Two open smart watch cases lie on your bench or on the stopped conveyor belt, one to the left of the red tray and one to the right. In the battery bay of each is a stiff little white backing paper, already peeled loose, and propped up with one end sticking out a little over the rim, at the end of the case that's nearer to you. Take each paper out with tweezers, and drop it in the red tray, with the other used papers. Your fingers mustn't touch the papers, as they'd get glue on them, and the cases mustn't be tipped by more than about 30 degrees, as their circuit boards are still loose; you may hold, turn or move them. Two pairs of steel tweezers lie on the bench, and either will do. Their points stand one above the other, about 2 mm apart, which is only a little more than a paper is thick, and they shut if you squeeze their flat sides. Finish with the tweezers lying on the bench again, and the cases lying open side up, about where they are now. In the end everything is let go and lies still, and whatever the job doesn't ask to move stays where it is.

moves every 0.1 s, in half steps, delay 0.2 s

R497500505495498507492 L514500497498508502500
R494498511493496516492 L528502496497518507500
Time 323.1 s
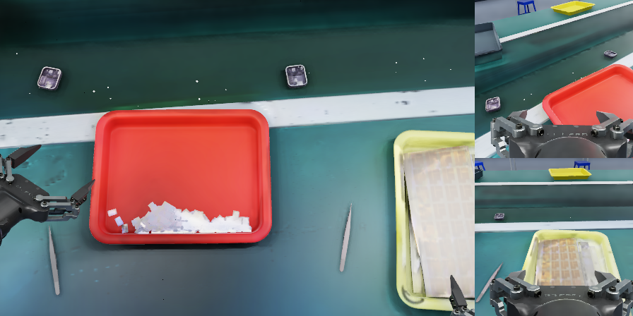C571 R592699278498557582600499502104e555656134 L433700320541558570585504448104e408667178

R494494520489492525485 L547502492496532511495e410472537
R493498524484490532489e632480528 L561504489495540513495e391466555
R496496529481488535485e690412528 L569506486493544518493
R495504524475486536490 L572506485493546518500
R494508522475486538485 L575502489493548518495
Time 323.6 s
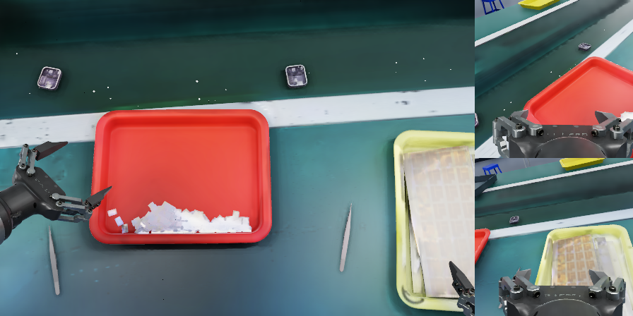C571 R588698283480561576597522508087e573654139 L443700319551564557570508429100e392663188

R497508523477488537490 L573504489493548518500e403464634
R499508523475488538485e620404590 L569504490495548517495e410454649
R497506523475488540490e607408603 L569506488493548516500
R499506525477488537485 L569506490493548518494
R499508525477488537490 L568506492496548519500
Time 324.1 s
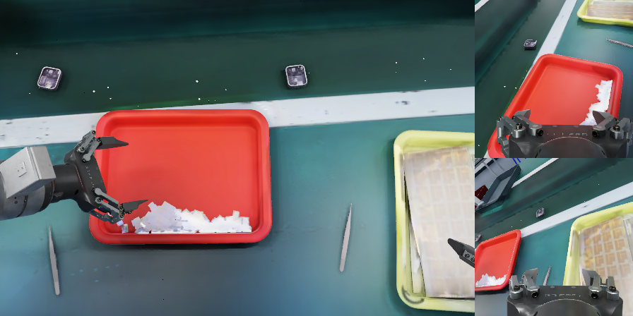C571 R583697290447561559581558512067e611629157 L462700317559575529532512406093e369654219

R497506527475488540485 L569506490497548517495
R502504530477488537489 L568506492499548516500e519470662
R504508528477488535485 L569502496504548518495e551524641
R501510526475488536490 L573502499506550517500e576554633
R501512522476490533485 L581498498505548515495
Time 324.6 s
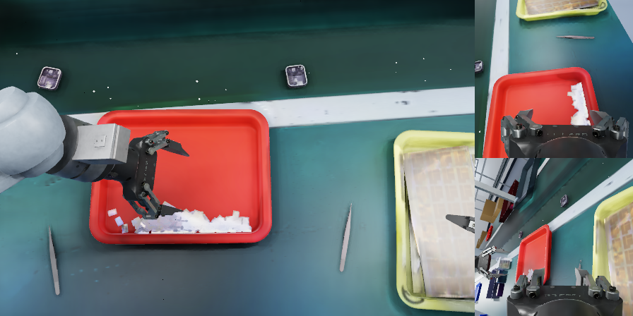C571 R579694297420545540552585507046e629609191 L481702313553585502488510401087e366645261

R501514522480490531489 L575502497505546515500
R501512516484494522485e486506611 L576502494507548513495
R503510514489496515490e484504583 L574504495509548513500e594488609
R505508503495498507494 L573506495511548514494e595472603
R504508501 L569508496511548514500
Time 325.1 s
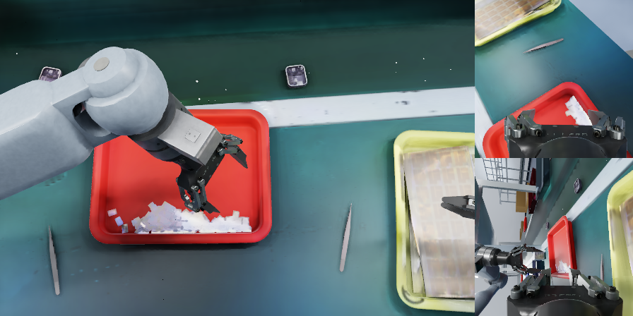C571 R577694302407526526526596495025e629604226 L501703311538592486445510417081e389655290

R504502499 L573508495513546512495
Re493488518 L571510496513546512500e603452575
Re492486522 L571510496515546511495e604440570
L569510500517546511500
L569510496517546511495
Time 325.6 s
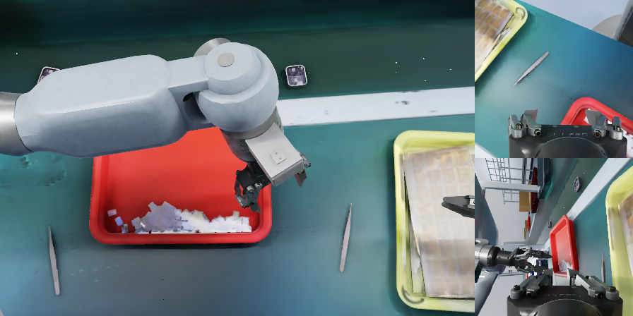C571 R577695302407525526524597494021e628604231 L520705308521596483414510449074e415647312

L569510496517546511500e612446536
L569510498517546511495e612442528
Re492488520 L569510498517546511500
Re492488522 L567510497516542509495
L561508498514538509500e596450501
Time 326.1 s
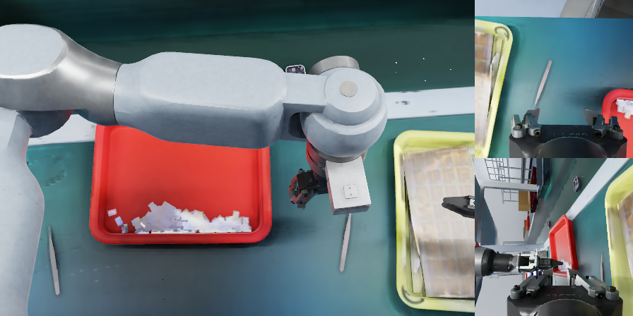C571 R578695302407525526524597494021e627603233 L539707305507599492401506491068e442635321

L543506501509528506494e572442502
L532504508509520504500
L514504507505510503500
L506502499e512486500
Le500486502
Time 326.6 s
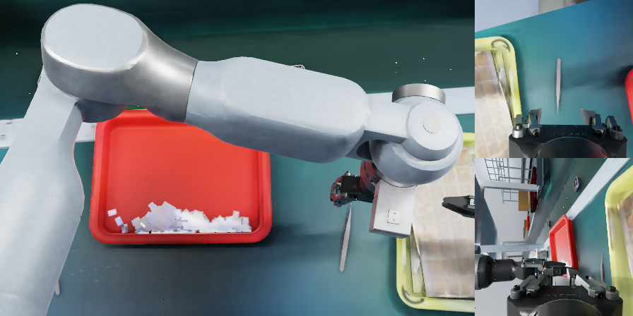C571 R578695302407525525524597494021e627602235 L551709303500600500402500519061e461626322

hold
hold
hold
L500520500500498500480
L502540498500498500480
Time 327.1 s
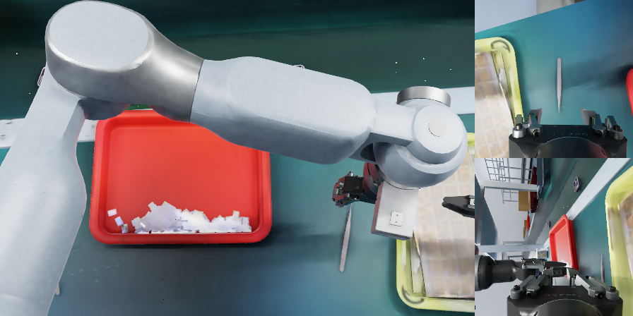C571 R578695302407525525524597494021e626602235 L551709304500600501402500520061e462624322

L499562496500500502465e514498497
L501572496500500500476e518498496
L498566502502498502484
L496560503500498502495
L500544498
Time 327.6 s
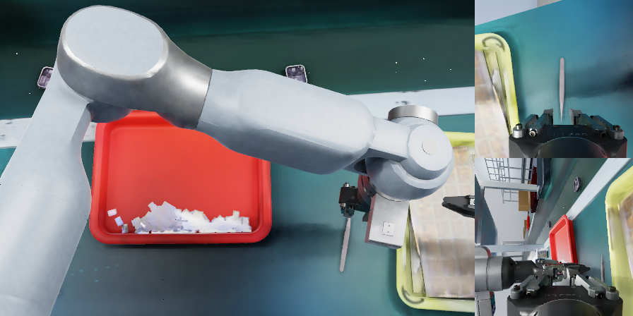C571 R578695302407525525524597494021e626602235 L552721303500600501402500519024e464625321

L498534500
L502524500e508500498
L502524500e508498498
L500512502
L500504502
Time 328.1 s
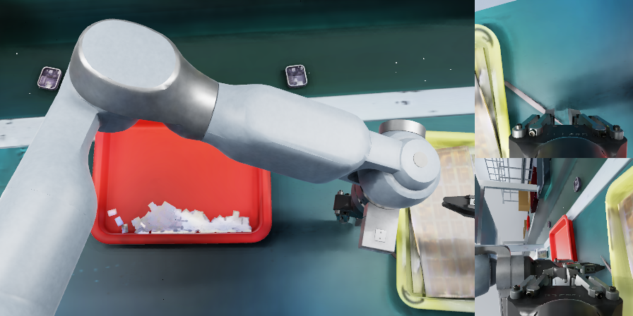C571 R578695302407525525524597494021e626602235 L552731303500600501402499518021e466629320

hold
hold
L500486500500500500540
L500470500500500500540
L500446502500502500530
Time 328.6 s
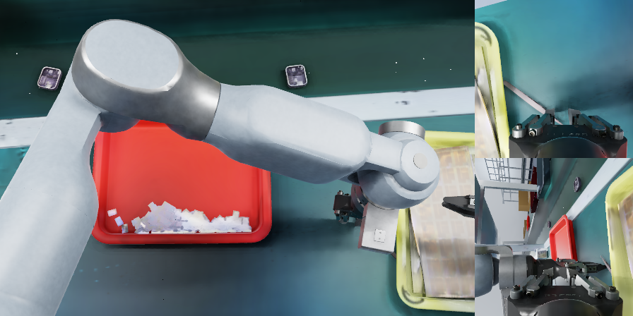C571 R578695302407525525524597494021e626602235 L552731303499600501402499518026e466628320

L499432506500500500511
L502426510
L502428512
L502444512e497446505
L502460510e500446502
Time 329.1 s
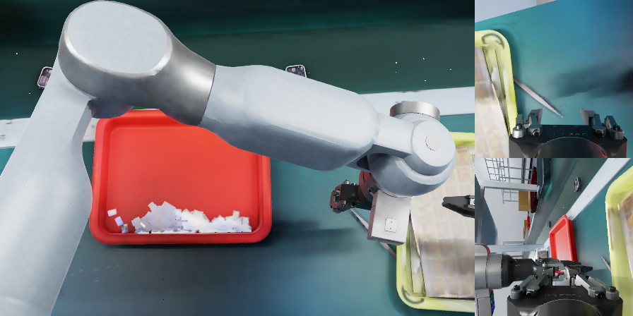C571 R578695302407525525524597494021e626602235 L552717304499600501402499518060e465622321

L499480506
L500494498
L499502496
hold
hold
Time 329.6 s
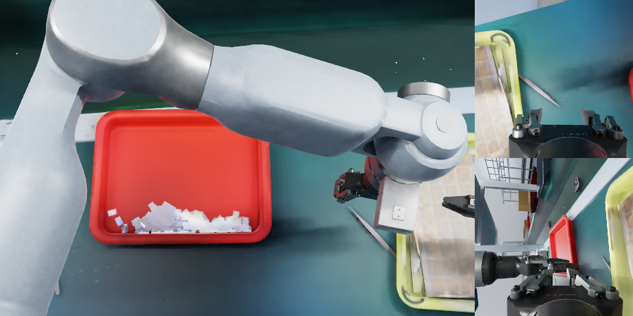C571 R578695302407525525524597494021e626602235 L552711306499600501402499518060e465614322

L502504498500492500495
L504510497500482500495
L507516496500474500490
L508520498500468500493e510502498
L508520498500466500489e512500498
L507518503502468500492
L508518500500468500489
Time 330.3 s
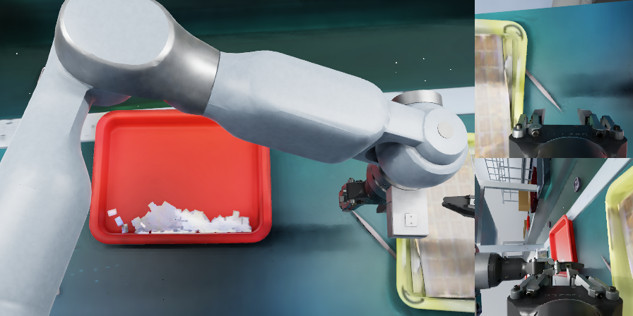C571 R578695302407525525524597494021e626602235 L553714305499600501400499497050e467616321

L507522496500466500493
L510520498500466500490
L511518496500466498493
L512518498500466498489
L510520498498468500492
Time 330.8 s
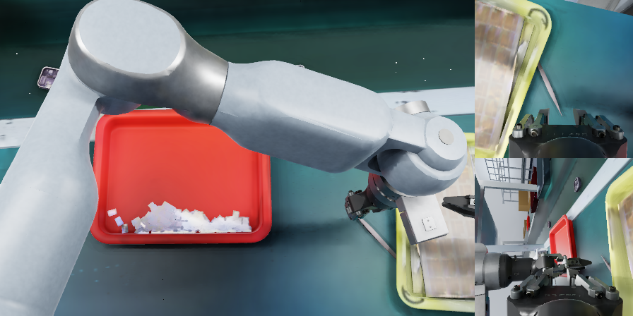C571 R578695302407525525524597494021e626602235 L555719305499600501405499467036e469620320

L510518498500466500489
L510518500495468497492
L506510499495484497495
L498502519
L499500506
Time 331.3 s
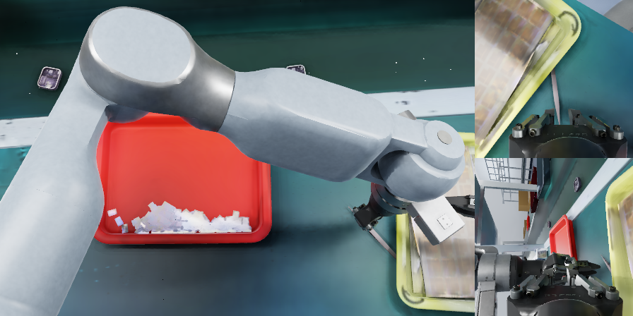C571 R578695302407525525524597494021e626602235 L557723303500600498418499443022e470622320

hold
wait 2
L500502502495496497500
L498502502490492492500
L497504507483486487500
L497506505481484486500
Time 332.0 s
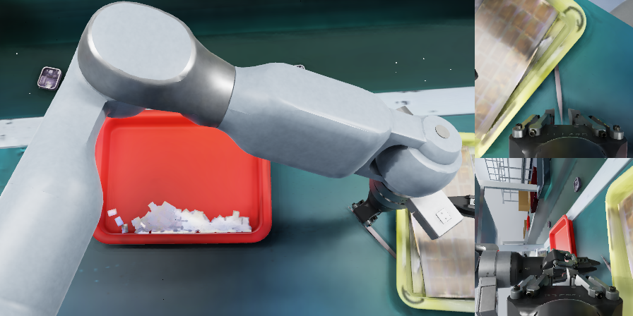C571 R578695302407525525524597494021e626602235 L557724305502600497419500441021e469621320

L498516500485488489500
L500524498488492490500
L503524493493496495500
L500522500
L504518497
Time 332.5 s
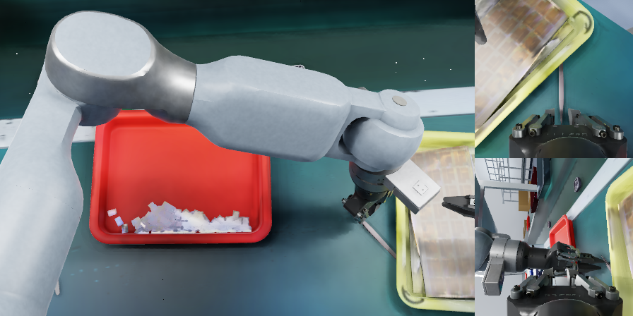C571 R578695302407525525524597494021e626602235 L556727305512598485425499433021e460629322

L502520498
L500512500
L500506500
hold
hold
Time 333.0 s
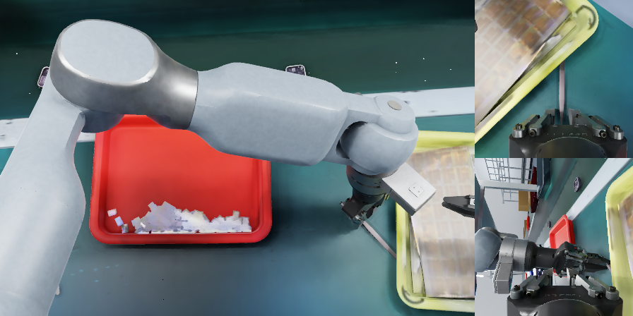C571 R578695302407525525524597494021e626602235 L557731305512598485426499433021e460631321

L500500500500500500495
L500500500500500500495
L500500500500500500490
L500500500500500500492
L500500500500500500493
L500500500500500500495
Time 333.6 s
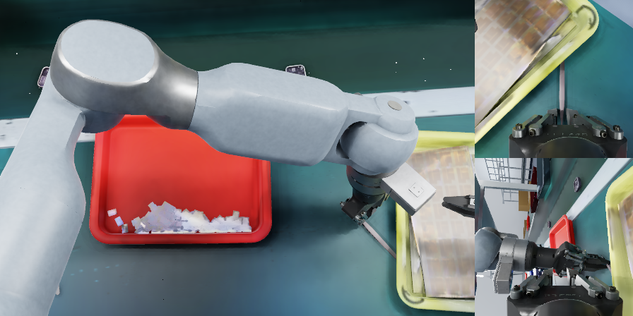C571 R578695302407525525524597494021e626602235 L557731305513598485426499433013e460632321

L500500500500500500495
L500500500500500500495
L500500500500500500495
hold
L500500500500500500505
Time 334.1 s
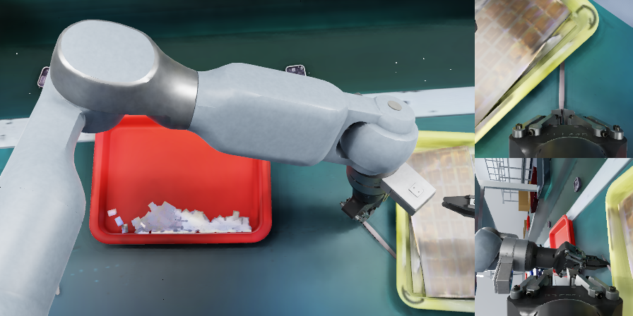C571 R578695302407525525524597494021e626602235 L557731305513598485426499433005e459631321

L487496507
L474492512
L465480517
L462472516
R480506502 L468454513500502498500
R462512504e495496515 L473438510
R429520502e492498522 L466438511498514490500
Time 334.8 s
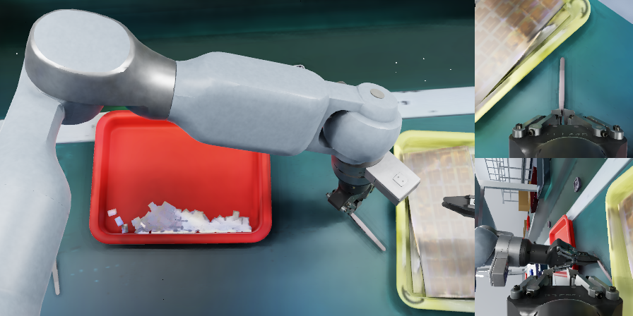C571 R577695303407525526525597494021e626602236 L550727309512598485426499433006e452628323

R413528502 L454448516496524482500
R400528500 L440462525496528480500
R396528501 L441466520498532478500
R394528501498498500500 L443470520498532478500
R396528501 L445472520496530478500
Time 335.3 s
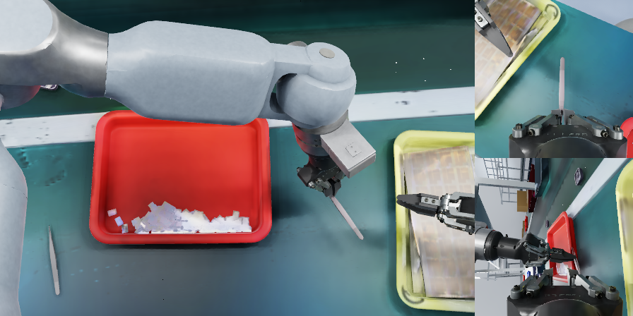C571 R560701305407526526525597495021e624602241 L539715313522595480416508447006e435622324

R400526502 L459476517497522484500
R407526503 L468482515498514488500
R423520504 L487490505499508494500
R438516505 L493496504
R453514508
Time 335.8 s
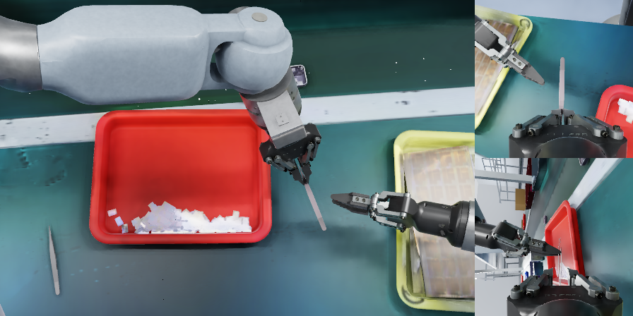C571 R536708307407526526526597494021e621607249 L529710317531591472409520465006e419620321

R458512506
R478506502498498500495
R491502498498498500495
R500500498500500500490e505506493
R500500500500500500492e505506493
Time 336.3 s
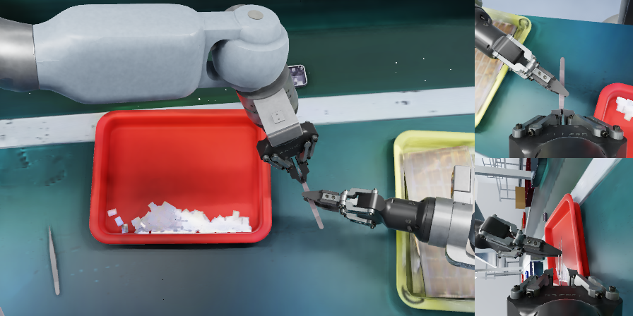C571 R527711309407526525525597494019e618610255 L529710317531591472408520465006e419620321

R500502498498500500493
R497502496498500500495
R500502498500500500495
R500500500500500500495
hold
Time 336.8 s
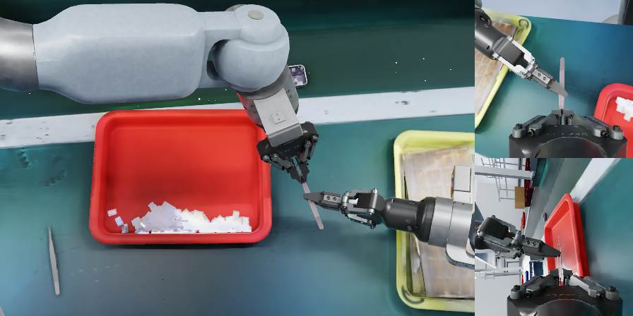C571 R527711309407526525525597494005e619610254 L529710317530591472408520465006e419620321

hold
R500500500500500500505
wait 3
R500500500500500500508 L500500500500500500520
L500500500500500500520
L500500500500500500515
hold
hold
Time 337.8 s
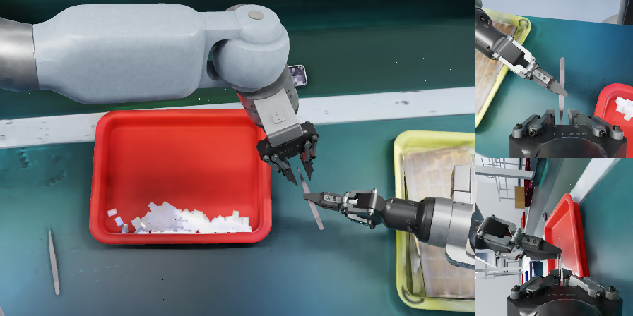C571 R527711309407526525525597494005e619610254 L529710317530591472408520465022e419620321

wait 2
L495482507
L488464513
L484448532502500500500
L480446543504502501500
L491476577511504504500
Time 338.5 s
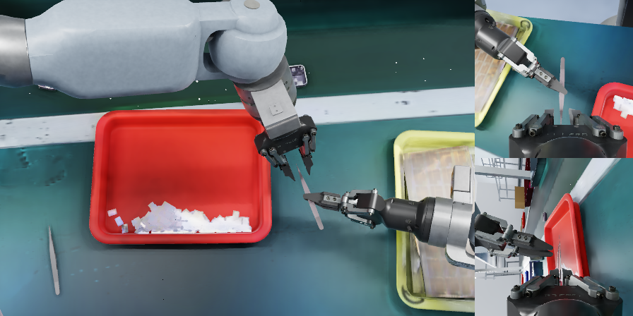C571 R527711309407526525525597494005e619610254 L527705319530591472408519465023e418618321

L503506605513506505500
R484502501 L507526615514506509508
R468504503 L504528620516504509508
R453504499 L506528619516506509513e564512511
R449504500 L506528619514506509509
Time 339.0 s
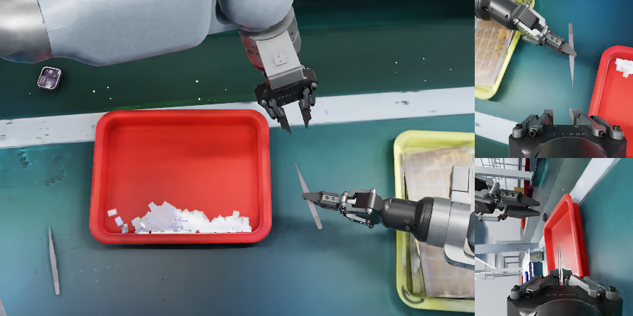C571 R525711309407526525526596494005e618610254 L527703340525595479406519472027e425615322

R447504501 L508530619514504507514
R447504501 L505530622516504509510
R455504499 L501528614514504509513
R461504500 L505526603512504508509
R478502501 L498520582509500506513
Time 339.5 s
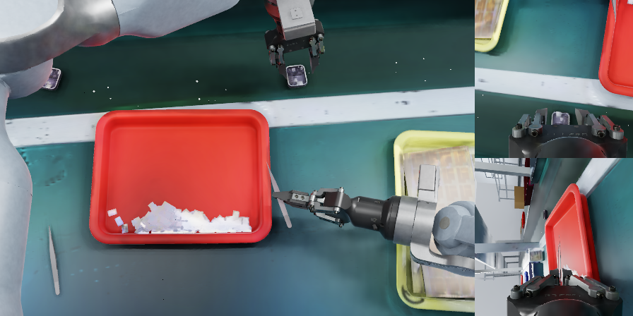C571 R513713310407526525525597494005e615613259 L529709368517598491403515482046e442617324

R490500500 L496516560507498505509
L496508531504500501506
L498504511
L498504500
L496504501
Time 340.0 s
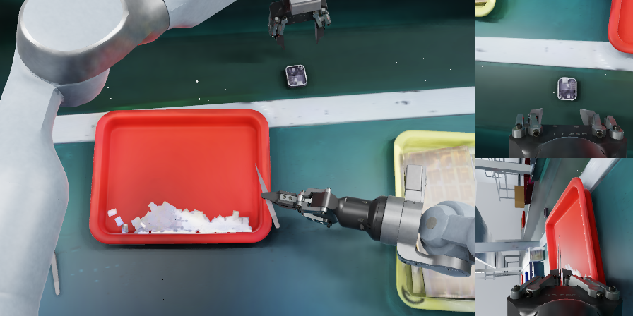C571 R509713310407526525525597494005e614614261 L530713382513599497402513484059e456620323

L496504501
hold
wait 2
R500500500500500500514 L500518490501498506500
L499534478502498510500
L505552464503500514500
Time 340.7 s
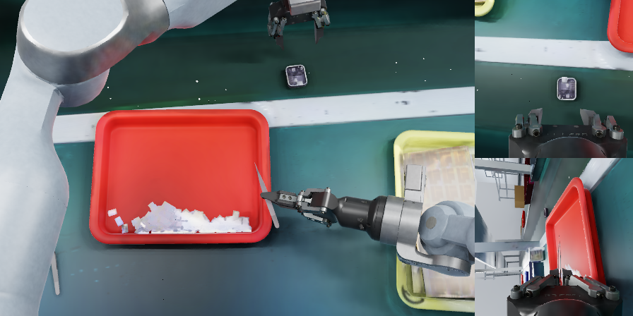C571 R509713310407526525525597494006e614614261 L530713383513599497402512484059e456620323

R500500500500500500493 L506558460503502514500
R500500500500500500491 L506554470502502512500
R500500500500500500493 L505546485502500508500
L505534495501500506500
L500530500
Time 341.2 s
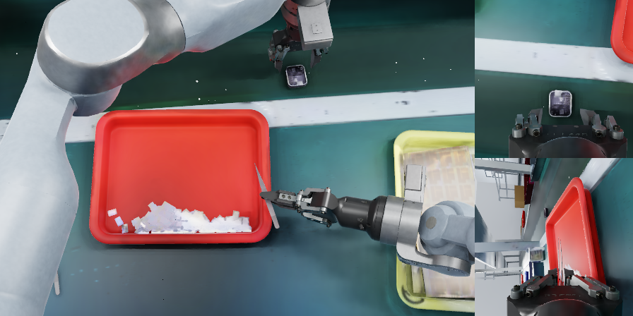C571 R509713310407526525525597494009e614614261 L530726376502600500401502484059e459624322

L502516500
L502506500
hold
L504498499
L504498499
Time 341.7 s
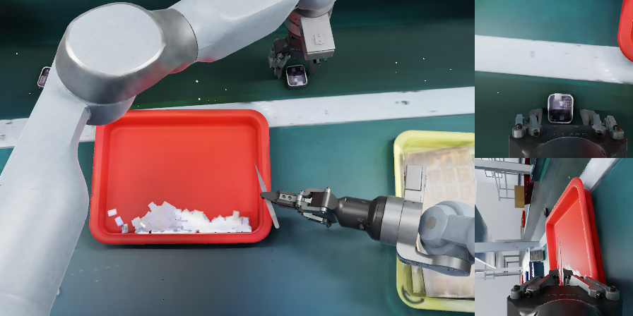C571 R509713310407526525525597494007e614614261 L529731376500600500401500483059e463627321

L504498499
L504500497
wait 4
L500500500500500502495
L500500500500500502495
L500500500500500502490
L496500503500500500490
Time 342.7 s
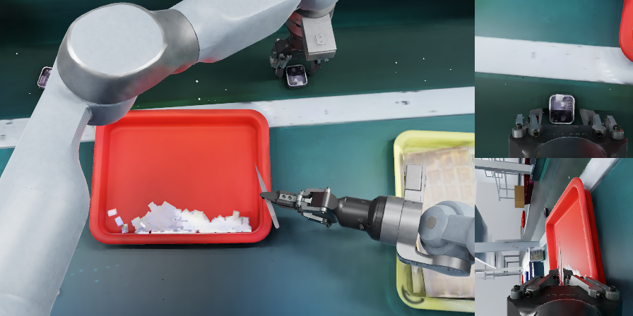C571 R509713310407526525525597494007e614614261 L530731376500600501401500484058e463627321

L498500502500500500490
L498500500500500500490
L500500500500500500490
L500500500500500500490
L500500500500500500490
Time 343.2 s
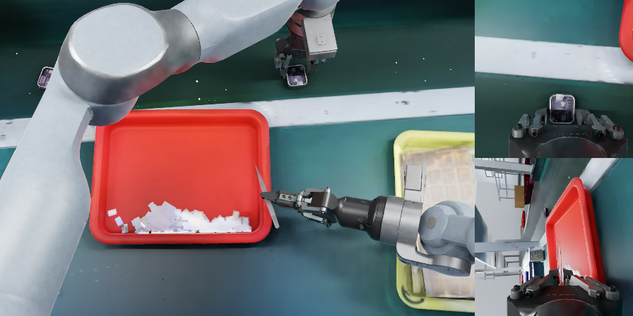C571 R509713310407526525525597494007e614614261 L530731376499600501401500484043e463627321

L500500500500500500490
L500500500500500500495
L500500500500500500495
L502482500499500496495
L502464500498500492505
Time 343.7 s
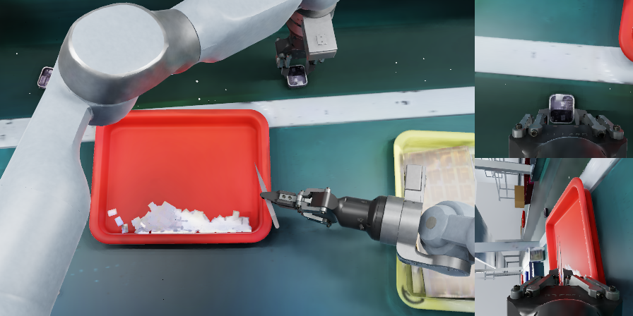C571 R509713310407526525525597494007e614614261 L530731376499600501401500484038e463627321

L502446502498500488500
L505440497498500488500
L505436483499506486500
L502434471503512483500
L497456444511522483500
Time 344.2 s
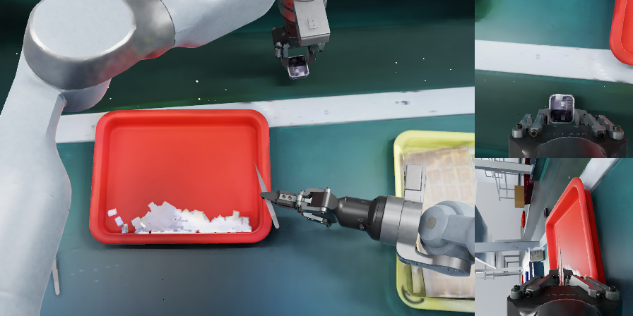C571 R509713310407526525525597494007e614614261 L530719376508600499402508484038e451621323

L494478420519532484500
L495496395520540486500e390500490
L492500391520540488500e401512484
L496500391522538487500
L494500391522538487500
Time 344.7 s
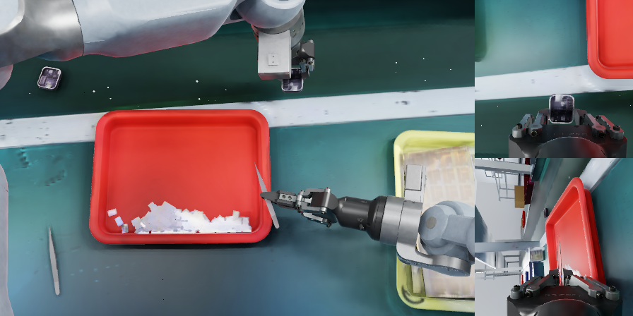C571 R509713310407526525525597494007e614614261 L526713363521597511402520508038e429616323

L481504400520536488500
L469506410518532488500
L452508445509520494500e424518467
L442510475502508498500e434516467
L459504488
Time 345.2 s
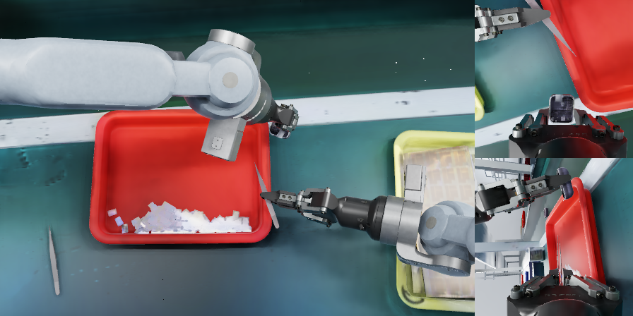C571 R509713310407526525525597494007e614614261 L521713342535591521412525539038e409617317

L476500474
L493500477
L496502493
hold
hold
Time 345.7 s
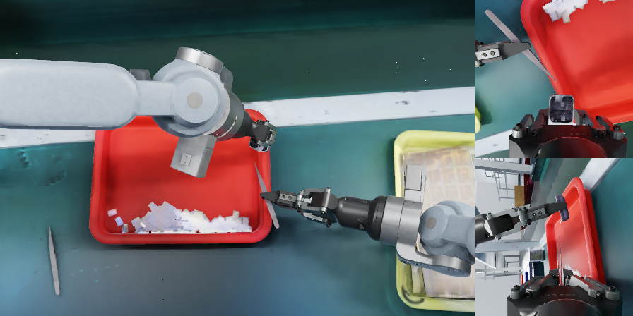C571 R509713310407526525525597494007e614614261 L513714337537591521413526541038e400619313

R502504500 L497500496
R502508500 L497500495
R502508500 L496500493
R500502500 L496500493
L496500493
L496500493
L497500495
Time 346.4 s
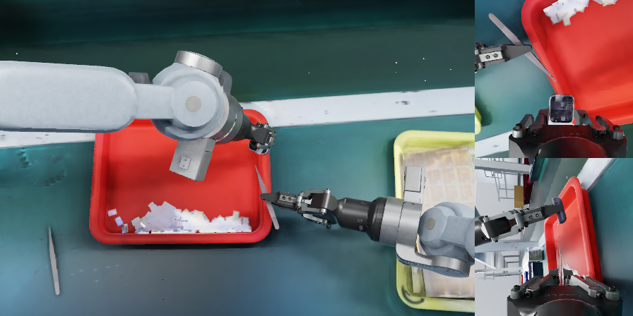C571 R510714309407526525525597493007e614615261 L513714336537591521413526541038e399619312

L497502495
L497502495
L497500495
L497500496
hold
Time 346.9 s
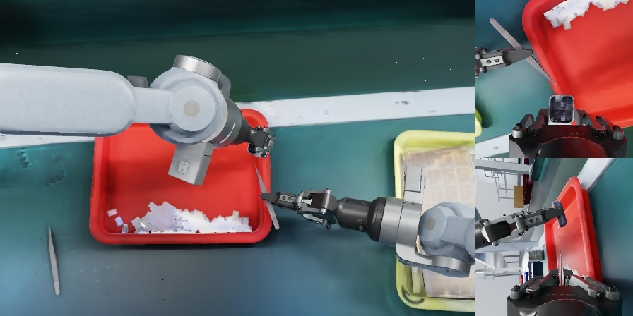C571 R510714309407526525525597494007e614615261 L512714334537591521413526541038e399619312

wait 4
L500500498
L499500496
L499500496
L499500496
hold
L500500498
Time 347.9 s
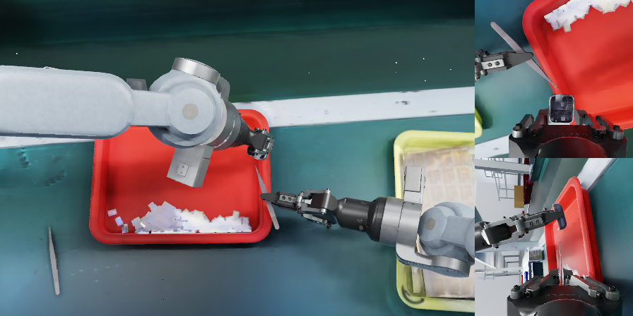C571 R509714309407526525525597494007e614615261 L512714334536591521413526541038e398619312

L500500498
L499500496
hold
hold
L500500498
hold
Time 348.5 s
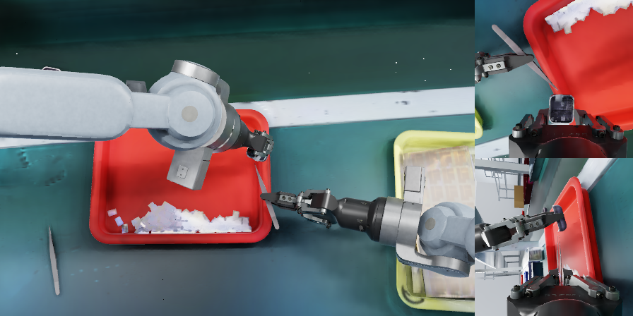C571 R509714310407526525525597494007e614615261 L512714333536591521413526541038e398619312

hold
hold
hold
hold
R498500500
hold
hold
hold
hold
hold
hold
hold
hold
hold
hold
hold
hold
hold
hold
hold
R498502500
hold
hold
hold
hold
hold
hold
hold
hold
hold
hold
hold
hold
hold
hold
hold
R502500500
hold
hold
hold
hold
hold
hold
hold
hold
hold
hold
hold
hold
hold
hold
hold
L500500498
hold
L498500498
L498500498
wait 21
R502498500
hold
hold
hold
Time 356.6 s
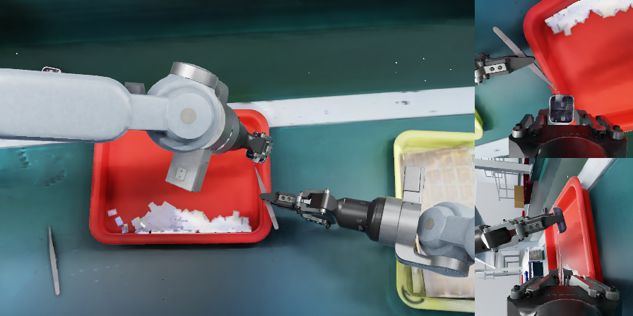C571 R509714310407526525525597494006e614615261 L512714332536591521413526541038e398619312

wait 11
L500500498
hold
hold
hold
hold
hold
hold
L500500498
L499500496
L499500496
hold
L500500498
hold
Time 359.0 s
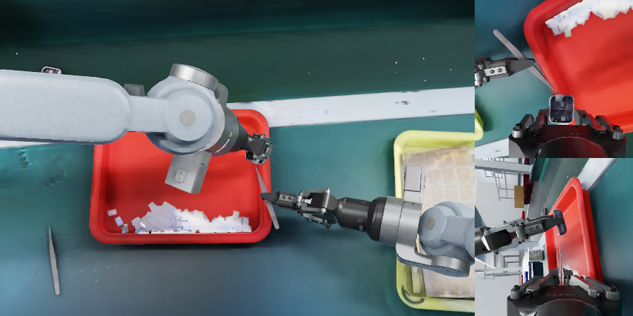C571 R509714310407526525525597494006e614615261 L512714332536591521413526541038e397619311

L499500496
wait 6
R502500500500500500495
R502500500500500500495
R499494494
R498488490
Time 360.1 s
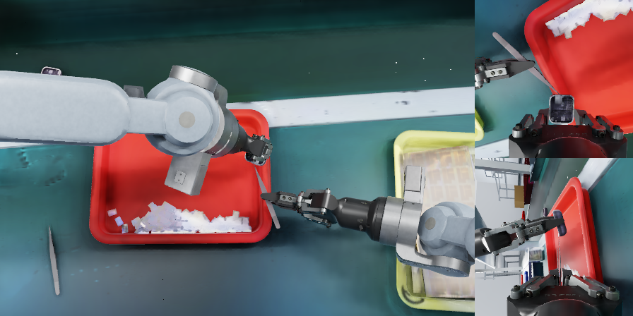C571 R510714310407526525525597494005e614615261 L511714331536591521413526541038e397619311

R497486484
R497490484500500500509
R495494485
R496496493
R498498492
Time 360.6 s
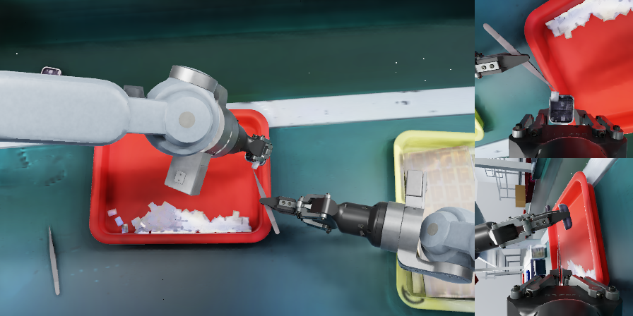C571 R509711307407526525525597493005e615613259 L511714331536591521413526541038e397619311

R498498490
R497498486
R497498486
R498500492
hold
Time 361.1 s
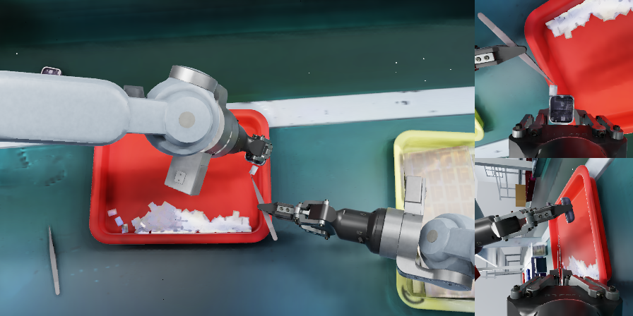C571 R508710304406526524525597493005e616612258 L511714331536591521413526541038e397619311

hold
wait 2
R487504505494502499500 L518498509
R473506510487504498500 L537496521
R463504510484504501500 L557492539498498500500
R461506510482504502500 L562492553496494503500
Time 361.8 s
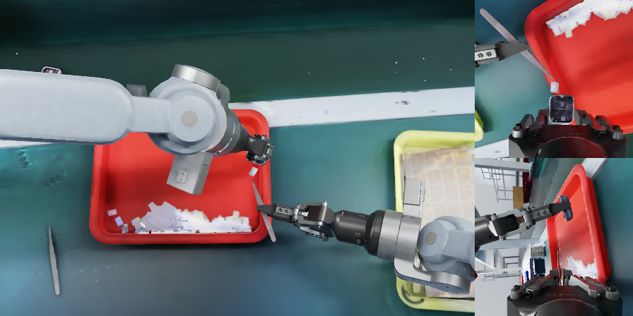C571 R507711304407527525526596490005e616612259 L513714332536591521412526541038e400619313

R461510508482504500500e498520502 L551490577489482506500
R461508508482504500500e502524498 L537492592482472510500e575512527
R465504509482506502500 L525492611480464510500e577516525
R467504507484504501500 L522496606476462511500
R478502501492502500500 L516496609476460513500
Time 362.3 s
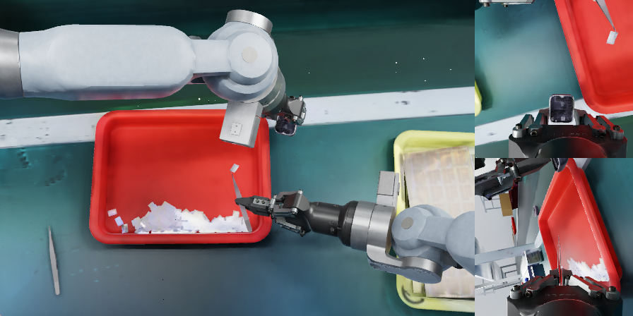C571 R498713308409532525525593474005e614615261 L525713347528595514406524526038e417620320

R489502498e513522483 L519492611476460513500
R498500498e518524476 L515506603480462514500
L511522596483464518500
R497500496 L506546560491478518500
R497500496 L499560535501488516500
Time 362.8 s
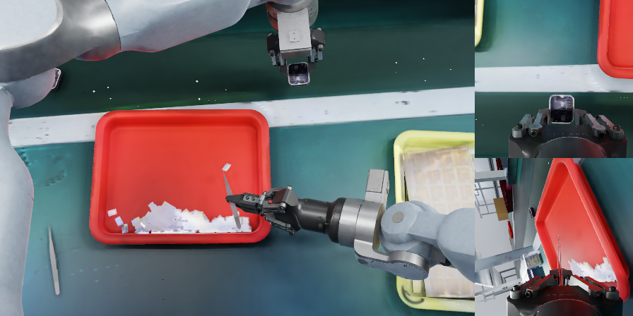C571 R495714308409534525525592469005e614618260 L530714370513599500401513491038e442623324

L492564512503494516500
Re509514486 L498558502503498514500
Re509516484 L502538502502500508500
L500526502
L501510506
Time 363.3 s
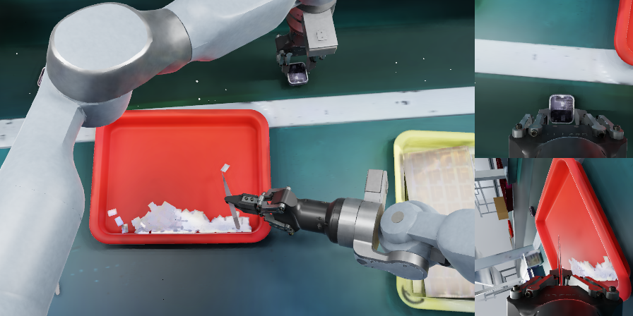C571 R495714308409533525525592469005e615619259 L530728376499600500401500484038e461629321

L504502501
L506500499
L506500499
L504500499
L506500499
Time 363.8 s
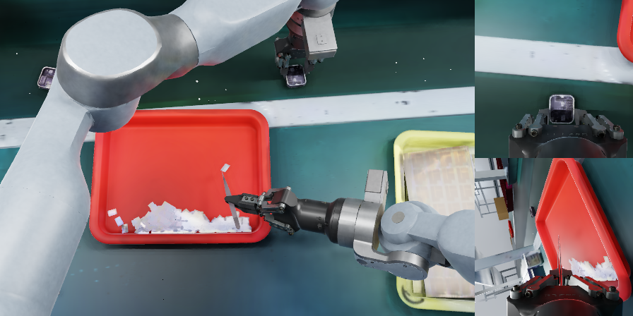C571 R495714308409533525525592469005e615620258 L529730376499600501401499483038e462630321

hold
hold
hold
hold
R500500500500500500514 L500500500500500500519
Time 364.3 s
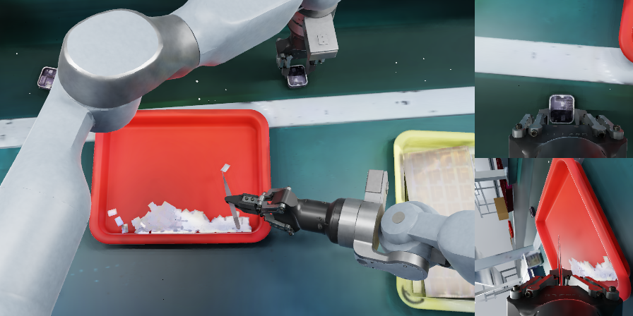C571 R495714308409533525525592469005e615620258 L530730376499600501401499484038e463630321

L500500500500500500519
L500500500500500500515
R500500500500500500493 L500500500500500500505
R500500500500500500490
R500500500500500500493
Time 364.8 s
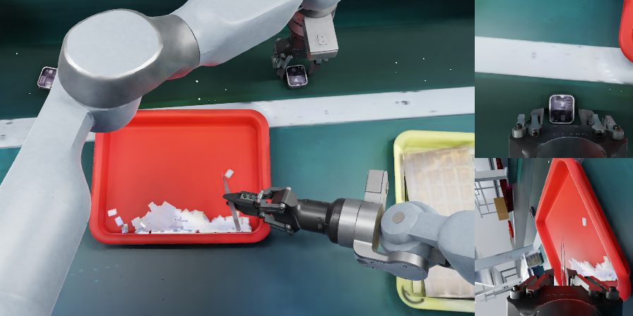C571 R495714308409533525525592469017e615620258 L530730376499600501401499484055e463630321

hold
hold
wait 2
L500478500499500496500
L500456500498500490500
L499430504497500486500
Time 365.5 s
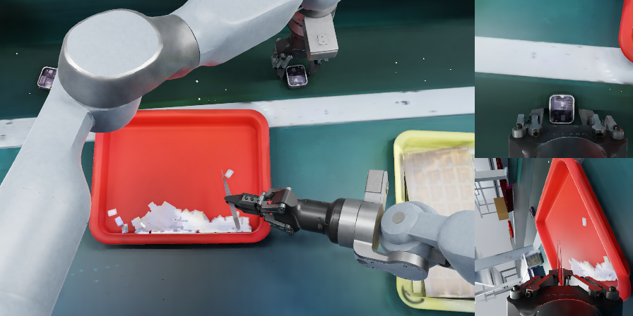C571 R495714308409533525525592469007e615620258 L530730376499600500401499484056e462630321

L498420502497500486500
L475424499497504486500
L447432501498506488500
L409462504499508496500
L396484501500510502500
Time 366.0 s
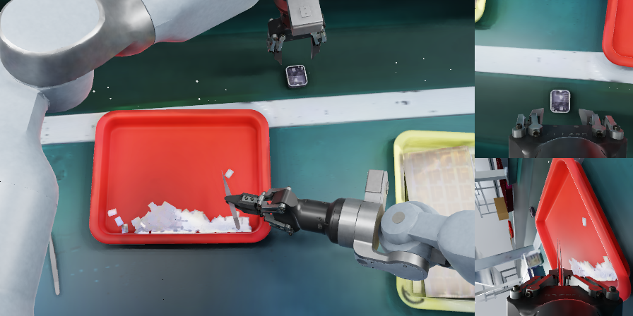C571 R495714308409533525525592469007e615620258 L526714376510599498402510485056e448623324

Re505508493 L387500499501512504500e409478492
Re505508493 L384502501503512504500e412476488
L382500504503510504500
L384500503501510504500
L386500503501510504500
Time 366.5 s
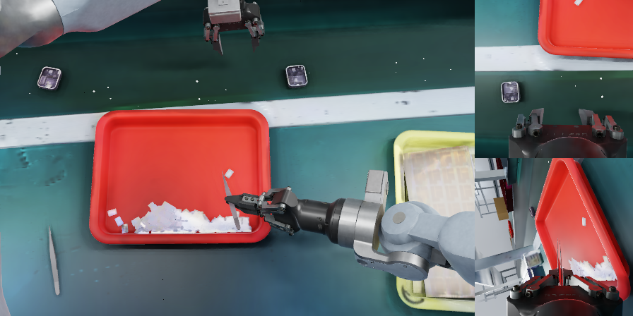C571 R495714308409533525525592469007e616621257 L499711378509600498401509493056e424617322

L387500505503510504500
L384500503503510504500
L408502500505508503500
L427496503501508504500e549326498
L433500500501508504500e607308503
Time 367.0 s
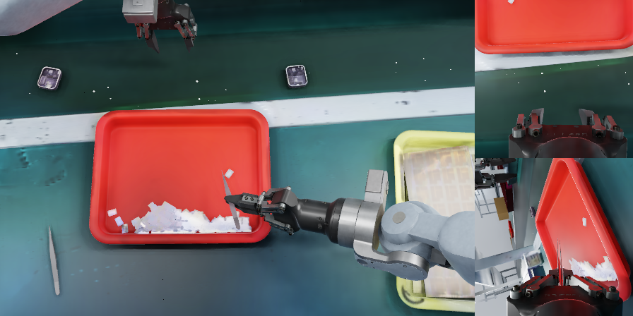C571 R495714308409533525525592469007e616621257 L471712379506600499400506502056e408611317

L417488513499506506500e655314497
L366480523502504508500e684346489
L500500500500500500500
L500500500500500500500
L492502500
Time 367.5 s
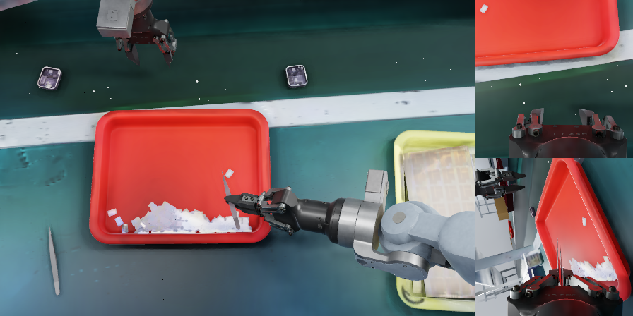C571 R495714308409533525525592469007e616621257 L464718375506600496400506506056e417590318

L494502499
hold
hold
L489500486508502500500
L478500474518506500500
L465500450524510499500
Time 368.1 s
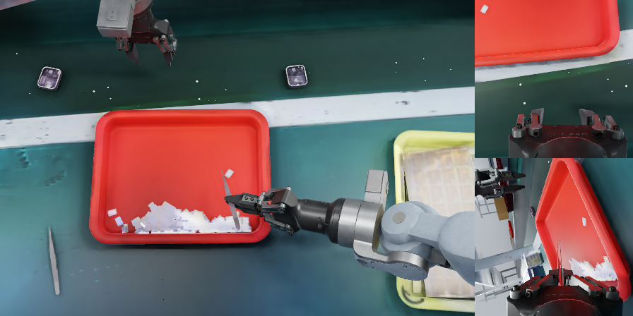C571 R495714308409533525525592469007e616621257 L463718375505600498400505507056e416589316

L459502439528512498500
L439500449524510497500
L424498467518508498500
L409494496514506499500
L408494509510504498500
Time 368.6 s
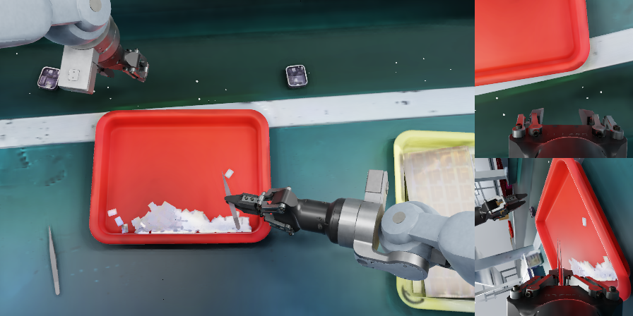C571 R495714308409533525525592469007e616621257 L449717367505598521401502515056e396585305

L402494518508502498500
L398494521510502498500e430528439
L400492522510502500500e436530438
L406494517508500498500
L432492516508500498500
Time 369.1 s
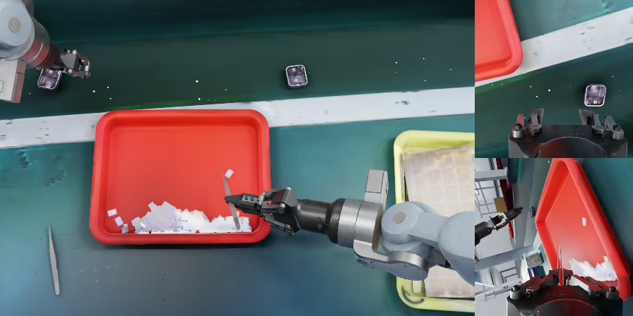C571 R495714308409533525525592469007e616621257 L425716370506595530402500519056e379588291

L448496513506498499500
L478498504
L490498502e502492500
Le505490503
hold
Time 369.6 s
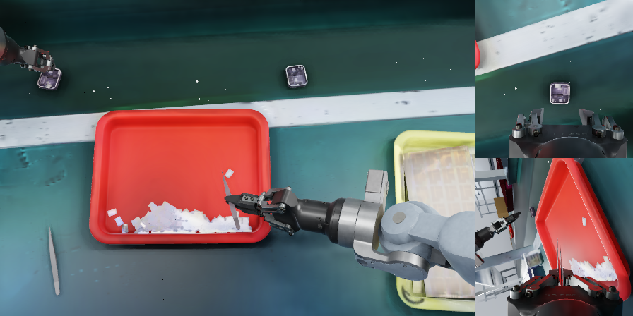C571 R495714308409533525525592469007e616621257 L411715373507594534402500519056e372592283

L504498501
L504500501
hold
hold
hold
hold
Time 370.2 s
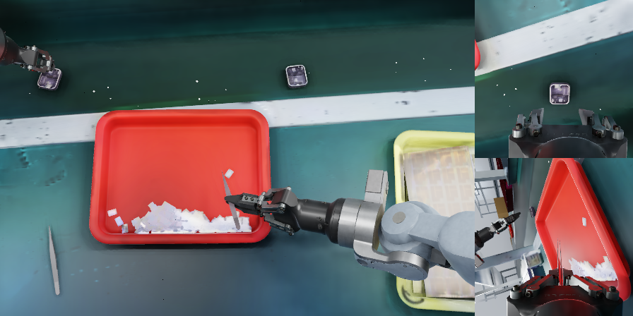C571 R495714308409533525525592469007e616621257 L411715373507594534402500519056e373591285

L502512500492502502500
L502526500482500504500
R511500502506498501500 L497538505475500507500
R523498503511496502500 L493546507471500508500e590486592
R534500507513498502500 L492546510477500509500e586494580
R536504507514498499500 L486540511486498509500
R534504505514496499500 L487538505489498504500
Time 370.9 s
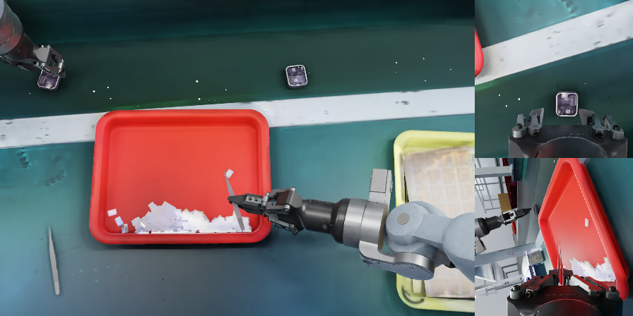C571 R497713308408531525525593474007e617621256 L414723373505599516402501520056e386589299

R534502507515496501500 L491532508490500502500e551510541
R534502507513498502500 L493516507e547496531
R536504507512498500500e497488507 L489504504
R532502506512498500500e494484511 L490500500
R530500508514496499500 Le524488509
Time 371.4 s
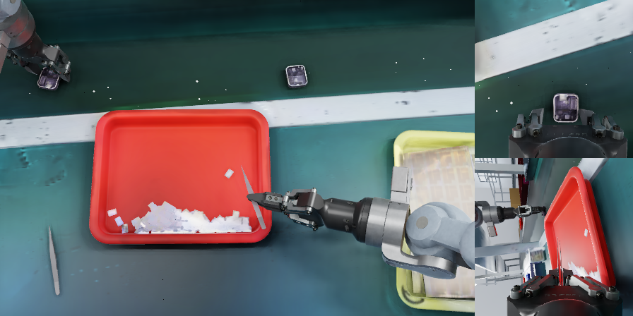C571 R505713309407527525524596487007e619621253 L413730374502600508402500520056e399590309

R520500506508498500500 Le524488509
R512502508 L494498501
R503502504 L496500499
hold
hold
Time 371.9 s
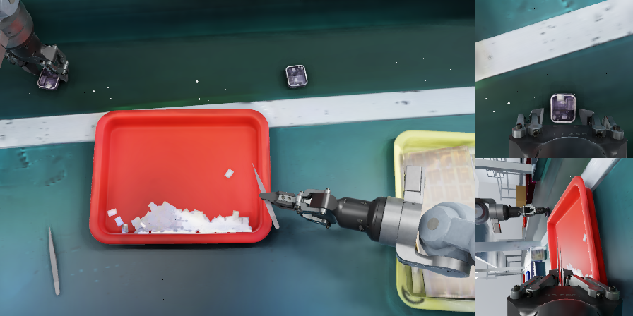C571 R509713309406525525524597494007e618619254 L412730374501600508402500520056e401589310

hold
hold
hold
hold
hold
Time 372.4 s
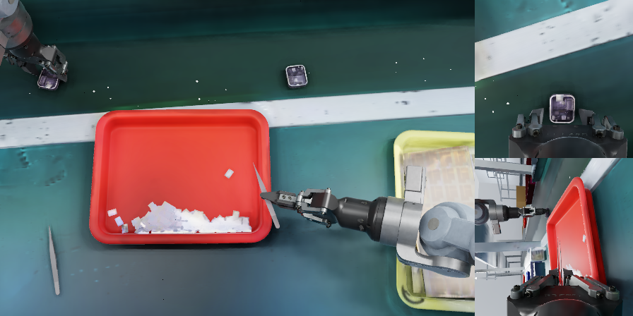C571 R509713310406525525524597494007e618619254 L412730374501600508402500520056e402588310

L500500500500500500495
L500502500500500500495
L500502500500500500490
L500500500500500500490
L500500500500500500490
L500500500500500500490
L500500500500500500490
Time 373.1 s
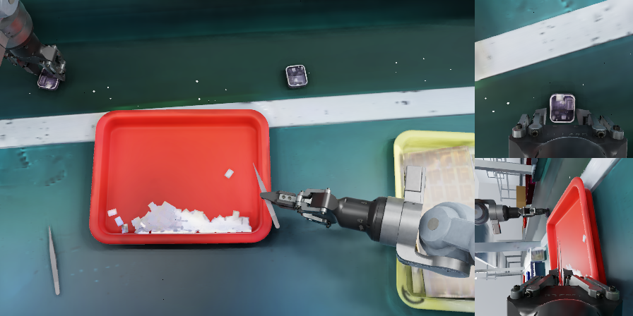C571 R509713310406525525524597494007e618619254 L412730374501600508402500520045e402588310

L500500500500500500490
L500500500500500500490
L500500500500500500495
L500500500500500500495
L501480494500500500495
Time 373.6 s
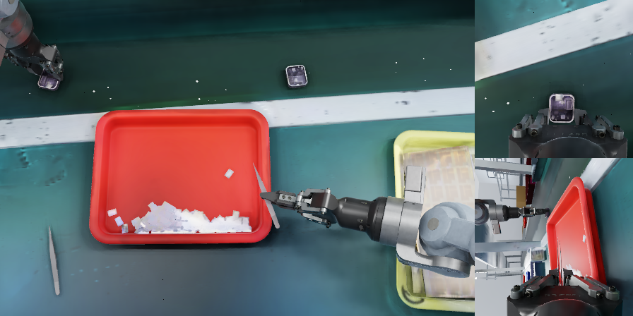C571 R509713310406525525524597494007e618619254 L412730374501600508402500520038e402588310

L502462487500500500505
L502448471
L502448449e491438465
L513448436e490434459
L522448436
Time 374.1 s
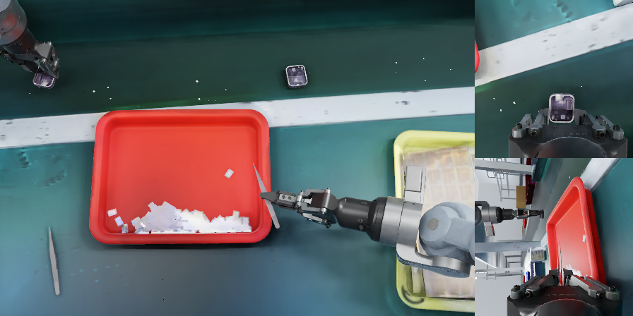C571 R509713310406525525524597494007e618619254 L412723371501600509402500520038e399582306

L557462448503504493500
L578476453506506491500
L598490461506506489500
L607498472505508487500
L612502477507510486500
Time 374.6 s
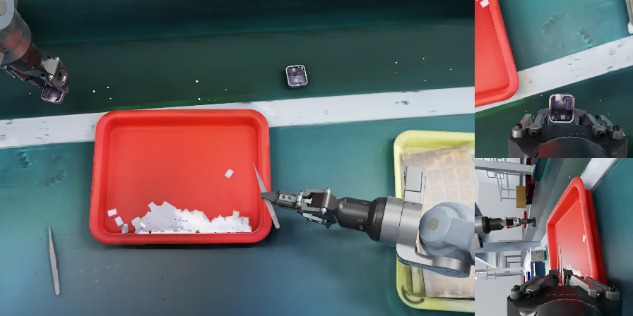C571 R509713310406525525524597494007e618619254 L424713359505599512402503522038e397570298

L610504477507508486500e499510506
L609504475506508489500e500514510
L610502477507508486500
L609502475507508486500
L607504476508508488500
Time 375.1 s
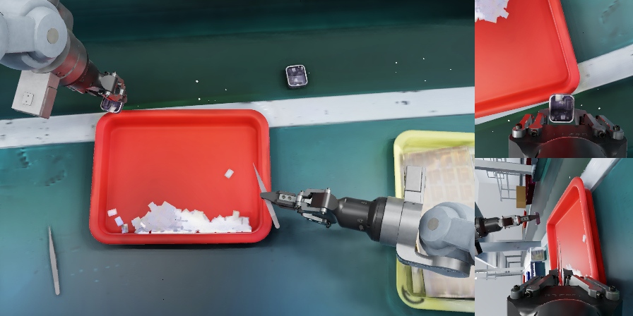C571 R509713310406525525524597494007e618619254 L451713354518597518405512529038e398571299

L608502478508508488500
L607502476506508489500e517526525
L607502476506508489500e518530527
L608502478507508486500
L601504477506508489500
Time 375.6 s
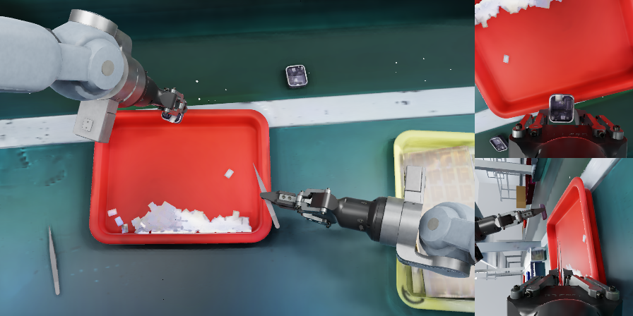C571 R509713310406525525524597494007e618619254 L478713350529593524409520536038e404575305

L597506476504506491500
L589506476503504495500
L580506473502502498500e539528529
L574506475e536530525
L572506473
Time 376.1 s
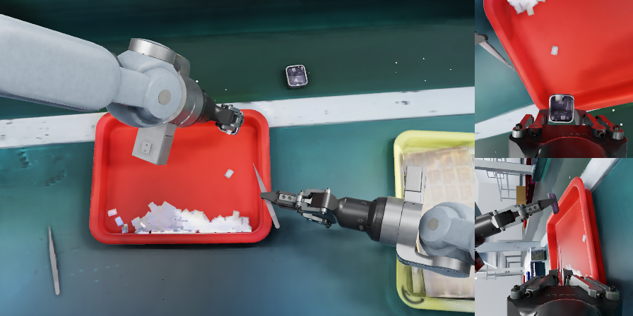C571 R509713310406525525524597494007e618619254 L502714345538589527412525541038e414580313

L545504470
L516500470
L499502478
L500502490
hold
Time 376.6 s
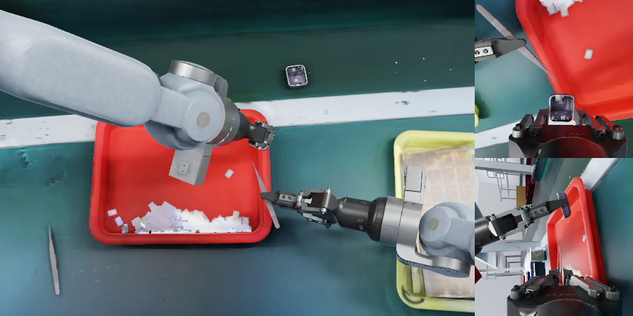C571 R509713310406525525524597494007e618620254 L513714338538588527412526541038e421584316

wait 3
R502508500 L500500498
R502514500 L499498496
R502514500 L499500494
R502506500e490490518 L499500494
Re488484521 L499498494
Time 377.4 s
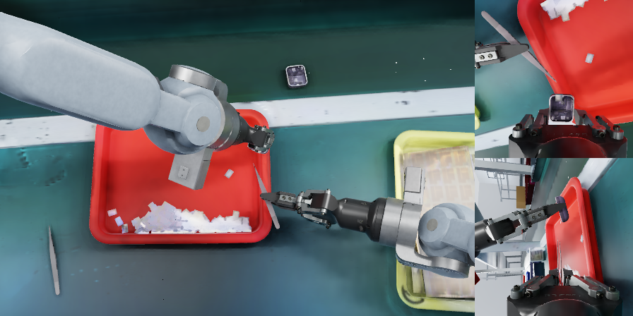C571 R509714310406525525524597494007e618620255 L513715337538589527412526541038e421584316

L498498492
L497498495
L497500495
L497500496
Re489486517 L495500495
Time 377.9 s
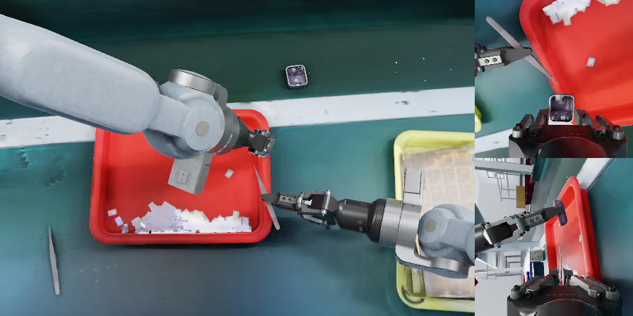C571 R510715309406525525524597494007e616619257 L513715335538589526412526541038e421584316

Re488486519 L495500495
L495500497
hold
hold
hold
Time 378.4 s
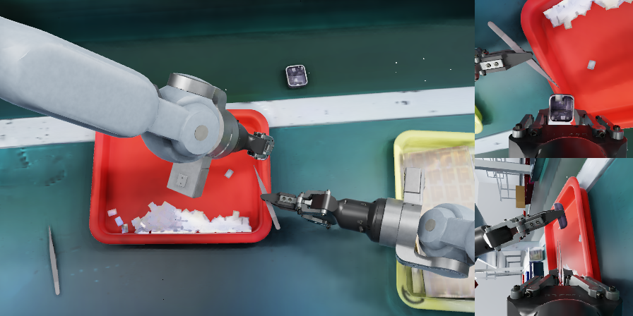C571 R510715309406525525524597494007e615618259 L512715334538589526413526541038e420584316

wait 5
R498500500 L500500498
hold
L499500496
hold
hold
L500500498
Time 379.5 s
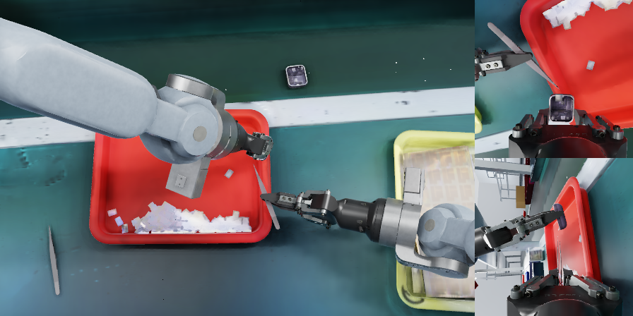C571 R510715310406525525524597494007e615617260 L512715334538588527412526541038e420584316

Re494492509
Re492492512 L499500496
hold
L499500496
hold
L499500496
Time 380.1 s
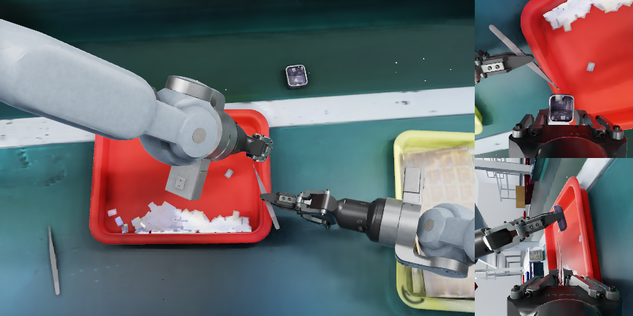C571 R509715310406525525524597494007e614617261 L512715333538588527412526541038e420584316

hold
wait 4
R502498500
hold
hold
hold
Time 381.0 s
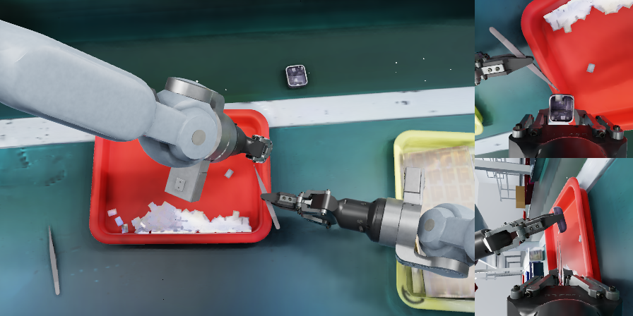C571 R510715310407525525524597494007e614616261 L512715333538588527412526541038e420584316

hold
hold
hold
hold
hold
hold
hold
hold
hold
hold
hold
R502500500
hold
hold
hold
hold
hold
hold
hold
hold
hold
hold
hold
hold
hold
hold
hold
R502500500
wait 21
L500500498
L499500496
L499500496
L497500496
L497500496
L499500496
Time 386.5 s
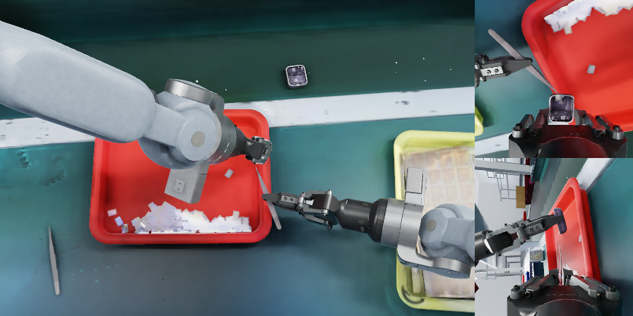C571 R510715309406525525524597494007e614616261 L512715332538588527412526541038e420584316

L499500496
hold
hold
L500500498
hold
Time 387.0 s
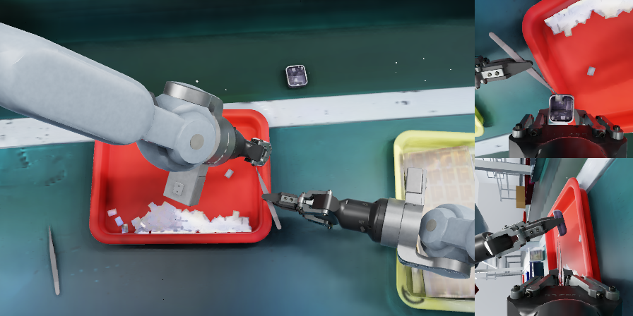C571 R510715309406525525524597494007e614616261 L511715331538588527412526541038e420584316

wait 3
R500500500500500500495
R500500500500500500495
R499494494
R498486490
R495484485
R492488483500500500509
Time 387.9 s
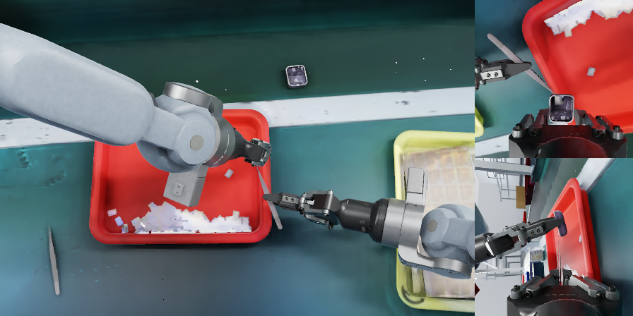C571 R510714309407525525524597494005e614616260 L511715331538588527412526541038e420584316

R492492481
R495494487
R496496491
R496498489
R493496485
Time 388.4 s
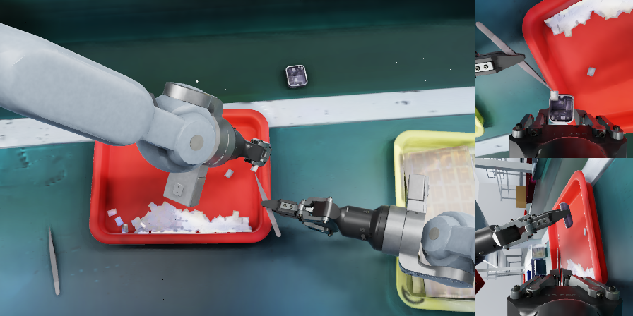C571 R510712306406525525524597494005e616614258 L511715331538588527412526541038e420584316

R493496485
R496496491
R497500496
hold
hold
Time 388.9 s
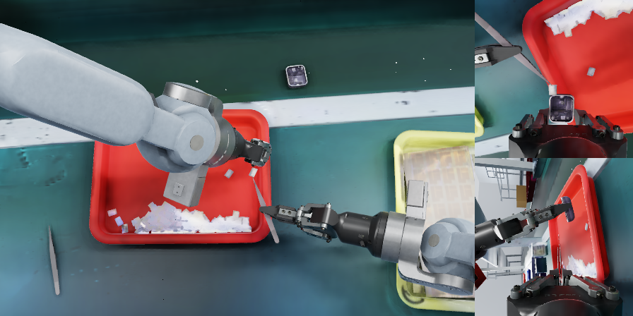C571 R509711303406525525524597494005e616613258 L511715331538588527412526541038e419583316

hold
R482502504496502499500 L485498515
R467504507489502498500 L470496531
R454500505487502498500 L453494550
R452502506485504499500 L447492558
R452502506486504501500e493518507 L434492558
R452502506486502501500e496524503 L427494554498498502500e439502472
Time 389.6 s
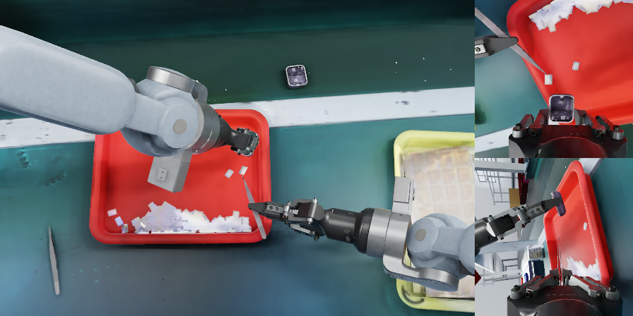C571 R503712305408529526526596486005e614614260 L505714337538589526413526542038e413582313

R454504505484504501500 L412496539495494507500e434504469
R452502506486504501500 L404496528494492509500
R455502501486502501500 L395498517492492512500
R460502504488502500500e498526500 L393498514492492512500
R476502501494500499500e507528486 L394496512492492512500e440506457
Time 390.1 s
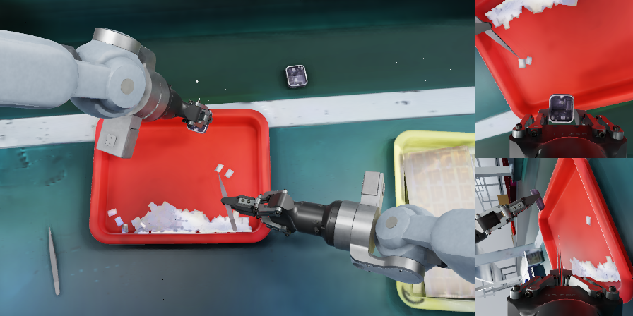C571 R492714308409533525526593473005e612617263 L483713346532592524410522538038e399582305

R492498500 L394498512492492512500e440512455
L393498514492492512500
R497498496 L391498514493492514500
R497500496e508514488 L393496514495492513500
Re509516486 L392498512492492512500
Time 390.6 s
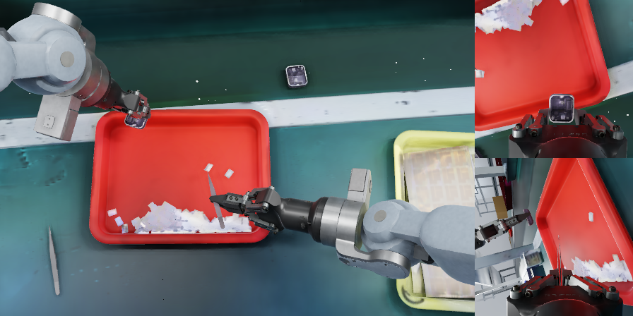C571 R488714308409534525526592469005e612620263 L456713348520596518406514531038e386582295

L390498512492490512500
L389498517492490512500
L393500518492492512500
L396502521494492511500e513480502
L418516537496492509500e534478528
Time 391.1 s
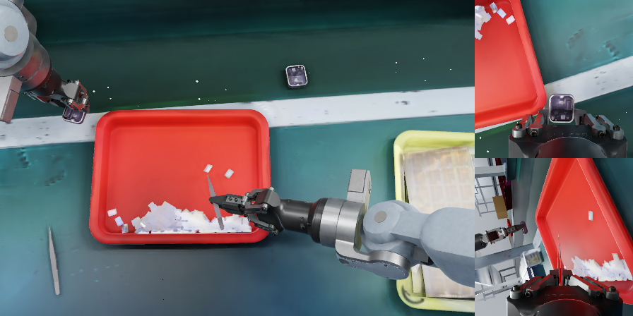C571 R488714308409534525526592469005e613622261 L429713350508599511403505524038e380581289

L435526552496496509500
Re506510491 L461534559499498504500
Re506510491 L478534560e557510558
L490534559e568508562
L488534560
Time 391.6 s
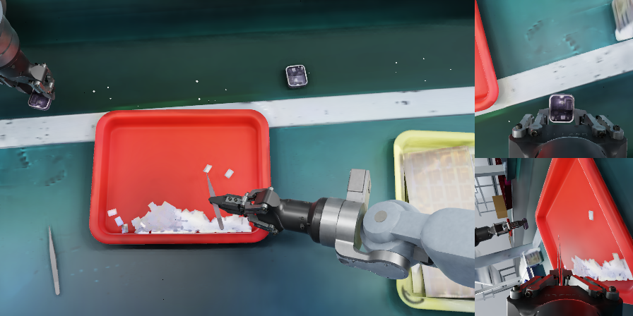C571 R488714308409534524526592469005e613623261 L414719360502600508402501520038e387582296

L489536555
L495534554
L497528537e551520539
L496524519e547508531
L495512507
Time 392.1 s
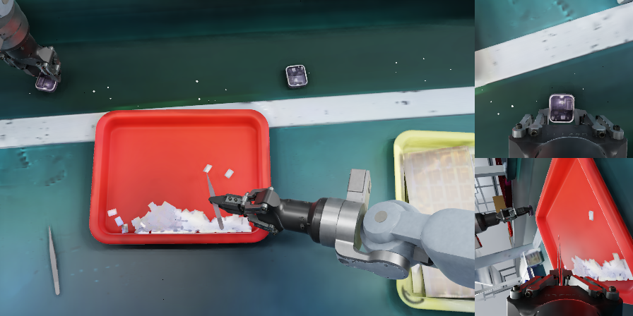C571 R488714308409534524526592469005e614623260 L412728373502600508402501520038e398587307

L496504501
hold
hold
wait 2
R500500500500500500514 L500500502500500500519
L500500502498500500519
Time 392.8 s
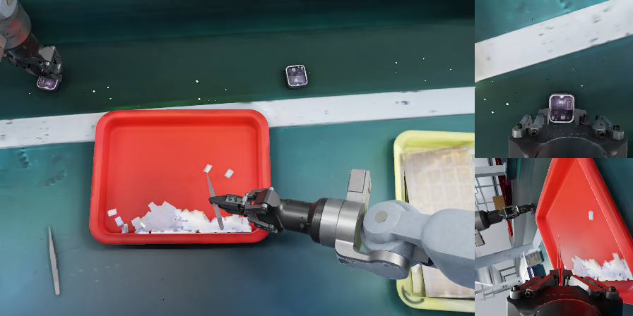C571 R488714308409534524526592469005e614623260 L412730374502600508402500520038e403587311

L500500500498500500515
R500500500500500500493 L500500500500500500505
R500500500500500500490
R500500500500500500493
hold
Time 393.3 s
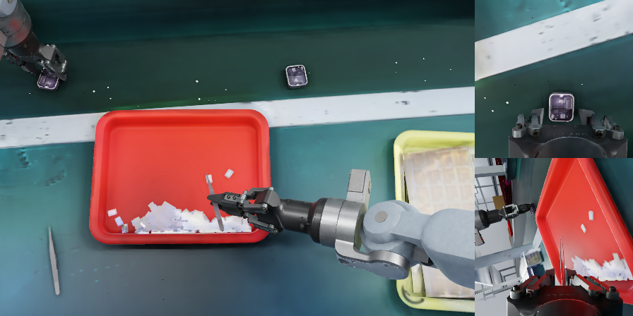C571 R488714308409534524526592469013e614623260 L412730374502600508402500520055e404587311

hold
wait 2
L499482496508500498500
L501464494518500496500
L516450470518500496500
L536444448511500496500
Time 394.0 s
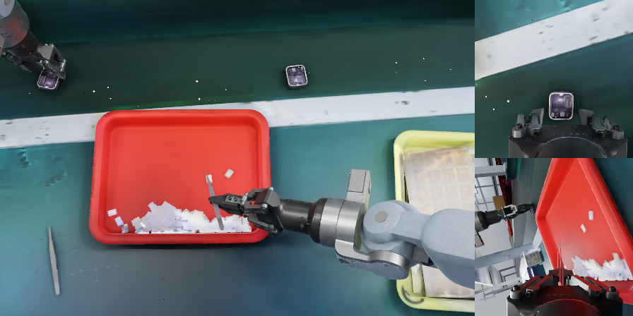C571 R488714308409534524526592469007e614623260 L411728375502599512402500520056e402585308

L558444433
L562450426498500498500
L574460424491496498500
L581468428487492497500e498476482
L590478432480488494500e512488500
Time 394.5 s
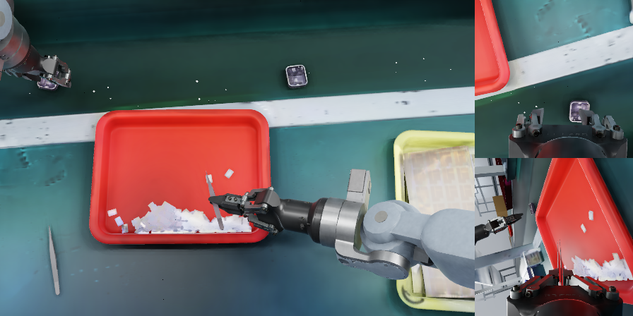C571 R488714308409534524526592469007e614623260 L423713360504598518401501517056e395571297

L598486439478484490500
L595490444476484493493
L594492440476484495493
L592492442476486495486
L592492440476486495490
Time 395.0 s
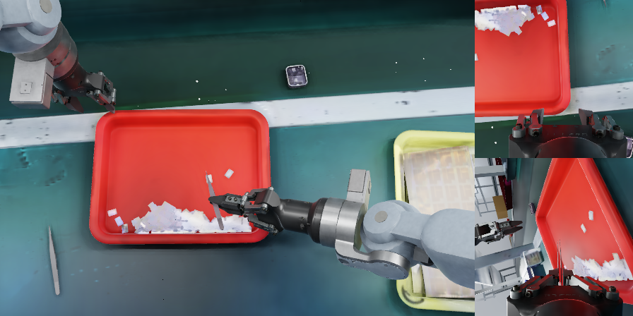C571 R488714308409534524526592469007e614623260 L446709345509600499400509500051e402567299

L590492443476484495485
L593492444476484493490e533510524
L592492442476482493485e523518524
L593492444476482493490
L586492450478486494493
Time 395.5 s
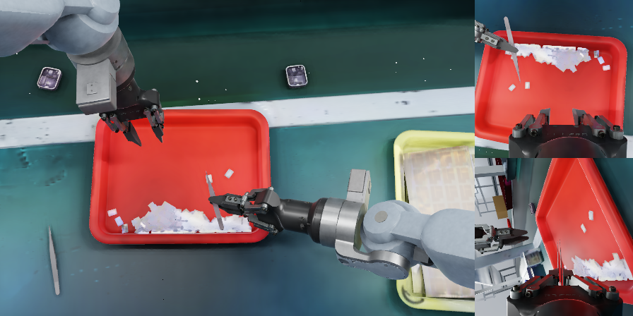C571 R488714308409534524526592469007e614623260 L468707331517597481402514483033e412567305

L577494456481486496500e517524521
L557496468485490497500e497528517
L542496475489492496500
L520500490496496499500
L505502497
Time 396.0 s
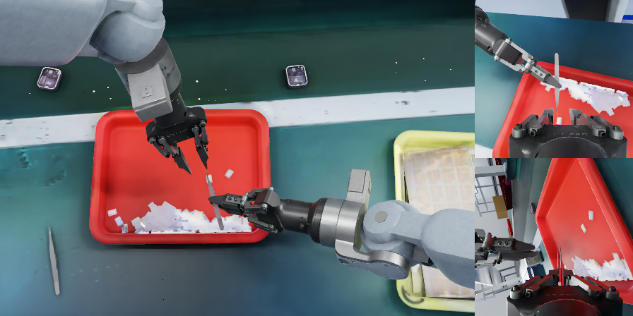C571 R488714308409534524526592469007e614623260 L487705320525591467406514469025e417571309

hold
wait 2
L503514495500500500495
L506526491500500500495
L509536484
L512540481e497536517
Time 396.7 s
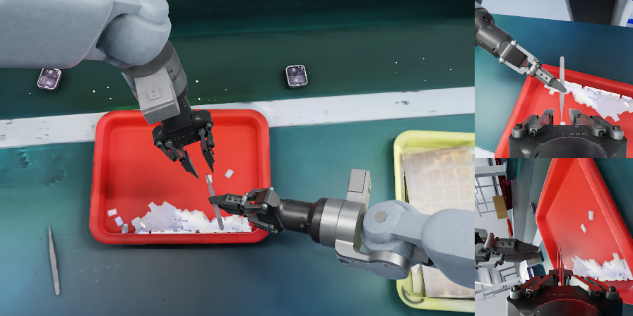C571 R488714308409534524526592469007e614623260 L488707319525591466407514467023e418573310

L510536482e493536516
L509528482
L506514491500500500495
L503504495500500500495
L502500500500500500491
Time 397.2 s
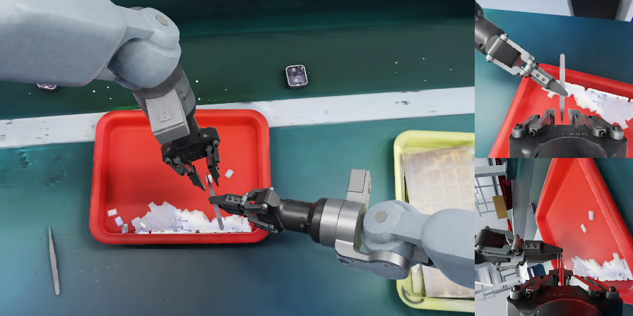C571 R488714308409534524526592469007e614623260 L490715315525591466406514467021e418579314

L500500500500500500492
L500500500500500500493
L502500500500500500495
L500500500500500500495
L500500500500500500495
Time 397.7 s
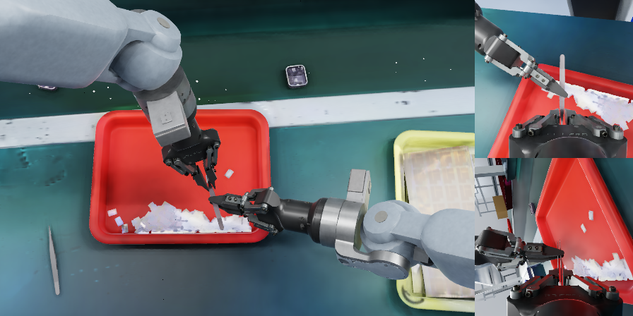C571 R488714308409534524526592469007e614623260 L491715315525591466406514468008e419579314

L500500500500500500495
L500500500500500500495
L500500500500500500505
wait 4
R500500500500500500515
R500498500500500500515
R500500500500500500512
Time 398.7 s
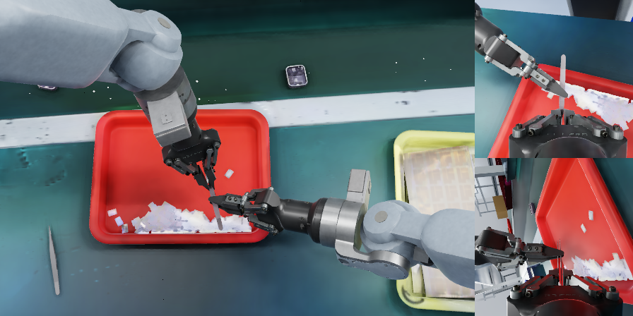C571 R488714308409534524526592469009e614623260 L491715315525591466406514468006e419579314

hold
hold
hold
hold
hold
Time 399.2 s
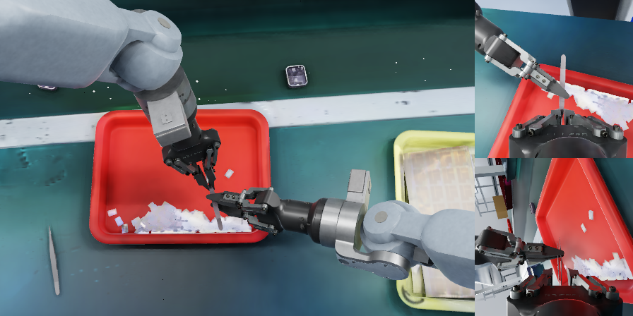C571 R488714308409534524526592469022e614623259 L491715315525591466406514468006e419579314

R518492496
R535486491
R563478487
R578474482
R596476490504500501500 L520500496504504501500
R602478498509500502500 L539500492507508503500
R609484504510500500500 L570496484511516504500
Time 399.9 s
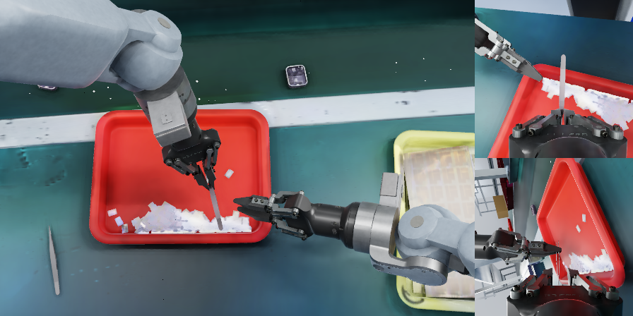C571 R501709304409533524526592470022e620617250 L491716315525591467406514468006e420579314

R611486506510500498500 L584498481516520507500e570500514
R612486508510500498500 L597496476518524507500e579506514
R612486508510500500500 L597498474518524507500
R614486507510500500500e508476470 L598498478518524509500
R614488507508500500500e504474481 L598496482518522509500e585524507
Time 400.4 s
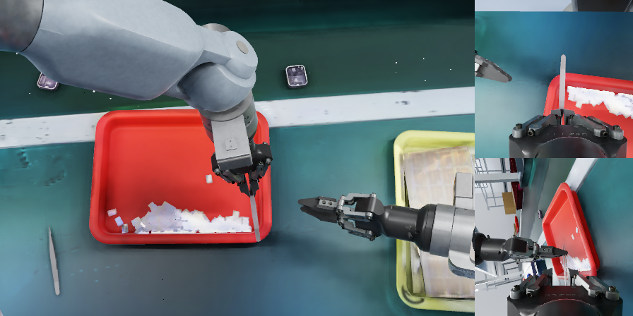C571 R527704304408530524525594478022e627612235 L510715311515596476402512484006e436579317

R614486507510498498500 L599496484520522506500e573540509
R616488507510500498500 L602498481518522507500
R616486507510500498500 L602496481518522507500
R616488507510500498500e496482511 L603496487520522506500e585552495
R608488508508500498500e493480524 L582516491518518507500e541614520
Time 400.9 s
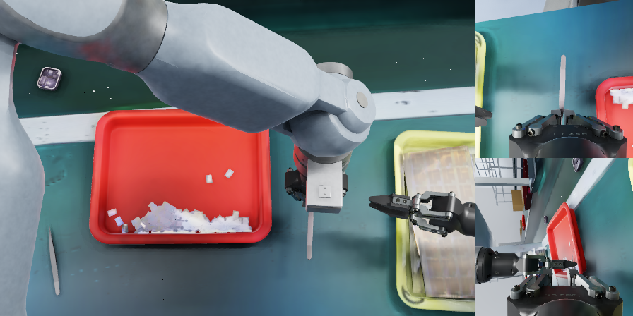C571 R554700303407527524524596487022e629608229 L535715305504599490400505506006e460585318

R599492504507498496500 L572538483511512504500
R575494505506500499500 L538556488
R554498503 L518560490
R524502499e494492520 L499554504
R511502502e492486522 L498548500
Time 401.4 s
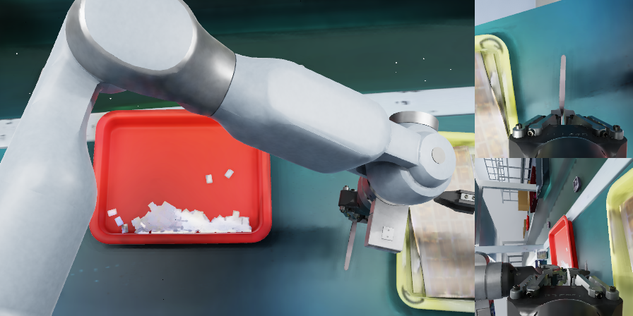C571 R576696304406525525524597494022e628606231 L552722302500600502402499520006e471609320

L498534502e488556502
L498524500e486550501
L500510502
L498502502
L499498504
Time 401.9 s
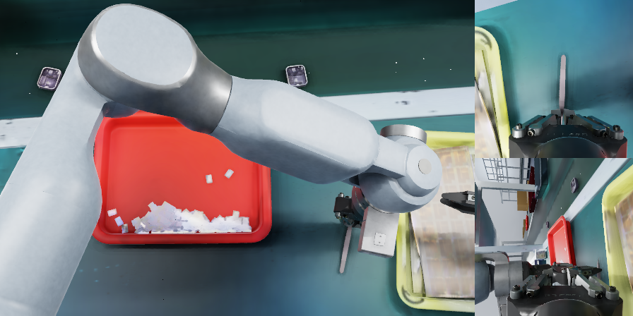C571 R578697304407525525524597493022e627605234 L552731302500600501402499519006e470621320

L499500504
L499500504
L499500504
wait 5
L498500500500500500519
L500500500500500500519
L500500500500500500515
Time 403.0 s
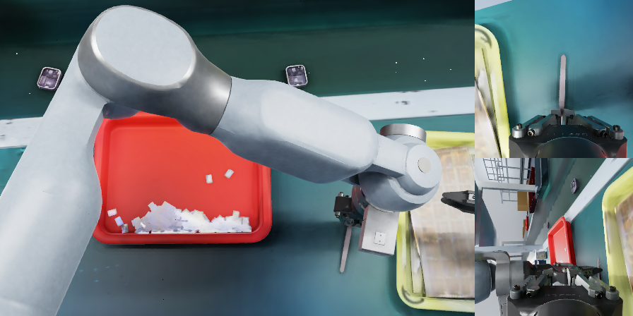C571 R578697304407525525525597493022e627605234 L552731303500600501402499519008e470622320

L500500498500500500505
hold
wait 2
L498484500
L496468503
L501446504
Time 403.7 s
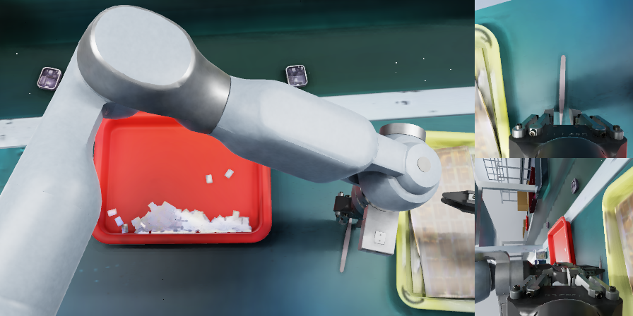C571 R578697304407525525525597493022e627605234 L552731302499600501402499519024e469621320

L502438502e481484506
L504434501e483482506
L502436500
L502448500
L502460502
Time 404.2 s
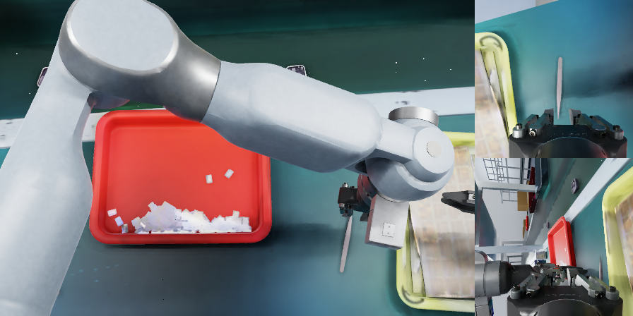C571 R578697304407525525525597493022e627605234 L551718303499600501402499519024e467617321

L500480500
L500490502
hold
hold
hold
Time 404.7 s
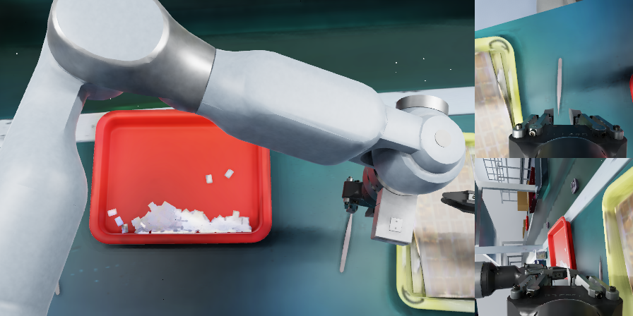C571 R578697304407525525525597493022e627605234 L552712303500600502402499519024e466613322

hold
hold
hold
hold
hold
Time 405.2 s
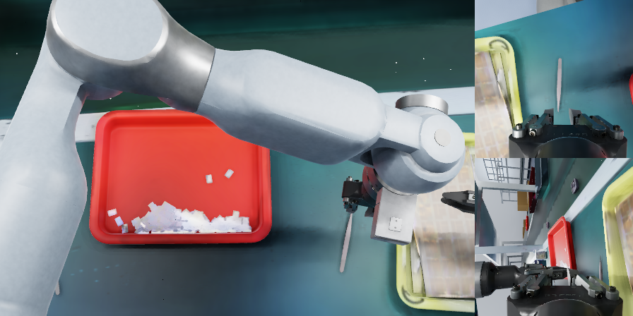C571 R578697304407525525525597493022e627605234 L551711303500600501402499519024e465613322

hold
hold
hold
hold
hold
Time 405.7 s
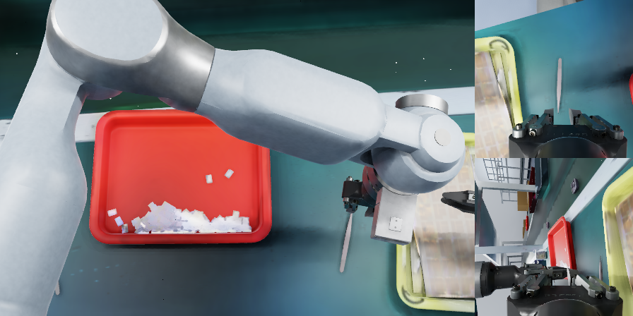C571 R578697304407525525525597493022e627605234 L551711303500600501402499519024e465613322

done
